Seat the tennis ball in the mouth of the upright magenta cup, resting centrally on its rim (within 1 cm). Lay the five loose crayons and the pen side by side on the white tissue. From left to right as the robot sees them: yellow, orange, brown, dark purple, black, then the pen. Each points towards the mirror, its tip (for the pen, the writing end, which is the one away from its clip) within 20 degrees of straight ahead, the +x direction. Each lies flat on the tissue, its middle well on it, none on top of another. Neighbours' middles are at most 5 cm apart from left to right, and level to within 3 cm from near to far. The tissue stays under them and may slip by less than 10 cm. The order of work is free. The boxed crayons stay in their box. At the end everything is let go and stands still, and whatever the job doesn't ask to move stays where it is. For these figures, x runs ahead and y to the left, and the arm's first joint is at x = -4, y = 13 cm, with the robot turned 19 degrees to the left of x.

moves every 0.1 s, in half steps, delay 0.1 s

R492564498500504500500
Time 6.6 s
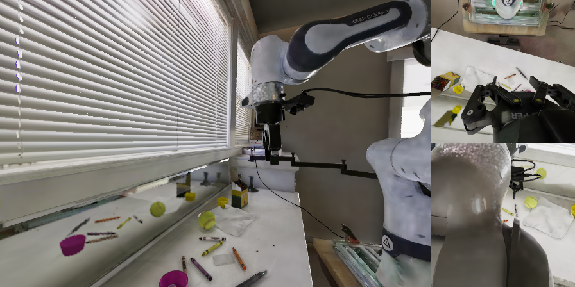C502 R538519374507600499485500401088e650432356

R483628495500508500500
R447660483501524502481
R415666469501540502481
R378652454501556504469
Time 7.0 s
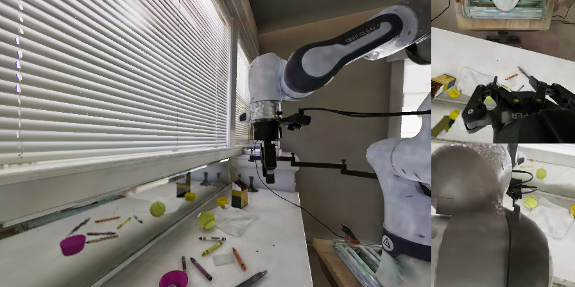C502 R535534373506600499479501402081e643431357

R353640447501566504479
R338636447501572504473
R328636448499574504483
R330634453499570502480
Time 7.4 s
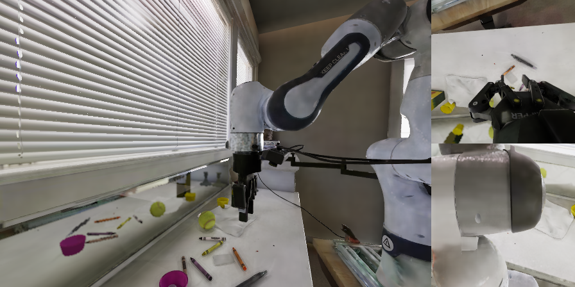C502 R517554365502600500450501413050e619429360

R337632459501566502488
R373602472502550501500
R406574479502534501500
R441538489502520501500
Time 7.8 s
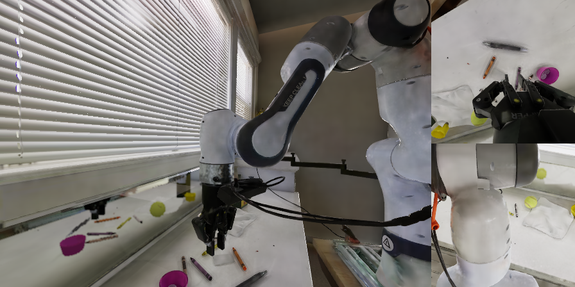C502 R498572360501600499427500432034e592435363

R462512495501512502500
R477496500503506503500
R485492500
R490494499
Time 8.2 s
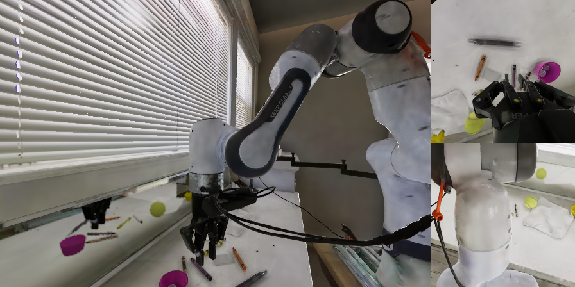C502 R493576359501600499423500437034e585438364

R492494500
R492496500
R496498501
hold
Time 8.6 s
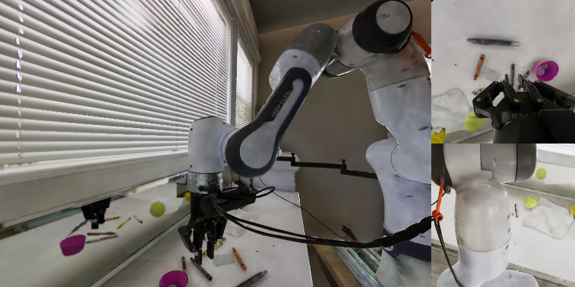C502 R492576358501600500422500437034e585438364

hold
hold
R498510501
R496518499
R495528496
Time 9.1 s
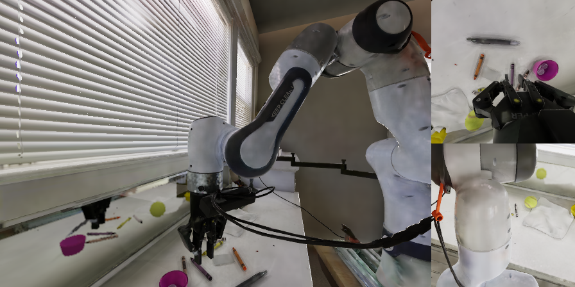C502 R492576359500600500422501437034e585439364

R493536496
R493536496
R494530498
R494522500
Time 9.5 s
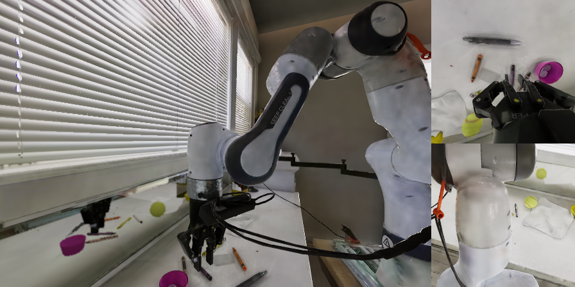C502 R492580358500600501422501437034e583440364

R494516500
R494512500
R496510499
R496508499
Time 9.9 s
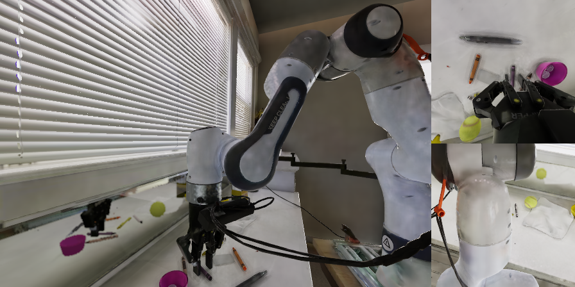C502 R491582358501600500422501437034e581441364

R496508499
R496506499
R496506501
R498504501
R498504501
R498504499
hold
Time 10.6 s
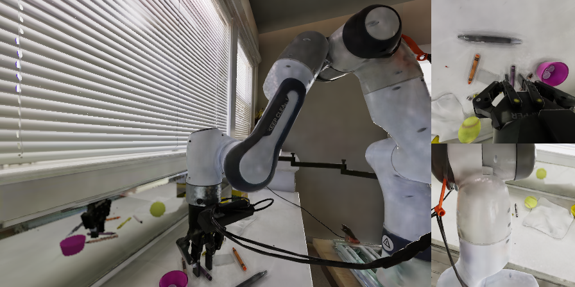C502 R491583358500600500422501437034e580441364

hold
hold
R500498500500498500483
R500498500500498500483
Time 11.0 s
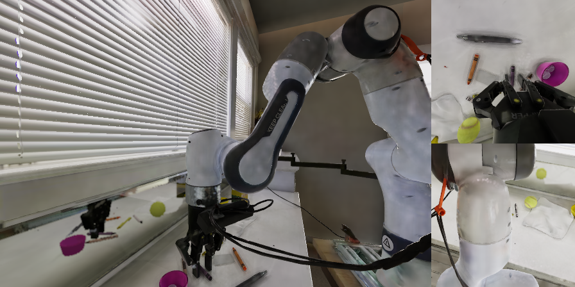C502 R491583358500600500422501437033e580442364

R502498501500500500468
R504500501500500500479
R504500501500500500483
R504500501498500499489
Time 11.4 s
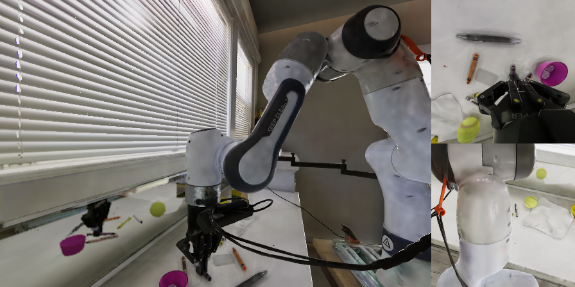C502 R490583358500600500422500437010e580442364

R504490501498500499492
R504480501498500499492
R509446513498498499492
R514412523498496499492
R536392562499488498492
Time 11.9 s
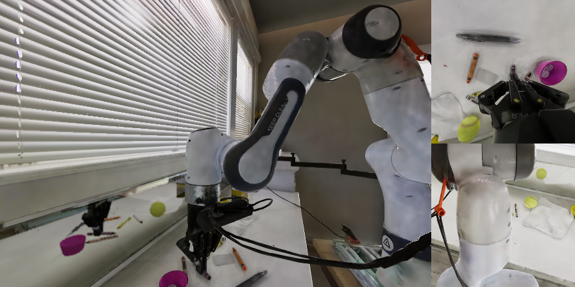C502 R490581358500600501422500437008e581441364

R556386595499482498492
R578414627499478498492
R594444642497474497492
R604472645495472496492
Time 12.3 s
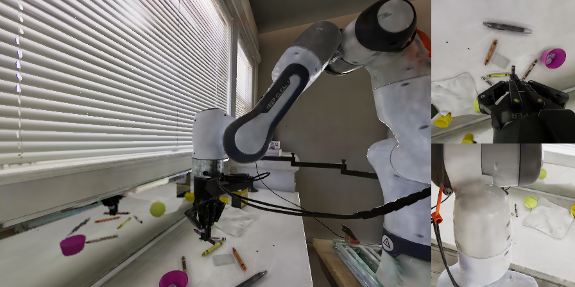C502 R494568374499600502427501431008e591436366

R603486640494472498492
R600490637494472498492
R593488633496470501492
R586494633495470503492
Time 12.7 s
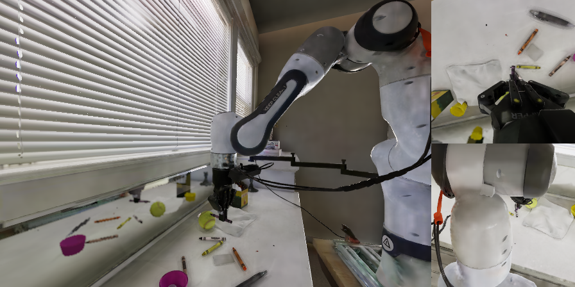C502 R507567398502600502437502422008e598433369

R583502632495470503492
R575530622494472505492
R567554613496474505492
R547558576497480503492
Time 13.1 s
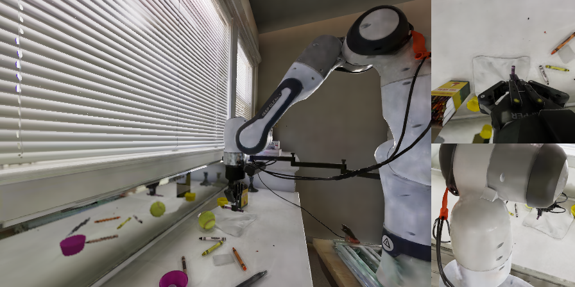C502 R519569420502600501448502414008e601433373

R528554546497486503492
R508534517497492503492
R498516501497494503492
R494502498496496505492
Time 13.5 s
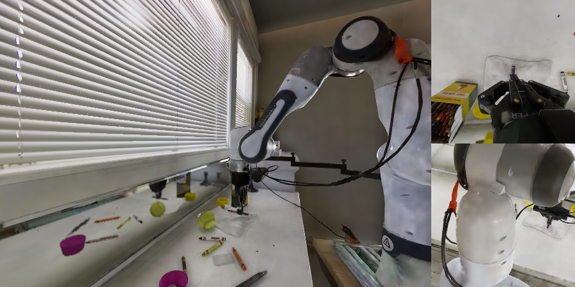C502 R525576429502600501454502411008e597435378

R494496498496498505492
R494496498496498505492
R494496498
R496496499
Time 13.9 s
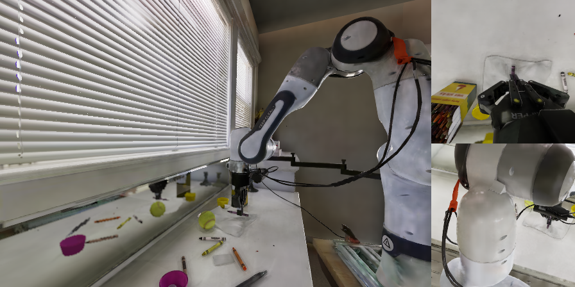C502 R524577428501600501454501411008e597435378

R498496499
hold
R499496498
R499496498
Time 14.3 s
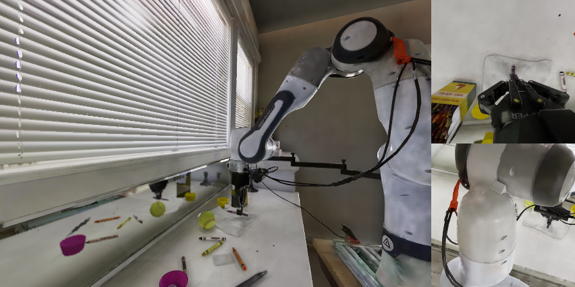C502 R524577429500600500455500411008e597435378

hold
hold
hold
hold
hold
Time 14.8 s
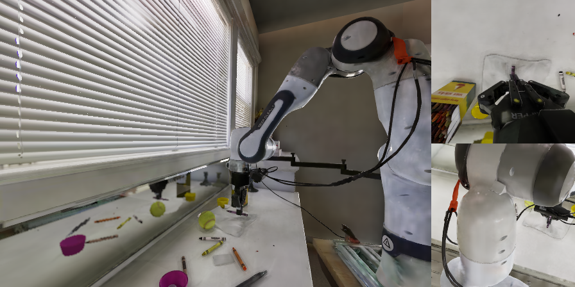C502 R524576428500600500455500411008e597435378

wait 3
R500512500
R497522503
R497528503
R497536503
R495534503
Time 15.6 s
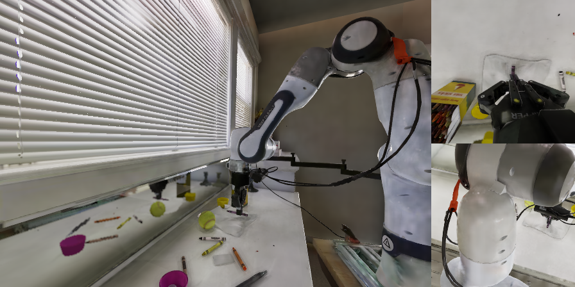C502 R524577428500600500455500411008e597435378

R495532503
R495526503
R494522505
R494518505500500500514
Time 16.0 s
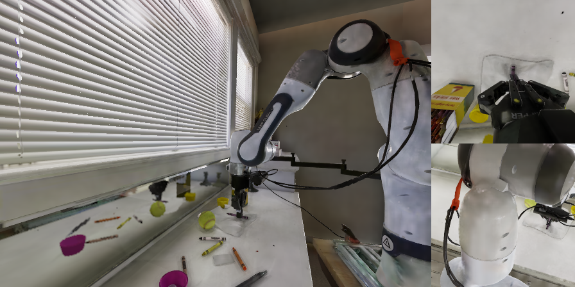C502 R524579428500600499455500411008e595436379

R494516505500500500510
R494506505502500501510
R494498505
R486464498500500500506
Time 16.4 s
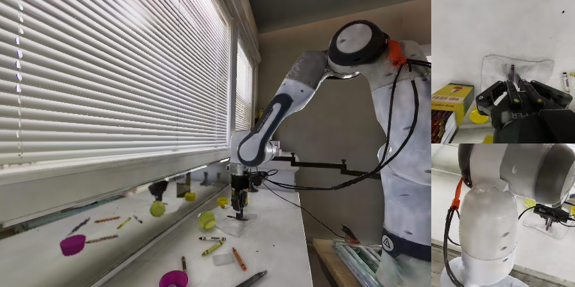C502 R524580428500600500454500411018e595436379

R477432493500502500506
R448406470501510498528
R423390449501516498523
R394410426501522496540
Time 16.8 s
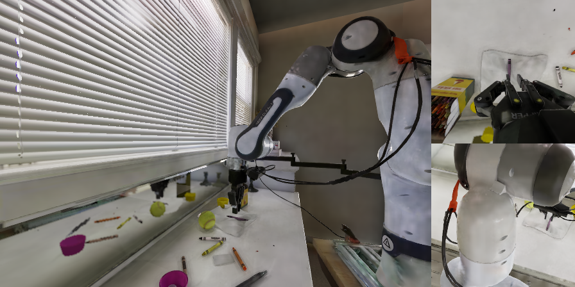C502 R519572427499600500453499412032e597435377

R379440415501526496534
R383478421500528494540
R392506433500526492533
R422524461501520490524
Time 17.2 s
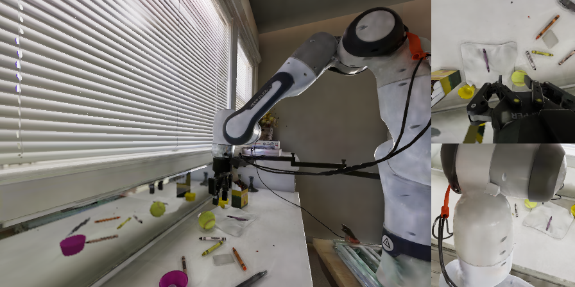C502 R501561414496600499444497417069e597434373

R445530480503516490515
R471526498503510490506
R488516507504508493500
R496508507504506493500
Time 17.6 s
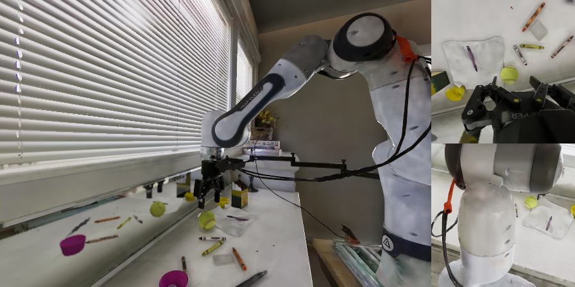C502 R493564409497600498439497421088e590437374

R498504506504504493500
R500504506504504493500
R500506506504504493500
R499506504504502495500
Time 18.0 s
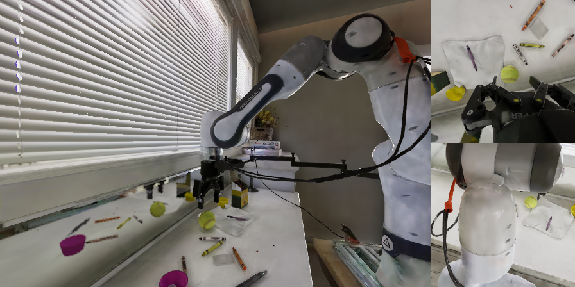C502 R493564410498600499438498422088e590437374

R499506502
R499504502
hold
hold
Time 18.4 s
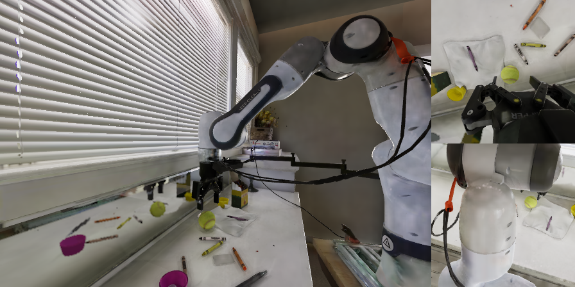C502 R492565410500600500437500422088e588438374

hold
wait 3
R499520502
R496542505
R491562508
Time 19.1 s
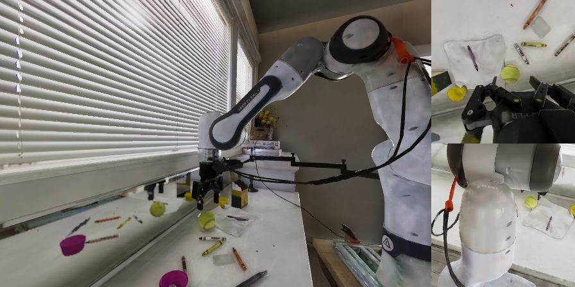C502 R493565410500600500437500422088e588439375

R486574513
R484568512
R485558510
R485540508
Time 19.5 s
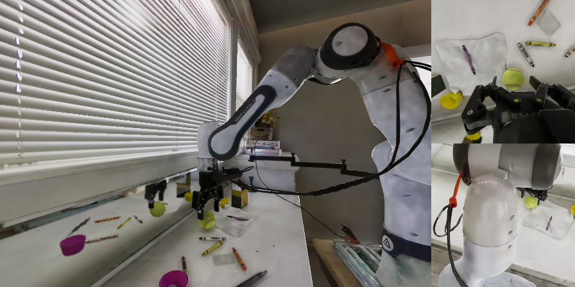C502 R493574411502600500437501422088e583441376

R486524506
R488512507501500504482
R488506505501500504482
R488504505501500504460
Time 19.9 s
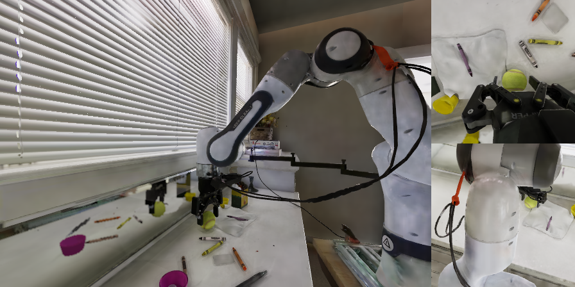C502 R492578411502600500437501422081e581443377

R491504504501500504460
R493504504501500504460
R493504504501500504460
R493492502501498504460
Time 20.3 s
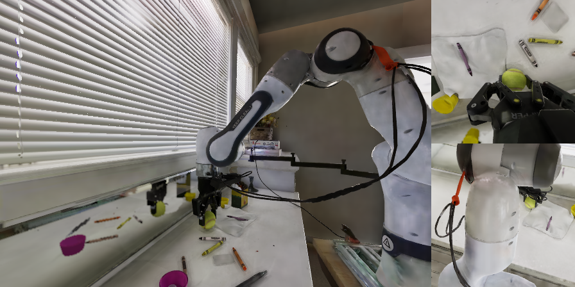C502 R492578411502600500437501422063e580443377

R496482501501498502460
R494446484499496502490
R494410465499492502490
R489400416500484500490
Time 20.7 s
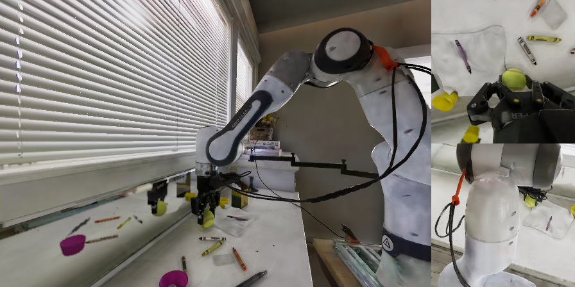C502 R490576411500600500437500422063e581443377

R489404372498476499490
R487432336499470498490
R490460320499470498490
R494482319501470496490
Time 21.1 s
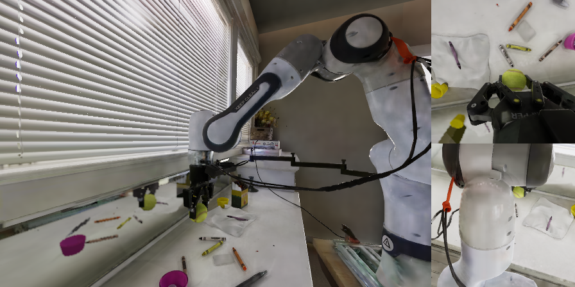C502 R484565394499600500447499415063e585439371

R497492324501468496490
R496492328501468496490
R493492331501470496490
R487496342501472496490
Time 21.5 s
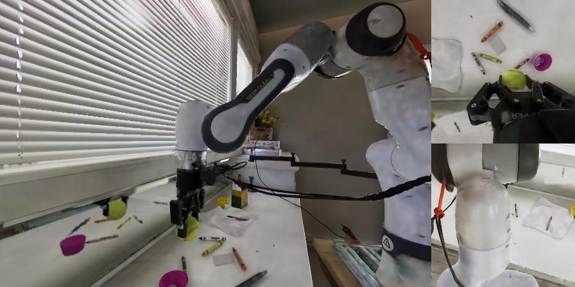C502 R480564365498600500463499407063e584439365

R482502353501474496490
R484508397501480496490
R487512436502488494490
R493508473502494494490
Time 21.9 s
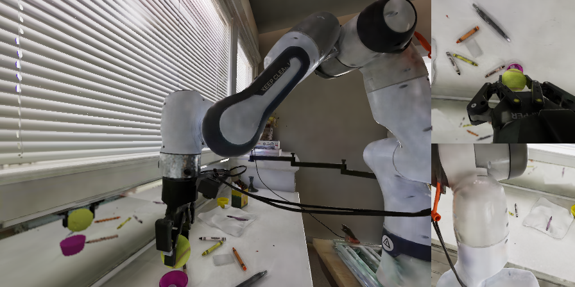C502 R478564343498600500476499403063e582440360

R497502495
hold
R504492501
R506492502
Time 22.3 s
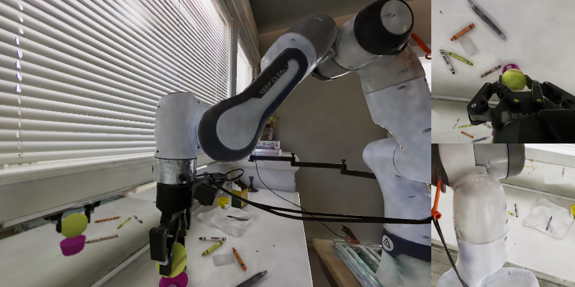C502 R477566341499600500477499403063e579442359

R506492502
R506494500
R504496499
R504496499
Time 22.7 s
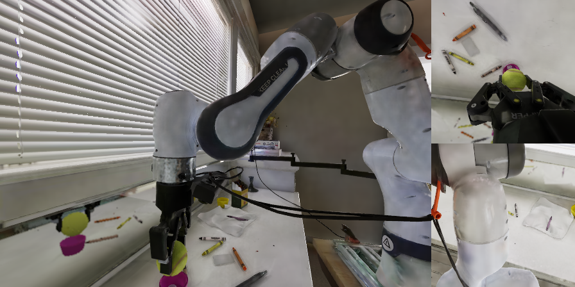C502 R477565341500600500478500403063e579442359

R502498501
hold
hold
hold
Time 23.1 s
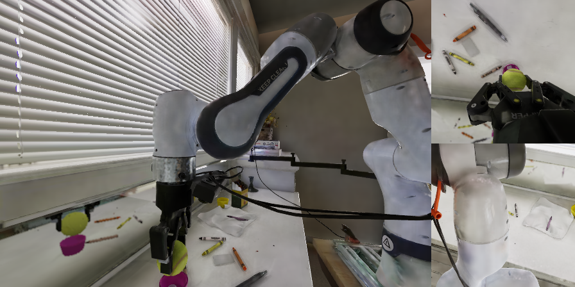C502 R477565341501600500477500403063e579442360

hold
R504510499
R507522498
R506532500
R506542500
R502540499
R499534498
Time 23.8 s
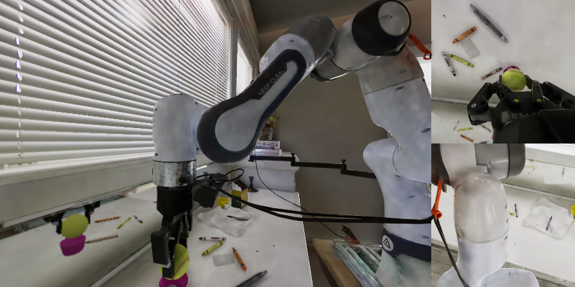C502 R478568341502600501477501403063e578442360

R497526497
R496520499
R496516499498500506519
R496514499498500506519
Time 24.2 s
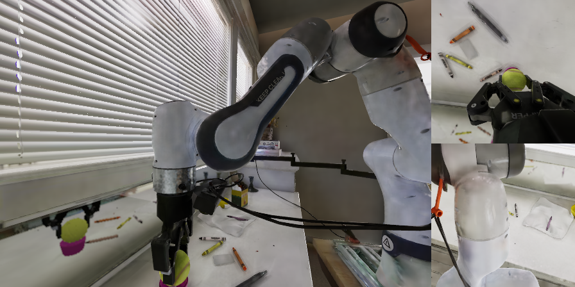C502 R478571341503600501477501403063e577443360

R496512499498500506519
R498512499498500506513
R498500499
R500486500
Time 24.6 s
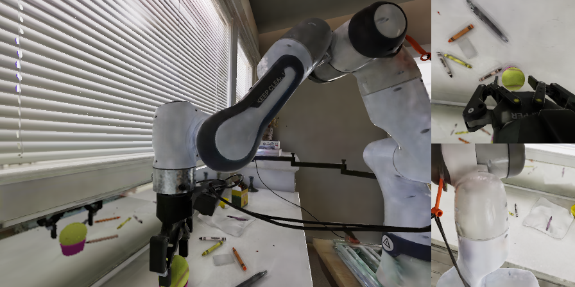C502 R478571341502600500477501403082e577443360

R509446519499488502492
R517406536499474502492
R542400579500442500479
R567408615499414498485
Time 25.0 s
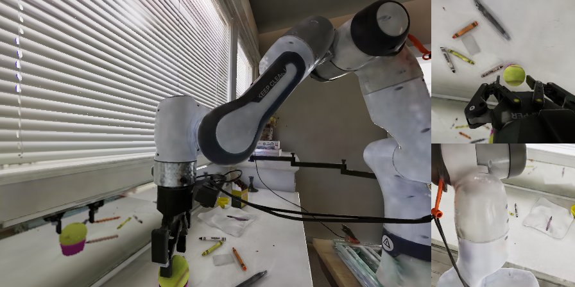C502 R477566344500600501484501401073e580442361

R589466638499396498472
R579496602497420497482
R581538601497416497485
R556536558494438500493
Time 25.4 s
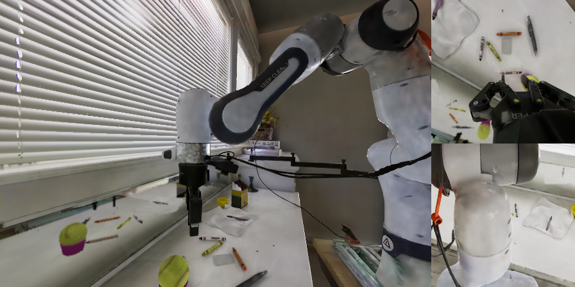C502 R485560364501600502527502404047e589436364

R557560571494428500491
R557578589495416503490
R548572580495428503492
R536560562495446503500
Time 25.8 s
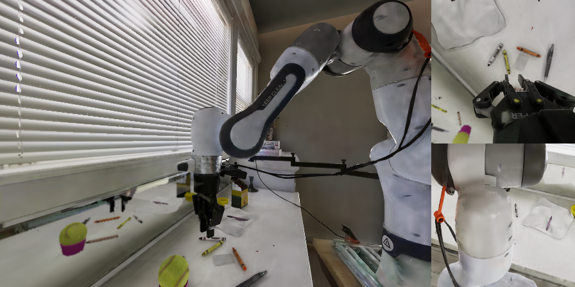C502 R494569376501600502560500420034e590436367

R516534532497468503500
R502514509497480503500
R496502499497488503500
R494498498499492504500
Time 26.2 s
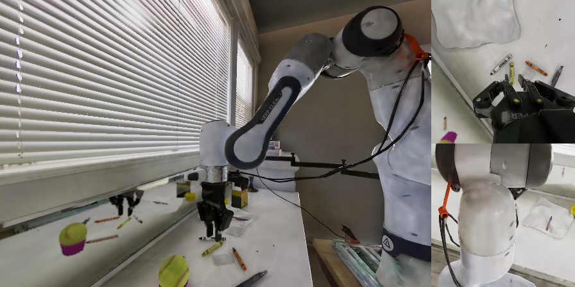C502 R498575382502600501572499430034e589437370

R494498498499494504500
R494498498
hold
hold
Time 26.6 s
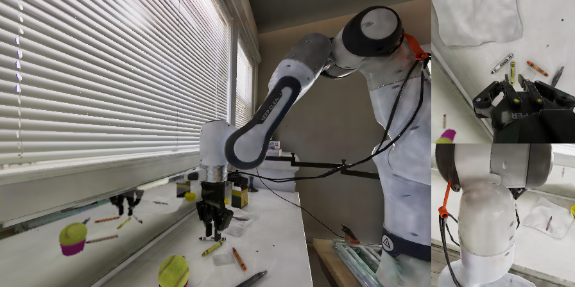C502 R497575382500600501573500432034e589437370

hold
hold
hold
hold
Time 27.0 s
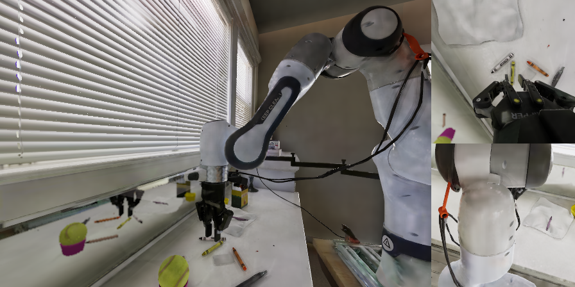C502 R497575382500600500574500433034e589437370

hold
R504508499
R506518500
R508528500
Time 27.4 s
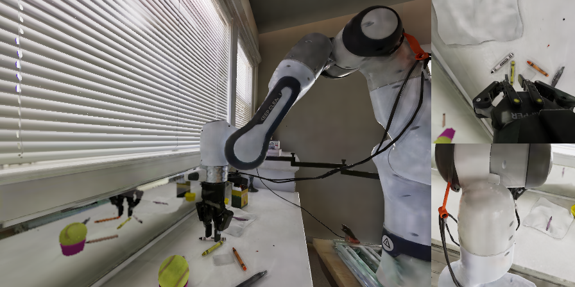C502 R497575382500600500574500433034e589437370

R508536500
R504536501
R499534502
R497526503
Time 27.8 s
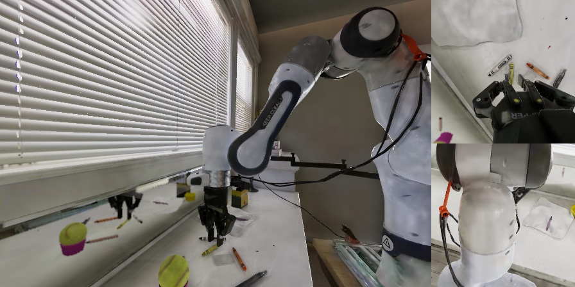C502 R499579382500600500574500432034e588438370

R495520503
R495516503
R495514503
R495512503
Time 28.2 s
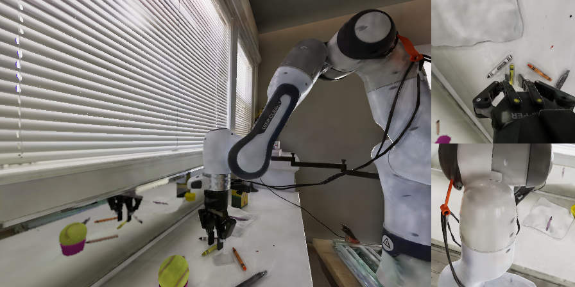C502 R499581382500600499574500432034e586439371

R495512503
R495510503
R495510503
R495508503
R495508503
R495508503
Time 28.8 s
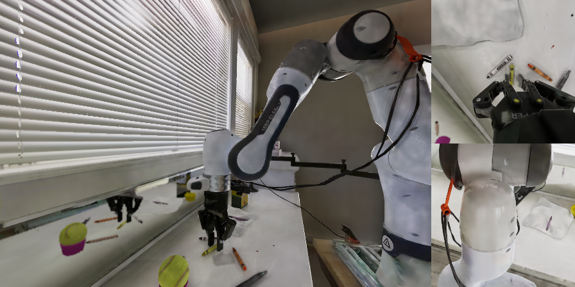C502 R499582381500600499574500432034e586439371

R494506505
R495502503
R493500502
R493498502
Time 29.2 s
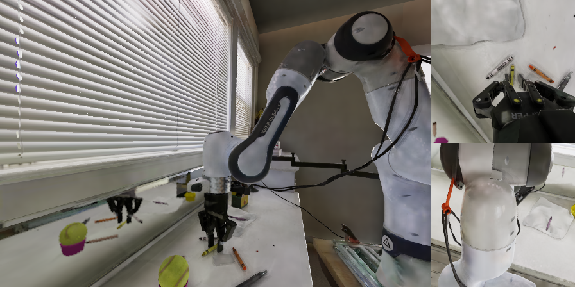C502 R499583382500600500575500433034e585439371

R496498501
hold
hold
hold
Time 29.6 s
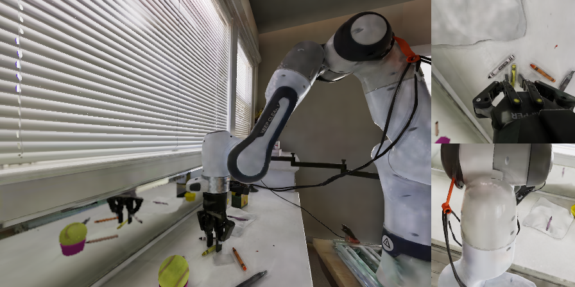C502 R498583382499600500574501433034e585439371

hold
R502500499499500498483
R502498499499500498483
R502498499499500498469
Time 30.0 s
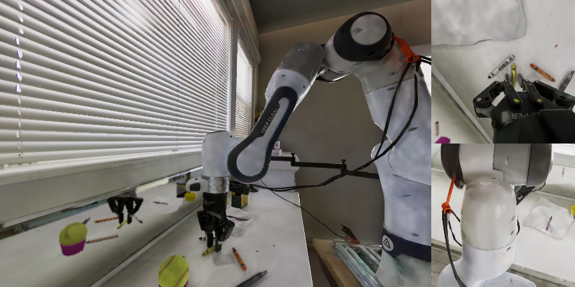C502 R498583382499600500574501432026e585439371

R504496499499500498479
R509496498499500498483
R509496496499500498489
R509484496499500498492
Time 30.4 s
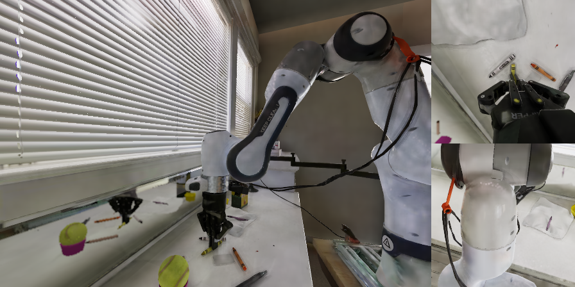C502 R497582382499600500574501432008e585439371

R509474496499500498492
R511444505499510498492
R515414513499520498492
R527414535498550499492
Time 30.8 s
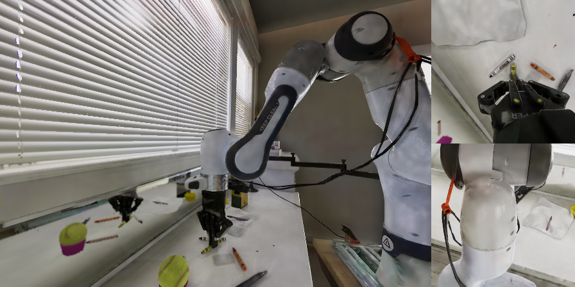C502 R497580383500600501572500431008e586439371

R538424557498576501492
R551450575498598501492
R560474582498612499492
R565488583496618499492
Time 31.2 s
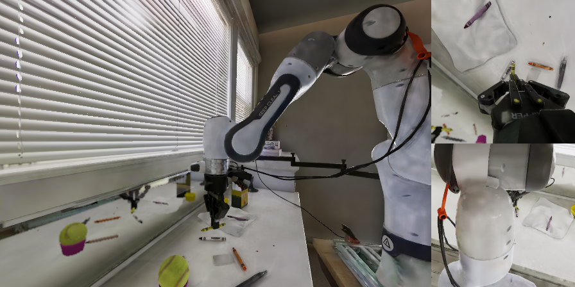C502 R499571392500600502542502409008e592436370

R565494579496620501492
R559506571496614501492
R554516564495606503492
R542524541495578503492
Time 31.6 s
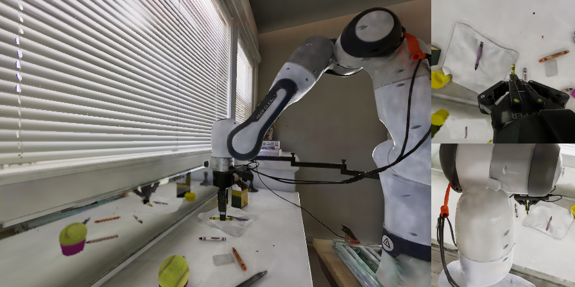C502 R506572406502600502483502401008e594435373

R529530523497552503492
R515524504497530503492
R507516496496516505492
R504508493496508505492
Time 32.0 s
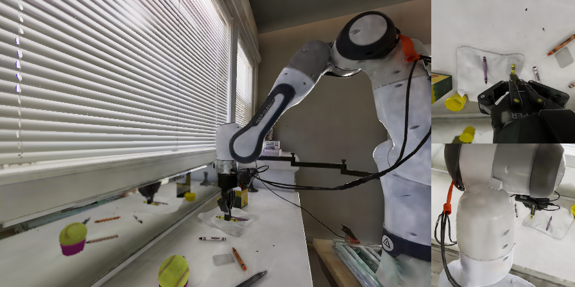C502 R510575412503600501457502410008e593436374

R504504493496504505492
R506502493496504505492
R506502493497504503492
R506502495
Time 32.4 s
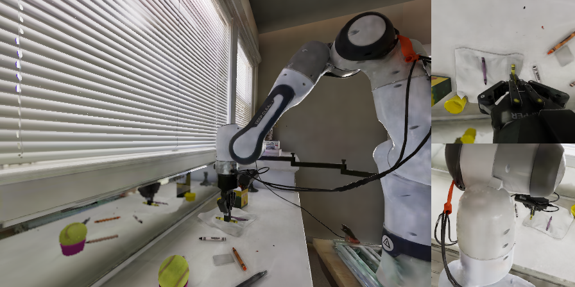C502 R510575411502600501455501411008e593436374

R505500497
R504498499
R502496499
R502496499
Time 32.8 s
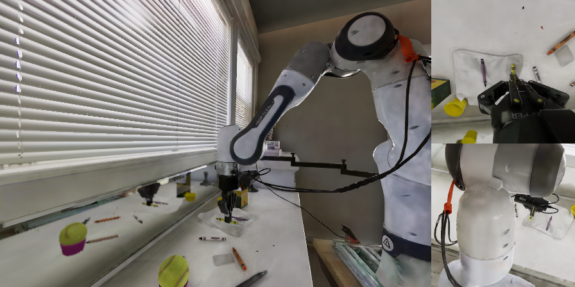C502 R511576411501600500454500411008e593436374

R501494498
R501494498
R501496498
R502498499
R502498499
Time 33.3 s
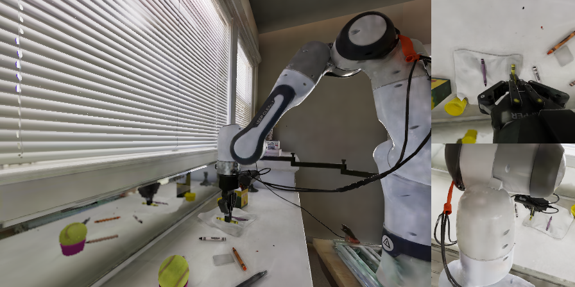C502 R511576411501600500454500411008e594436374

hold
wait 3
R498516501
R493530502
R493536502
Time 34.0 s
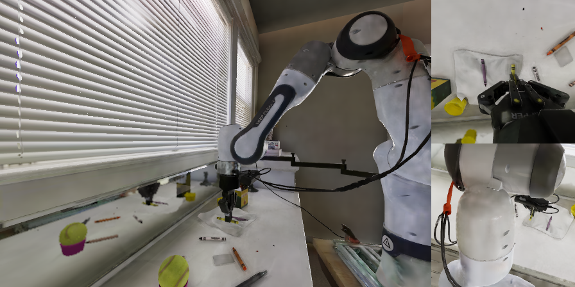C502 R511576411501600500455500411008e594436374

R491540504
R488538505
R488532505
R488526505
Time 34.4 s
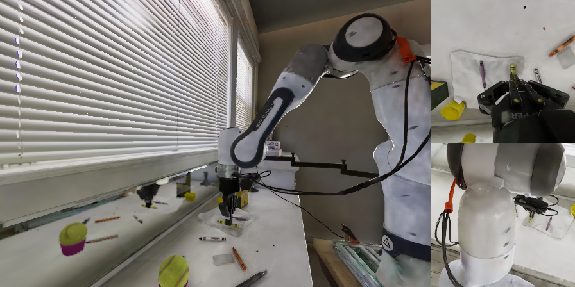C502 R512579410501600499455500411008e592436375

R488520507
R488516507501500502514
R488514507501500502510
R488502505501500502510
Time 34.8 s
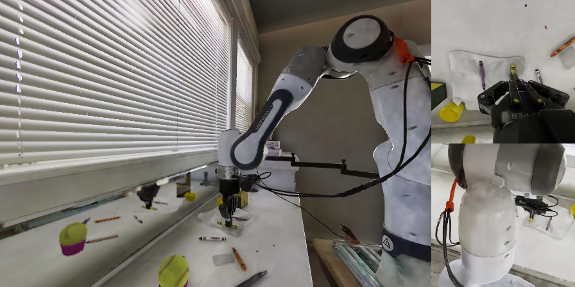C502 R511580411501600500455500411013e591437375

R491490504
R494460484500510500500
R498432464500520500500
R509432413500548500508
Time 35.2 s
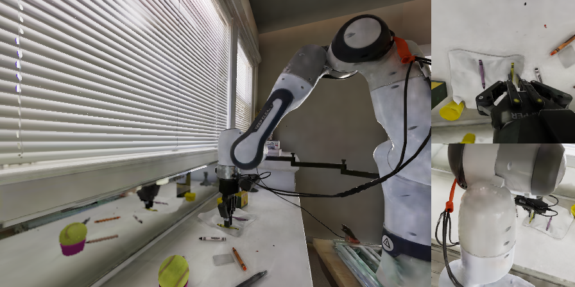C502 R511578410500600500453500411018e592436374

R522444367501570498508
R535466327501586498511
R544482311501594496505
R546498320501594496507
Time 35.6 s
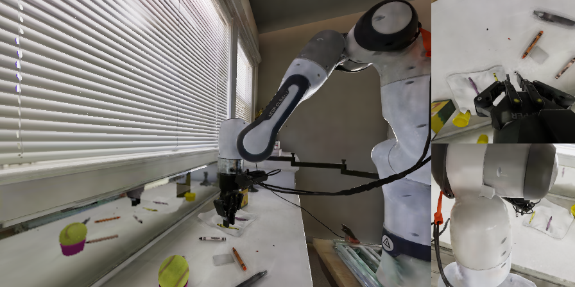C502 R511572392500600499428499431029e599433368

R543508338502592499500
R533518387502572501500
R521524427502552501500
R511516468502532501500
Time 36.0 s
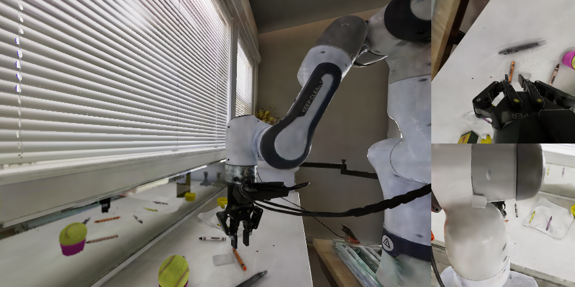C502 R516573368501600499406501465034e604431363

R503508488502518501500
R497504497501512502500
R495502496501508502500
R497502497502506501500
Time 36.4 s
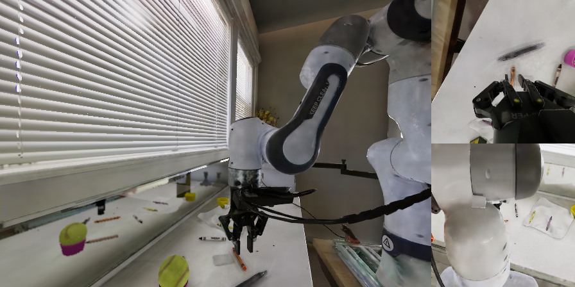C502 R518575366501600499404501473034e604431362

R497502497502506501500
R497502497
R497502497
hold
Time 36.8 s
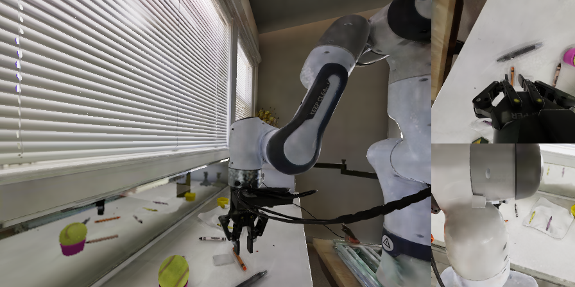C502 R517575365500600499403500475034e604431362

hold
R499502504
R499502504
hold
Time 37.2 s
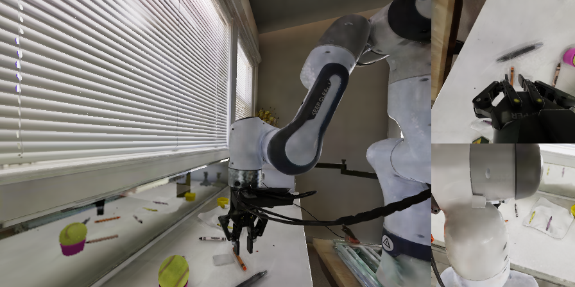C502 R517575365500600500403500476034e604431362

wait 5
R498510499
R497520497
R497530495
R497538495
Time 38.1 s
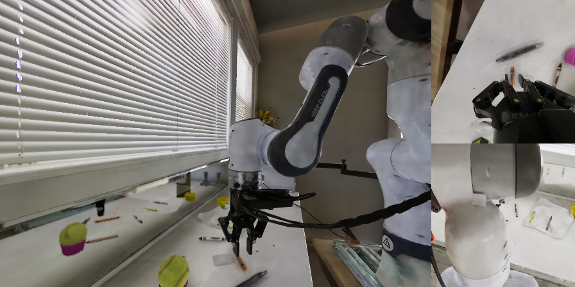C502 R517576365500600500403500475034e603431362

R497534495
R499528498
R498520499
R496512501
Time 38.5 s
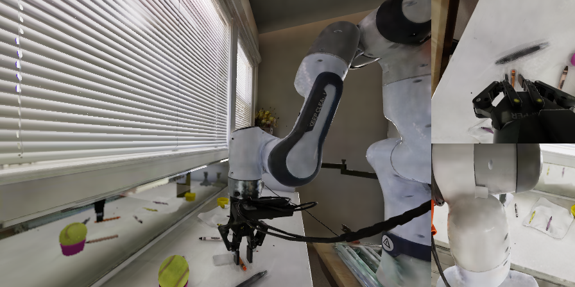C502 R517581364500600500403500475034e599433363

R496508501
R496506501
R496504501
R496502501
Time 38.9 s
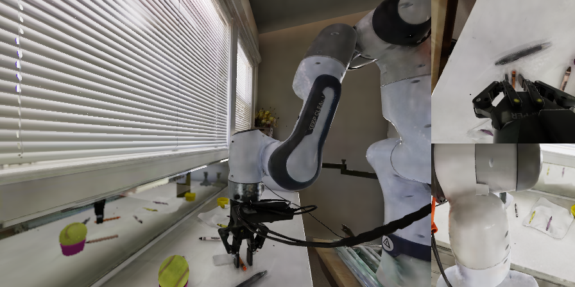C502 R517583364500600500403500475034e597433363

R496500501
R496500501
R496500501
hold
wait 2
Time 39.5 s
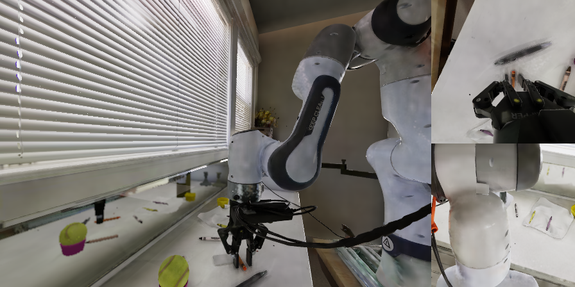C502 R517583364500600500403500475034e597433363

R500500500500500500483
R502500501500500500483
R502498501500500500469
R502500501500500500479
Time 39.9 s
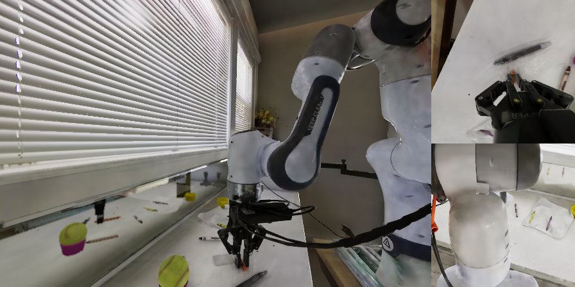C502 R517583364500600500403500475019e596433363

R502500501500500500483
R502498501500500500489
R502490501500500500492
R502480501500500500492
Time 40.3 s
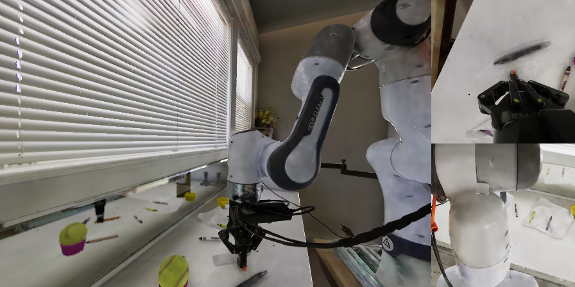C502 R516583365500600500403500475008e597433363

R503450511500494500492
R503420524500488500492
R508416565501468498492
R512422601498450499492
R519446637498434499492
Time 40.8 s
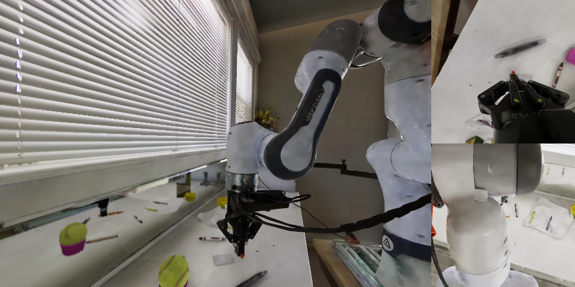C502 R515576369500600501405500467008e601432363

R522468654497424497492
R520482660497418497492
R517490659497416497492
R511508643495422496492
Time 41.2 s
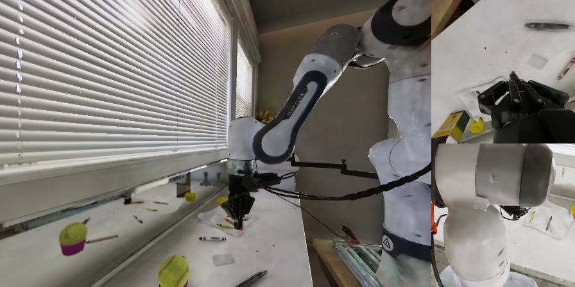C502 R518571393499600502423501436008e605431367

R506526629495426496492
R499538589495446496492
R494540557495462496492
R489530524496478499492
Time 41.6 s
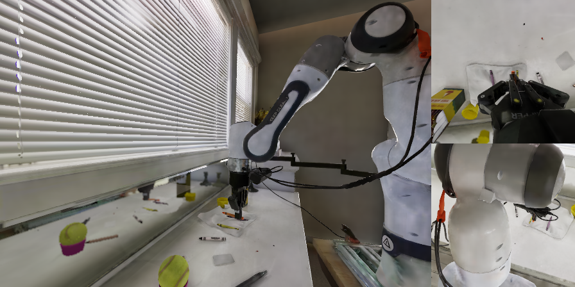C502 R521574413500600502448502415008e601432372

R485516508496486501492
R487506502495492503492
R489498501497494503492
R492496500497496503492
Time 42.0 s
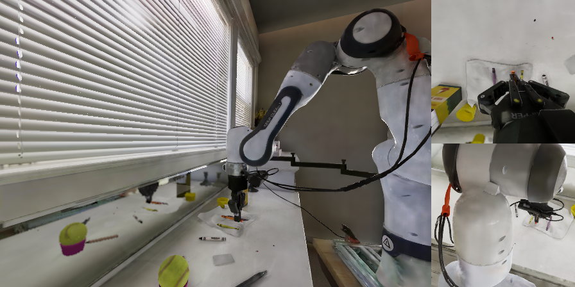C502 R520577415502600502453502412008e597434374

R492498498497496503492
R494498498497496503492
R496498499
hold
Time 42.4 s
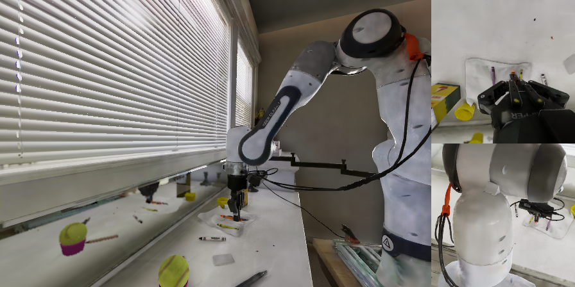C502 R519576415501600501455501411008e597434374

hold
hold
hold
R496512501
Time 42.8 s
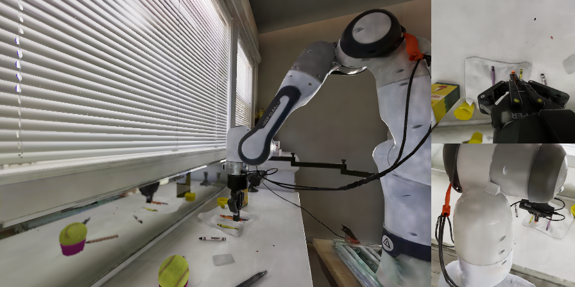C502 R519576415500600500455500411008e597434374

R493524504
R493530504
R494532505
R497526503
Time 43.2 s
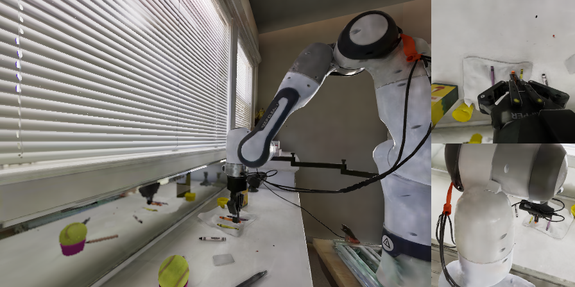C502 R518579415500600500455500411008e596435374

R497520503
R498512501
R498508501
R498504501500500500514
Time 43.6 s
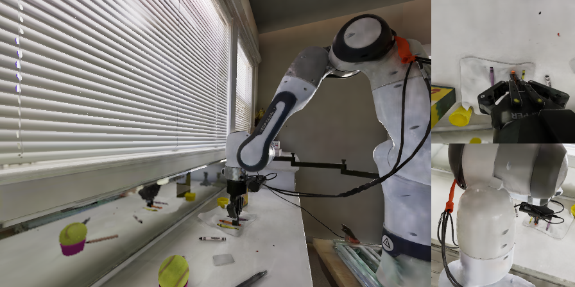C502 R518581415500600500455500411008e593436375

R498504501500500500510
R498492501500500500510
R498480501
R492452491498490499500
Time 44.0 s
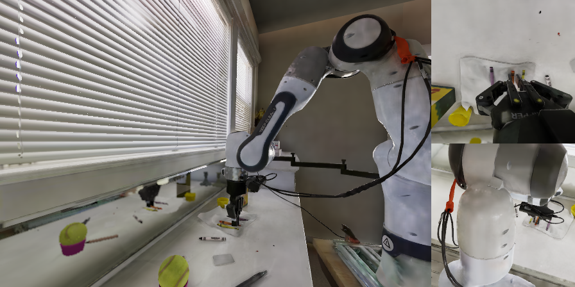C502 R518581415500600500455500411018e593436375

R491426481499480498500
R477426452497450495500
R467436428498422493500
R456458408501400490507
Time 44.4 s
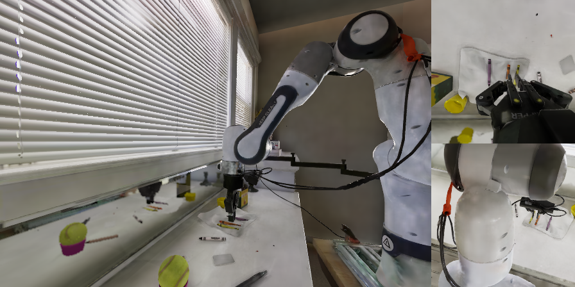C502 R514575412499600500469499405018e595435374

R448478400501388488507
R444488398504380487508
R440496404506378487500
R439502409508376488505
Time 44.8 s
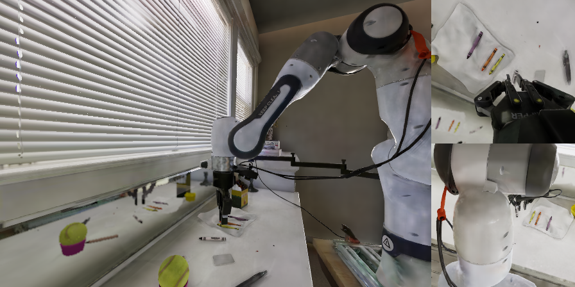C502 R504570396501600500526499403027e595435370

R436504411510376488500
R434504412512376489505
R432502412512376489500
R432502412513376491500
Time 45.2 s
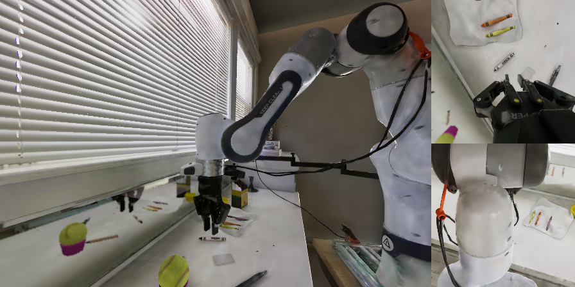C502 R494570381502600505579501439032e589437368

R429502413515376492500
R433512420514384494500
R438520426514392496500
R454528451511420497500
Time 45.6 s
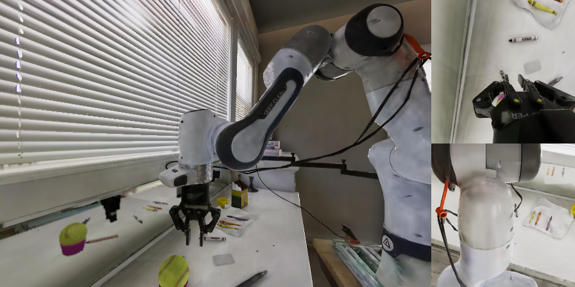C502 R484571366499600510600502497033e583440366

R465530471509446498500
R477522491506470500500
R485514502506484500500
R488506505506492500500
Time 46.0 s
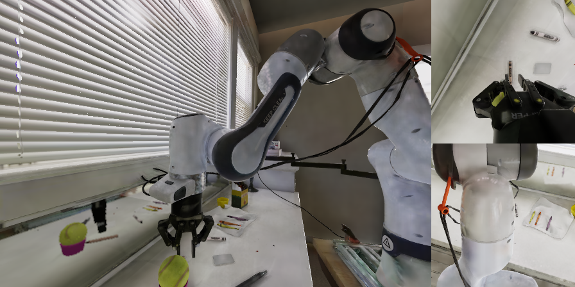C502 R480575360497599511597500524033e579443366

R492500506506496502500
R494500507506496502500
R494500505506498502500
R496500505
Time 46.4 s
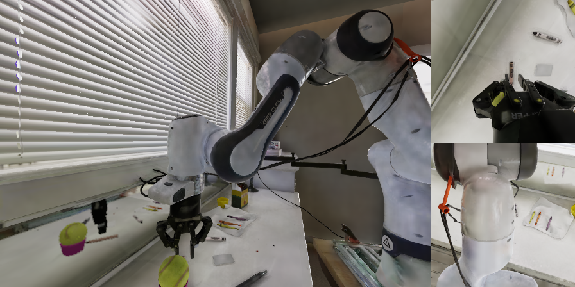C502 R479575360497599512596500526033e578443366

R497500503
hold
hold
hold
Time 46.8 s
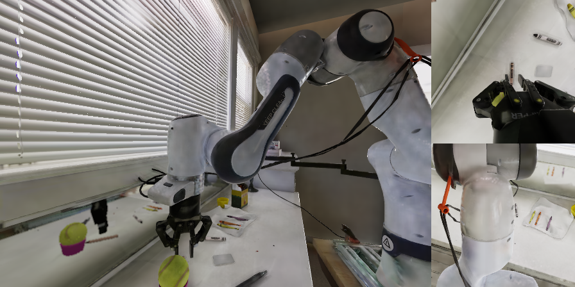C502 R479575360496599513596500528033e578443366

hold
hold
hold
R499512502
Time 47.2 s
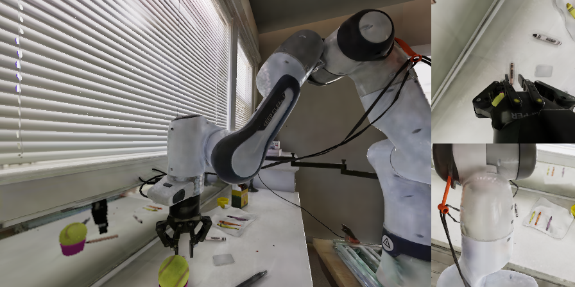C502 R479575360496599513596500526033e578443365

R501522504
R500532506
R500538508
R500534506
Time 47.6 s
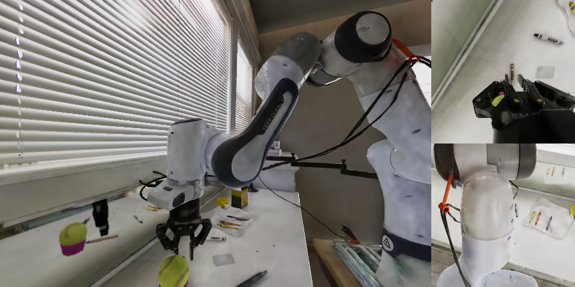C502 R479578361496599514596500526033e576444366

R499526502
R500518500
R499510498
R498506499
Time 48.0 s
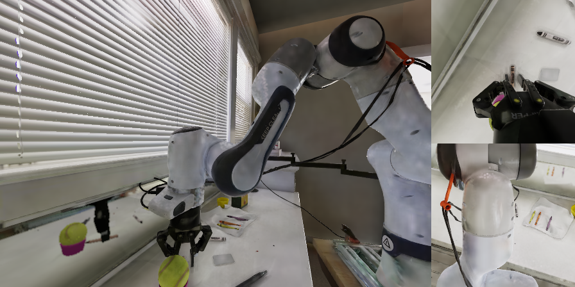C502 R479582362496599513596500526033e574446366

R498504499
hold
R500504500
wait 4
R500500500500500500484
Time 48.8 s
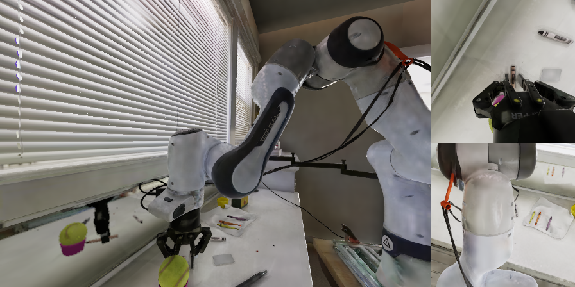C502 R479583362496599513596500526033e573446366

R500500500500500500484
R500500500500500500469
R502502499500500500479
R502502499501500498482
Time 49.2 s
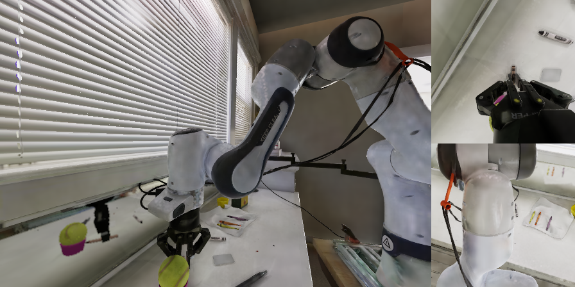C502 R478583362496599514596500526014e573446366

R502502499501500498489
R502490499501500498492
R502478499501500498492
R517448507501510498492
R533418516501522498492
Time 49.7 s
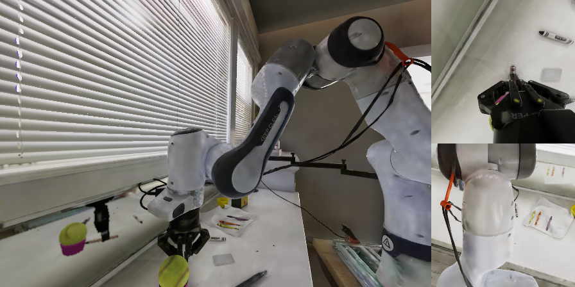C502 R478582362496599514597501526008e574446366

R577416537499556498492
R619424557499582498492
R653446575499606498492
R671466585499618498492
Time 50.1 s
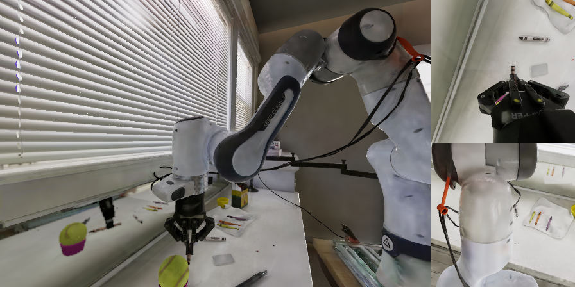C502 R484575367499599514600501498008e580441366

R667474592499624498492
R658478594499626498492
R636478600496628499492
R618478603496628499492
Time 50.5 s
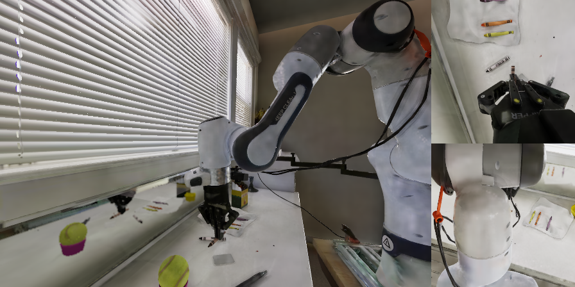C502 R504573382508599513580501440008e591436367

R596478609496628499492
R578480612496628499492
R556482616496628499492
R541484618496626499492
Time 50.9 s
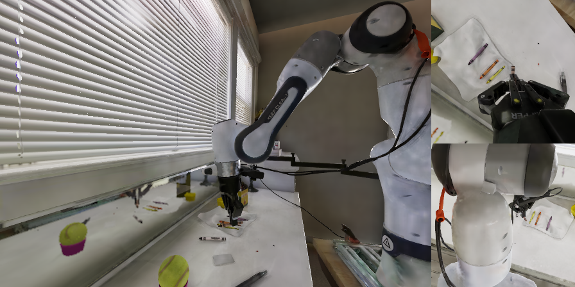C502 R516573402513599505525502403008e596434370

R521484608496614499492
R507488600494602498492
R499504562494572498492
R495520532492544498492
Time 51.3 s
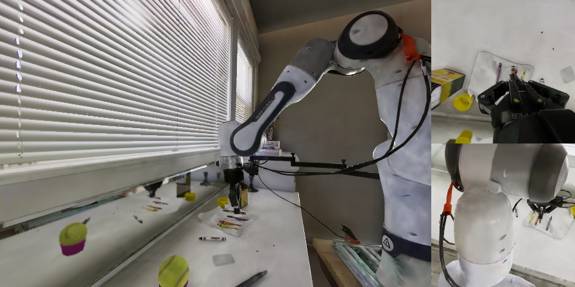C502 R520571420512599499469503405008e596435375

R496530505493524496492
R496534493492512498492
R494522492494506498492
R494510492494504500492
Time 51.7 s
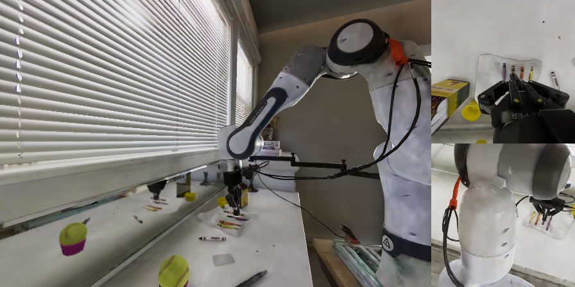C502 R521575423514599496456502410008e592437377

R492500493495504503492
R492496491495502503492
R494494492
R494496492
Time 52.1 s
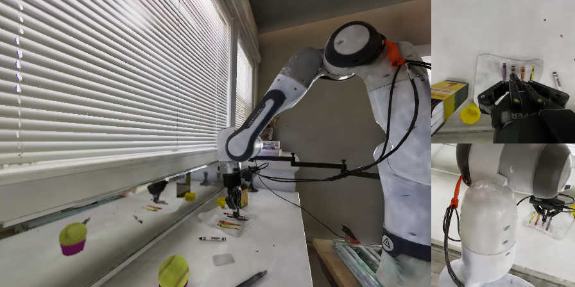C502 R520577423514599496456502410008e591438378

R496496493
R498496493
R501496496
R502498499
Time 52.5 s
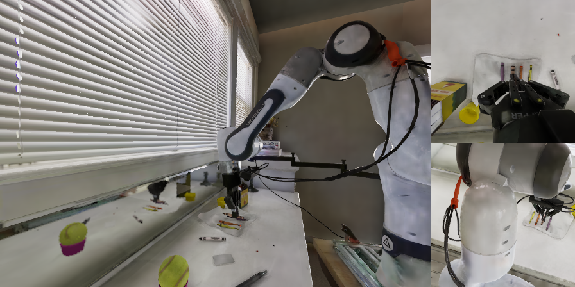C502 R519577423513599494454501411008e591438378

R504498499
R504498499
R504498499
R502498499
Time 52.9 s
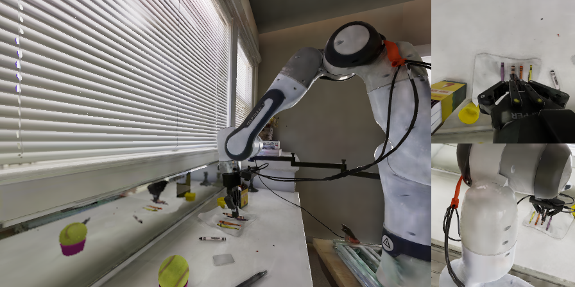C502 R519577423512599494455500411008e591438378

R503498497
R502498499
hold
hold
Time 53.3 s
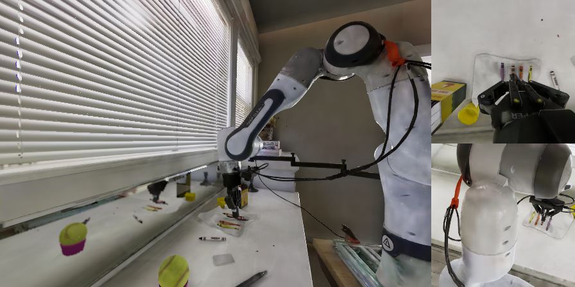C502 R520577423513599494455500411008e591438378

hold
R498506501
R493518504
R493524504
R494530505
R493530504
R492528506
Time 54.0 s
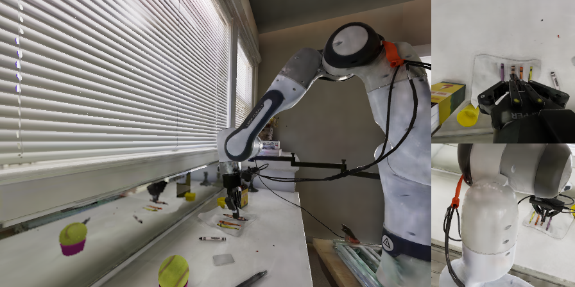C502 R520578422514599493455500411008e590438379

R490524507
R488520507
R487518509503500503514
R487516509503500503510
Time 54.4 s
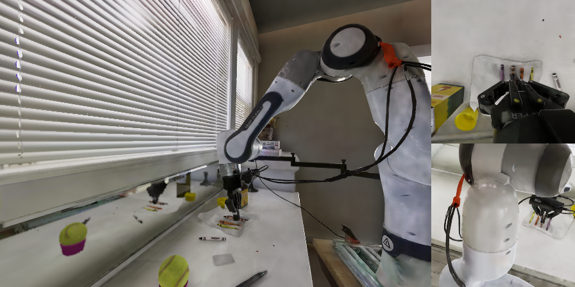C502 R520579422514599492455500411008e589439379

R487506509503500503510
R488496507
R482468497503496505500
R479442486503492505500
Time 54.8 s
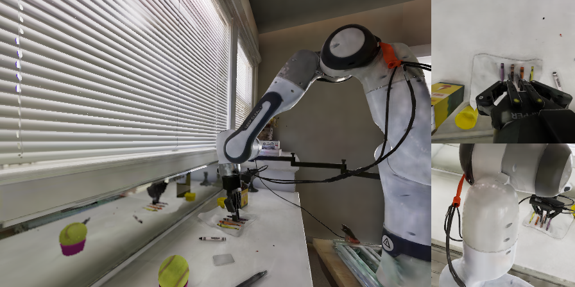C502 R519579422514599493455500411018e589439379

R460440451504480507507
R444444419505468510507
R428464390507456512510
R422482375507448512505
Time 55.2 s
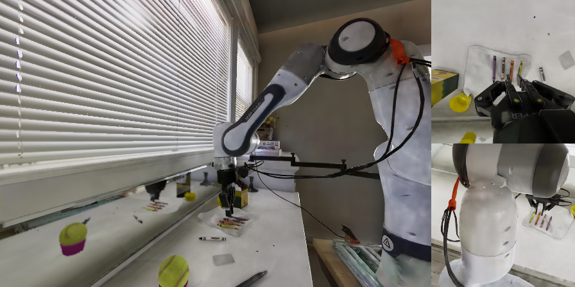C502 R511572416509599495464498407026e591437376

R424506382508448515508
R429522398508450515500
R452532434507464510500
R473538465506476508500
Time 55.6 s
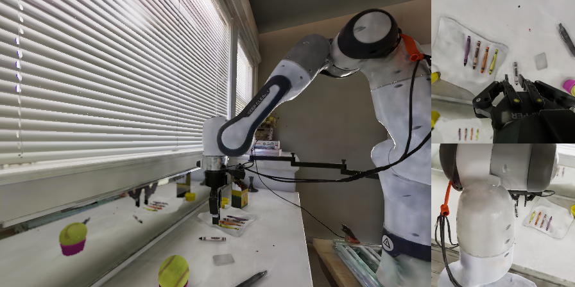C502 R499571397503600497489498401034e590437372

R488532490505486504500
R497524503505492504500
R498514506506494502500
R498508506506496502500
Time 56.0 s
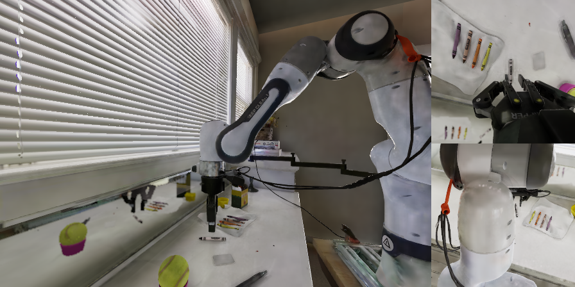C502 R496574393501600497495497400034e587438371

R498508506506496502500
R498508506506496502500
R501508504
R502506501
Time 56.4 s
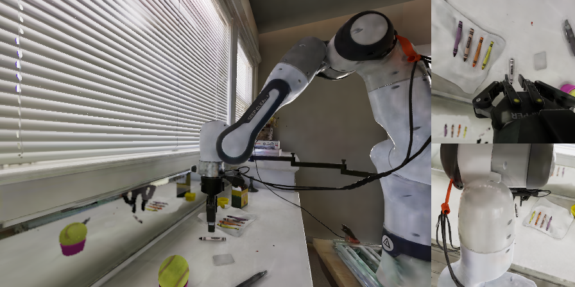C502 R496574394501600499497499400034e587438372

R504504499
hold
hold
hold
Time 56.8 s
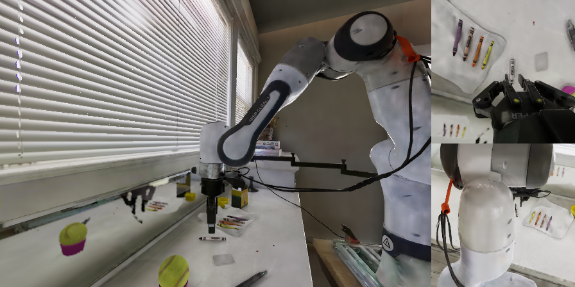C502 R496575394501600500498500400034e587438371

hold
hold
hold
R502508499
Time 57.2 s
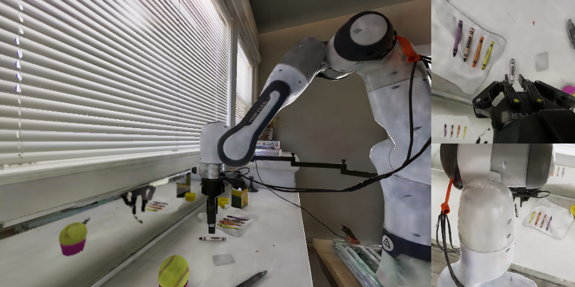C502 R496575394501600500498500400034e587438371

R505518497
R506528495
R506536495
R503536497
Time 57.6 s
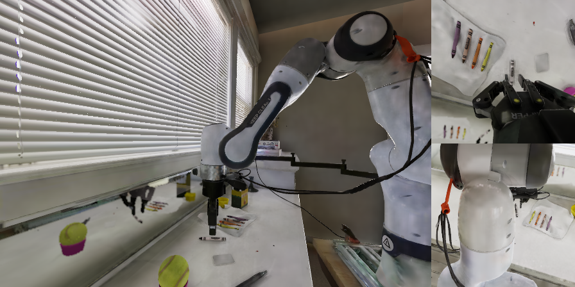C502 R497577393500600500497500400034e586439371

R500532500
R498524501
R496518501
R496514501
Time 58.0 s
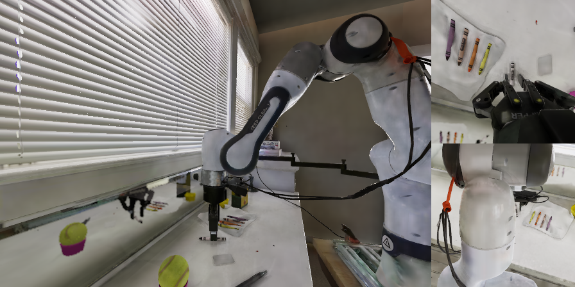C502 R498581393500600500497500400034e585440372

R496512501
R496510501
R496510501
R496508501
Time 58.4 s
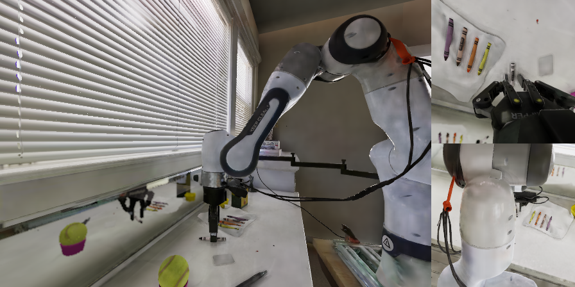C502 R498582393500600500497500400034e584440372

R496508501
R495506503
R495506503
R495506503
R496504501
R496502501
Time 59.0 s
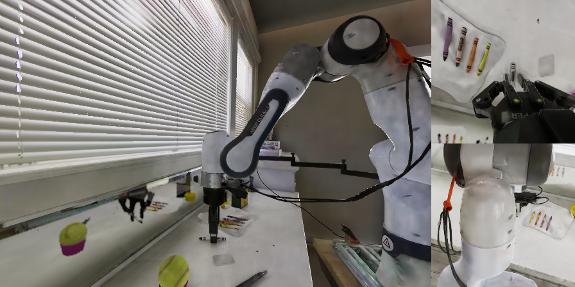C502 R498583393501600500497500400034e583440372

R496500501
R495498503
R496498501
hold
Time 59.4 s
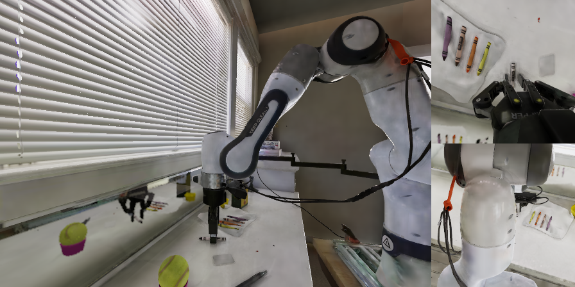C502 R497583393500600500497500400034e583441372

hold
hold
hold
R502500501500502500483
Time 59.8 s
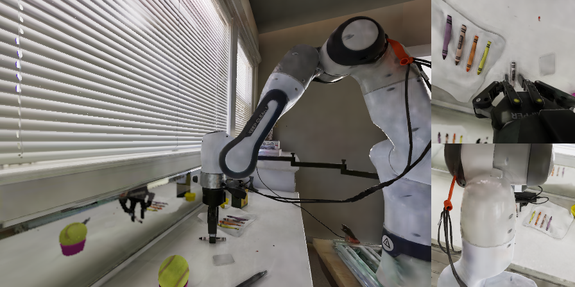C502 R497583393500600500497500400034e583441372

R502500501500502500483
R502500501500500500469
R502500501500500500479
R502498501500500500483
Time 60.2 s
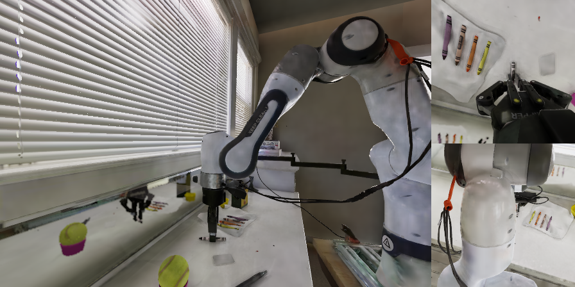C502 R497583393500600500497500400014e583441372

R502498501500500500489
R502488501500500500492
R502478499500500500492
R510448509500504500492
R517420520500506500492
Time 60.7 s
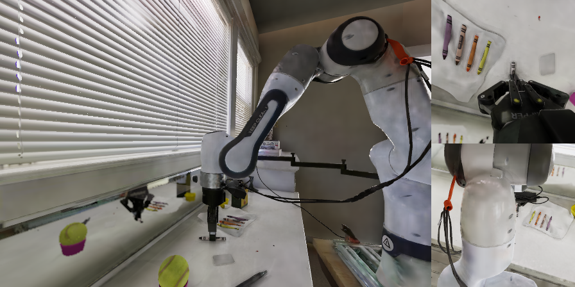C502 R497582393500600500497500400008e584440372

R543416554500516500492
R566424582498526499492
R591448610498534499492
R609472621496540499492
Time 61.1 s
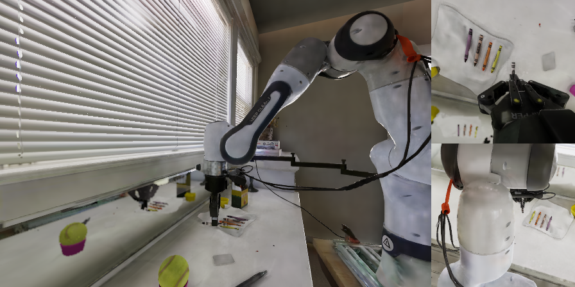C502 R500573403500600502489502401008e589437372

R615486621496542501492
R614492616494542500492
R601504604495540503492
R588516592495536503492
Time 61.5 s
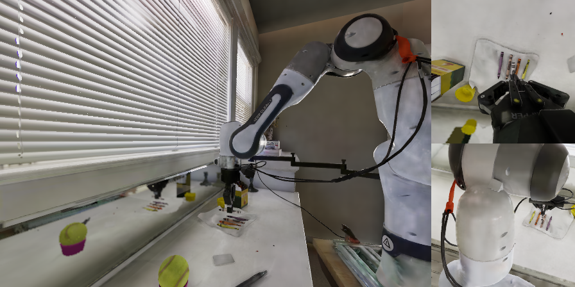C502 R515572425502600502468502405008e595435376

R560524559496526505492
R536530533496516505492
R514524508496508505492
R503518497496504505492
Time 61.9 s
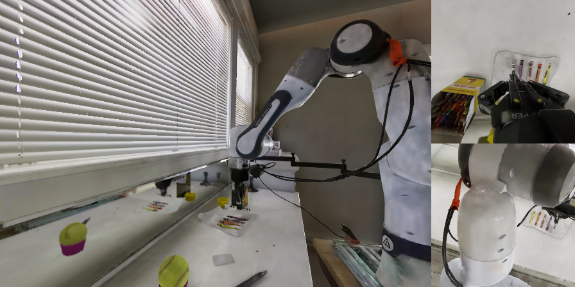C502 R525574436502600501456502410008e596436379

R498510493
R498504493
R498502493
R498502493
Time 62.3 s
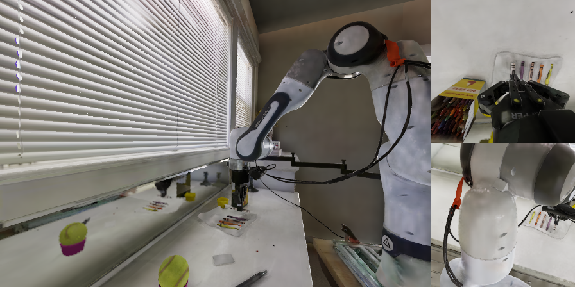C502 R526576436502600501455502411008e596436380

R500502494
R502502494
hold
hold
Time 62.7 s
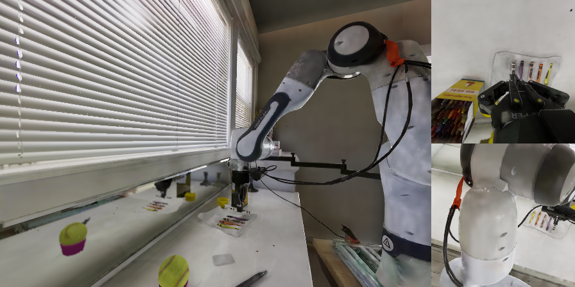C502 R525577436501600500454500411008e596436380

hold
R500496500
R500496500
R500496500
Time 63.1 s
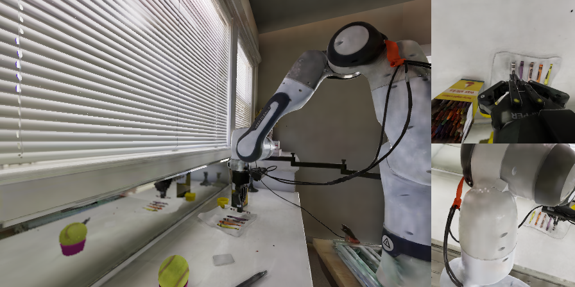C502 R525577436500600500455500411008e596436380

R495498503
R491500504
R486504506
R483506510
R480512513
R477518516
R479524515
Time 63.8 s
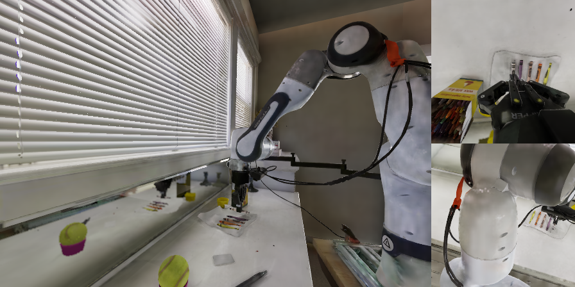C502 R524577436499600500455499411008e595436380

R482530513
R486530513
R486528513
R488522513
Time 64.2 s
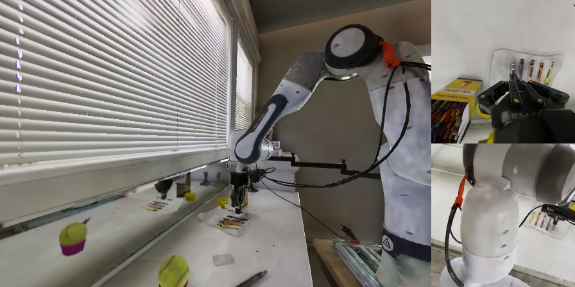C502 R524579436499600500455499411008e594437381

R488518513
R488514511501500498514
R487514511501500498510
R487500511501500498510
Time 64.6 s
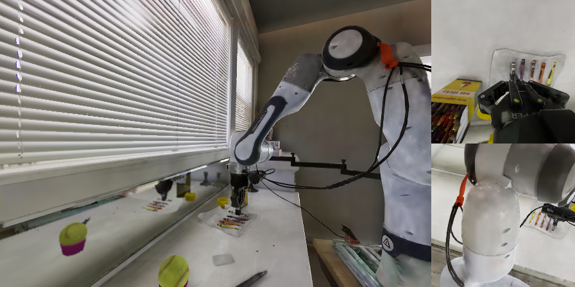C502 R524580436499600500455499411013e593438381

R487488511
R488458492501492498500
R490432470501486498500
R495434417499470496505
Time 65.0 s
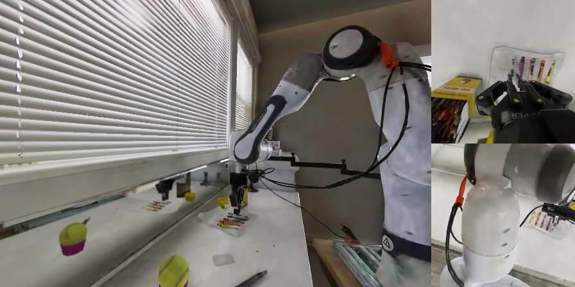C502 R522578436498600500456499410018e594437380

R497446372500456494505
R504468335502444494507
R510486315502436494500
R513494312502434494505
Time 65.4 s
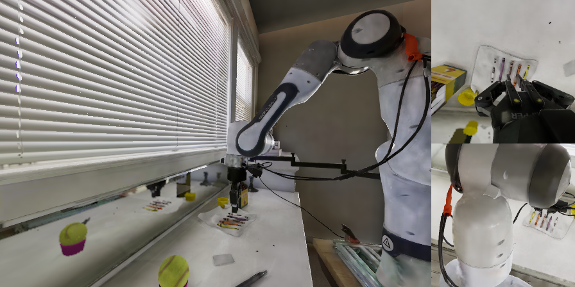C502 R518571419498600499476499403025e600433374

R513494318503434497500
R509494324504434499506
R506494327504432499500
R502494328506432502505
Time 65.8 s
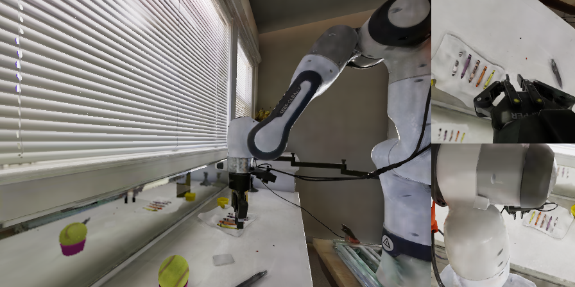C502 R518571389500600498510498401031e605431366

R499494329504432501500
R499504339504436501500
R496514349504440501500
R496524393504456501500
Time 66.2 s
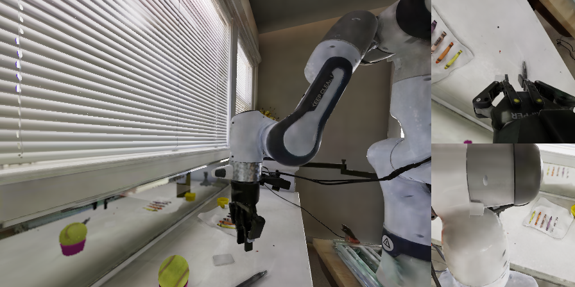C502 R518571362500600499543499410034e608430361

R495530430504470501500
R494528471502484499500
R492522491502492499500
R492516500
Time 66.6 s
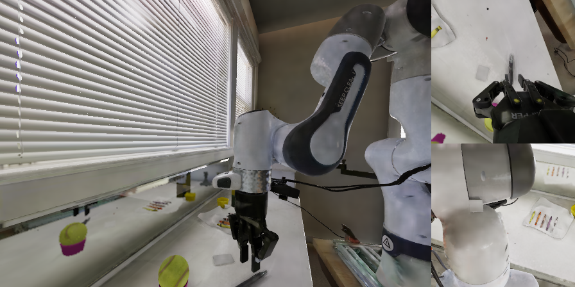C502 R519573350500600499556499417034e607430359

R489510501
R489508501
R489508501
R489508501
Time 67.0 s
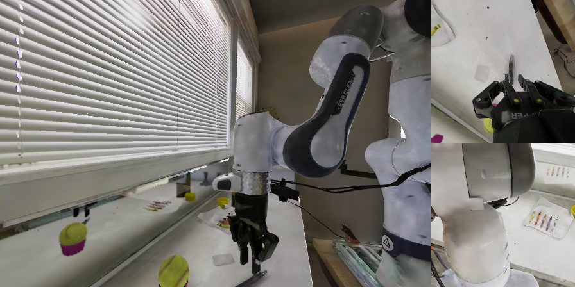C502 R519574350500600500557500418034e606431359

R490506499
R492504498
R495500496
hold
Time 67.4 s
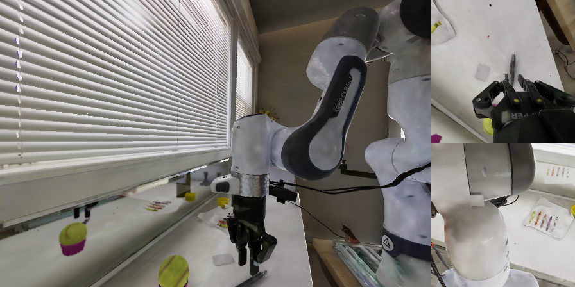C502 R518575350500600500558500418034e604431359

hold
hold
hold
hold
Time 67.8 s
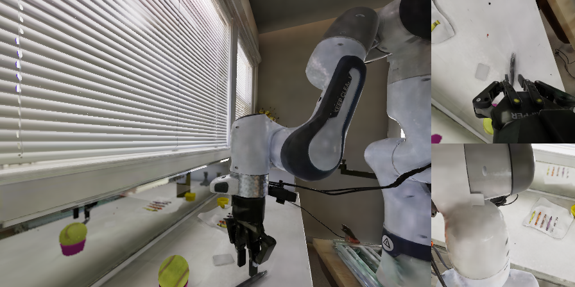C502 R517575350500600500557500418034e603431359

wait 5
R506510502
R508520500
R510532501
R511540499
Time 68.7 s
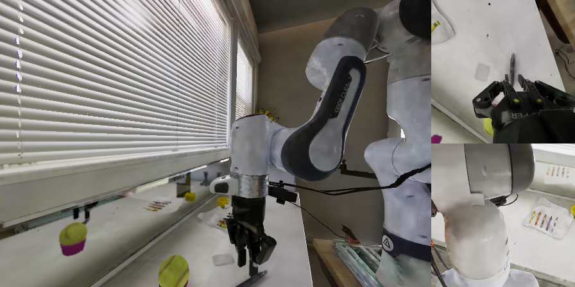C502 R518575350500600501557500418034e603431359

R506540500
R504536499
R502528499
R500522500
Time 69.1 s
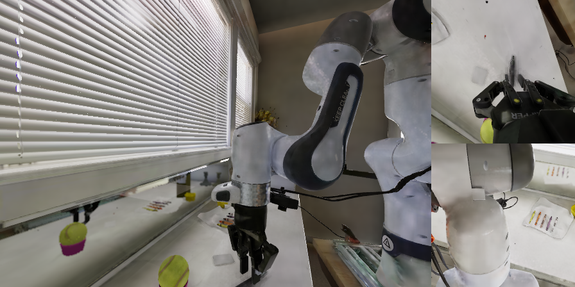C502 R519580350501600501557500418034e600432360

R500518500
R500514500
R500512500
R501512498
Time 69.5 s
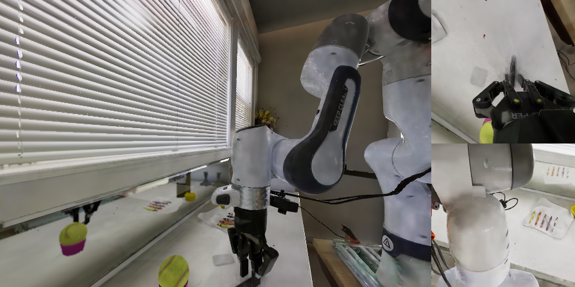C502 R519581350501600501557500418034e598433360

R501510498
R500510500
R500506500
hold
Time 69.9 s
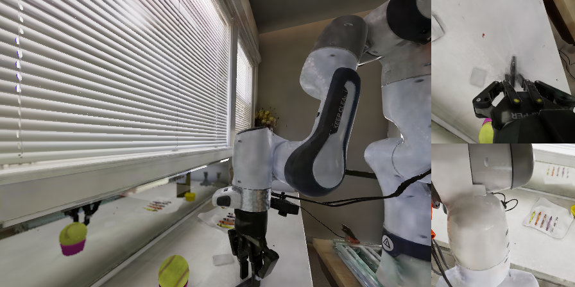C502 R519582350500600500557500418034e598433360

hold
hold
hold
R500498500500500500484
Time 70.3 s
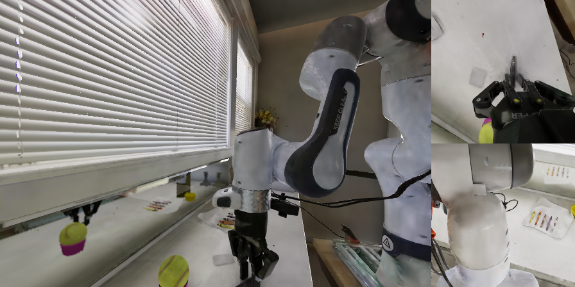C502 R519583350500600500557500418034e597433360

R500498500500500500484
R500498500500500500468
R500498500500500500479
R500498500500500500482
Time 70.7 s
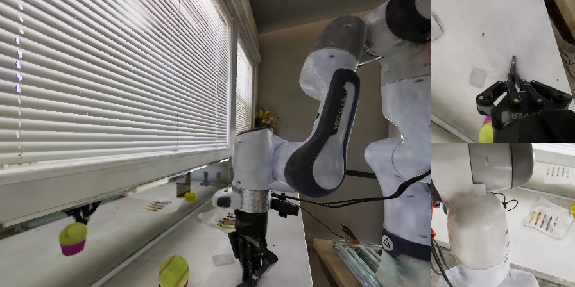C502 R519583350500600500557500418016e597433360

R500498500500500500487
R500484500500500500487
R499472502500500500487
R504440522500506500490
R509412542500514500490
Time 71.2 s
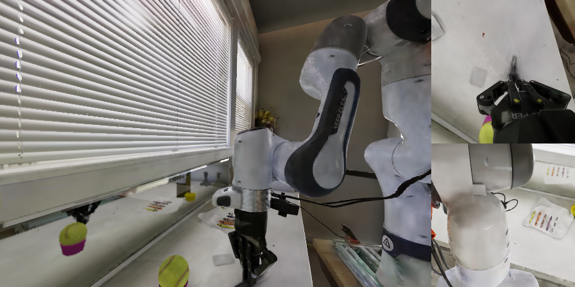C502 R518582350500600500557501418013e599433360

R519416593499532498490
R530432634499544498490
R540458664499556498490
R547480676497562497490
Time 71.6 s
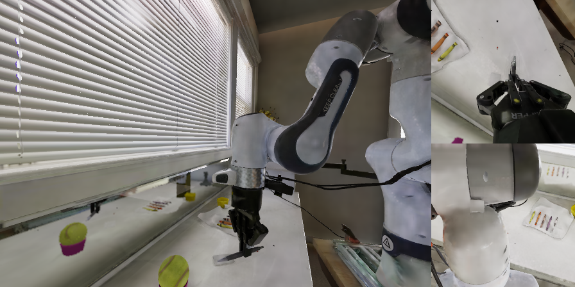C502 R519572364499600501543502410013e607430361

R548490674497564497490
R546492672497564497490
R540492670497564497490
R536492671497564497490
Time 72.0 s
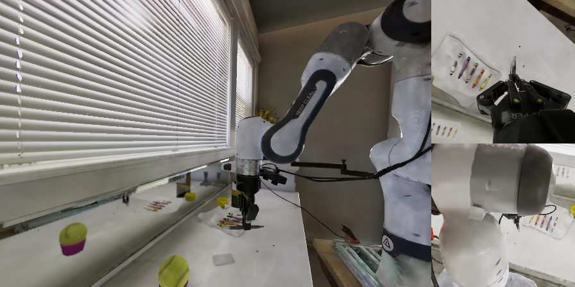C502 R525571393499600501511502401013e610430366

R529494675497564497490
R524498678497564497490
R518514670495562496490
R514528660495558494490
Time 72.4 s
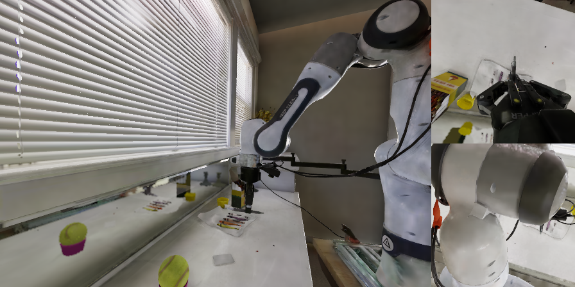C502 R531569421498600502478502402013e609430371

R506540616493544494490
R497548576493530496490
R489538537493516496490
R483524514494510498490
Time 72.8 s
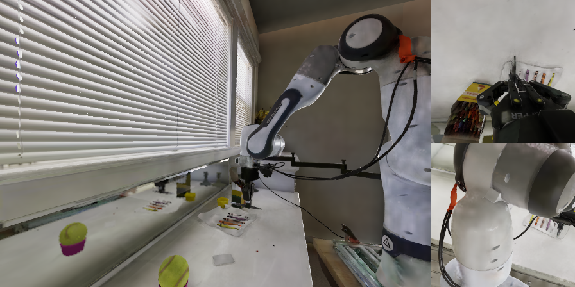C502 R535574439500600502458502409013e603433378

R484512506496506499490
R485504502
R485502500
R487502501
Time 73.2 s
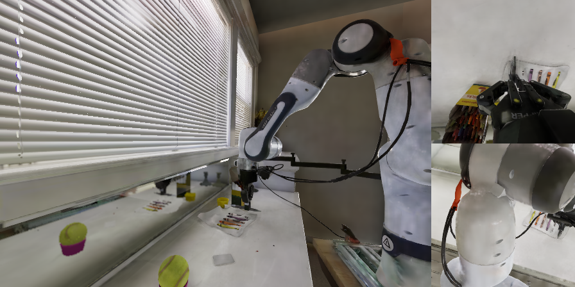C502 R534576440501600502455502411013e600434379

R488502499
R493504496
R497502495
R499500496
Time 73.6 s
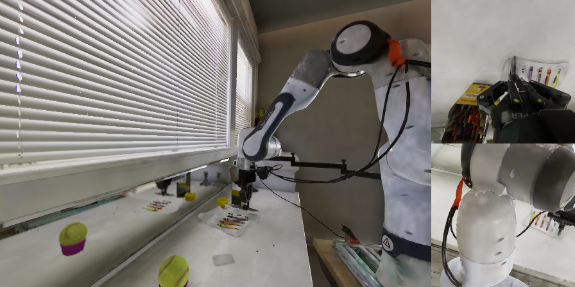C502 R533576440500600501454501411013e599435380

hold
hold
hold
hold
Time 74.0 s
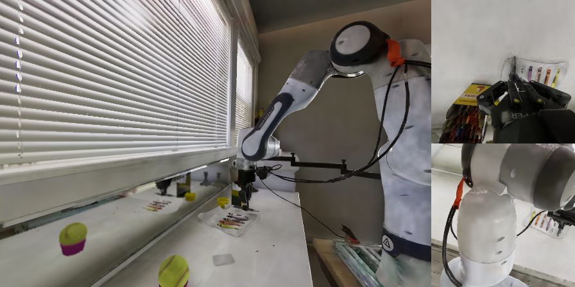C502 R532576440501600500454501411013e598435380

hold
R499512502
R495524503
R495530503
R494532505
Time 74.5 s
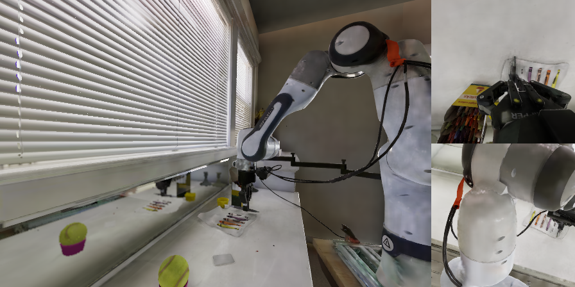C502 R533577440501600499454500411014e598435380

R493528508
R493522510
R493516510
R493512510
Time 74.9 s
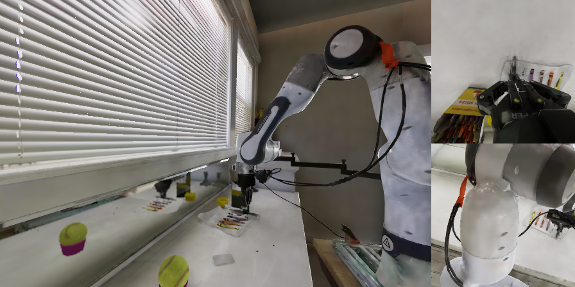C502 R533581439502600498454500411014e596437382

R493508508503498505514
R493506508503498505507
R493494508503500505507
R495486511
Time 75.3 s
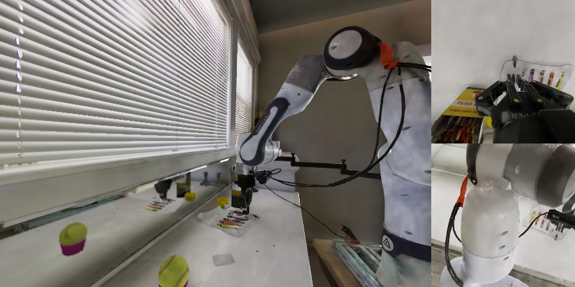C502 R532581439502600498455499411020e595437382

R499452504503500503507
R504420499503500503507
R520388483502500501524
R534368468502500501518
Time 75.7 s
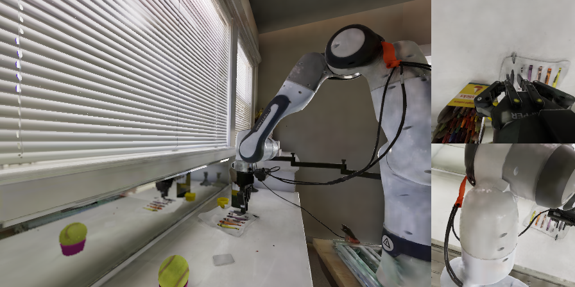C502 R531577440500600499455499411028e598436380

R546360455502502499534
R558360444502502499525
R564386435502504499534
R566410432504504499525
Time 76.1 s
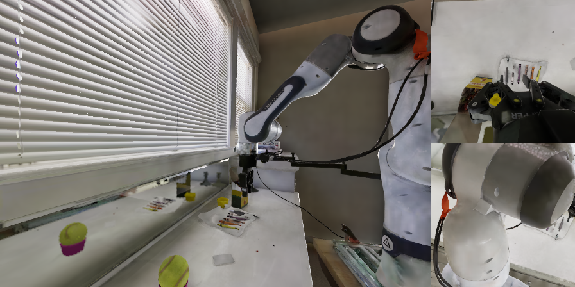C502 R533557436500600498456498410062e611430373

R563452435504504499522
R559484440505504497513
R549504454505504497500
R539512467505504497500
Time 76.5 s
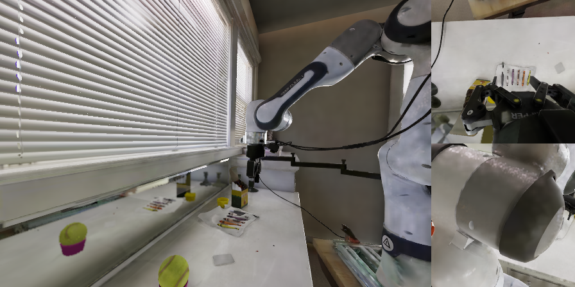C502 R539549429499600498456498410089e623428365

R526508481505504497500
R518504489504504499500
R512500493506502500500
R512500495506502500500
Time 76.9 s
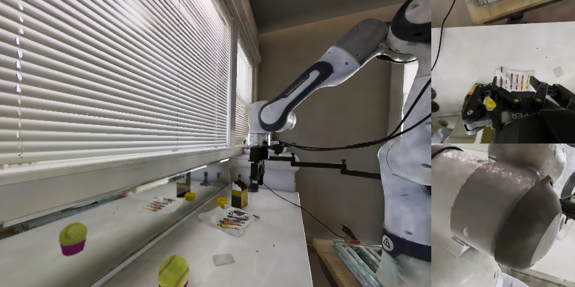C502 R542550426500600497456498410088e626428364

R512500495506502500500
R512500495506502500500
R508498494506502500500
R506498495
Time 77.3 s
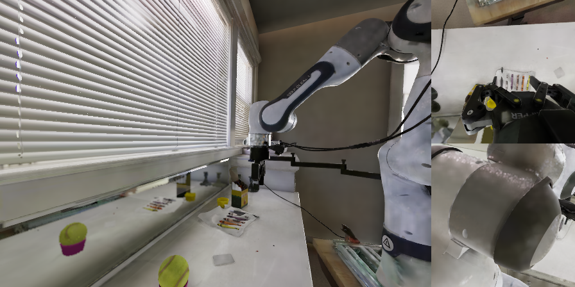C502 R543551426501600499456499410088e626428364

hold
hold
hold
R499502504
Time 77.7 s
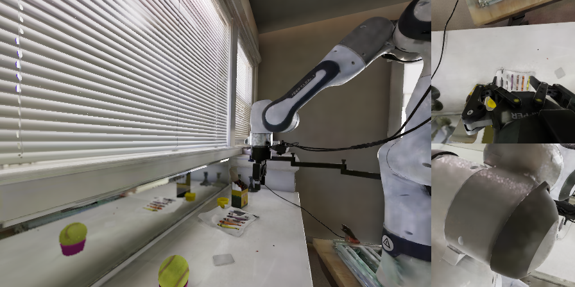C502 R543550425500600500455501411088e628428363

R499502504
R499502504
R499502504
R499502504
R499502504
R499502504
R499502504
R499502504
R499502504
R499502504
R499500504
R497500503
R497498503
R497498503
hold
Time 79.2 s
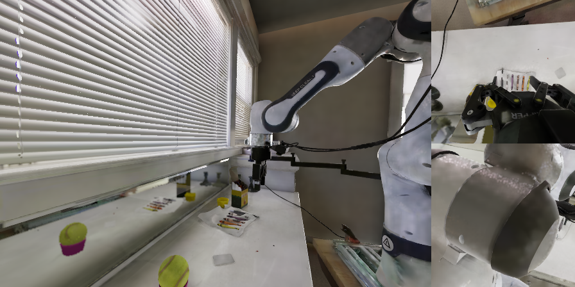C502 R543550425500600500455501411088e628428363

hold
hold
hold
hold
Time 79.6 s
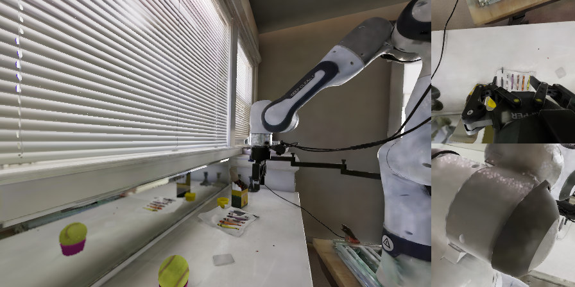C502 R543550425500600501455501411088e628428363

done
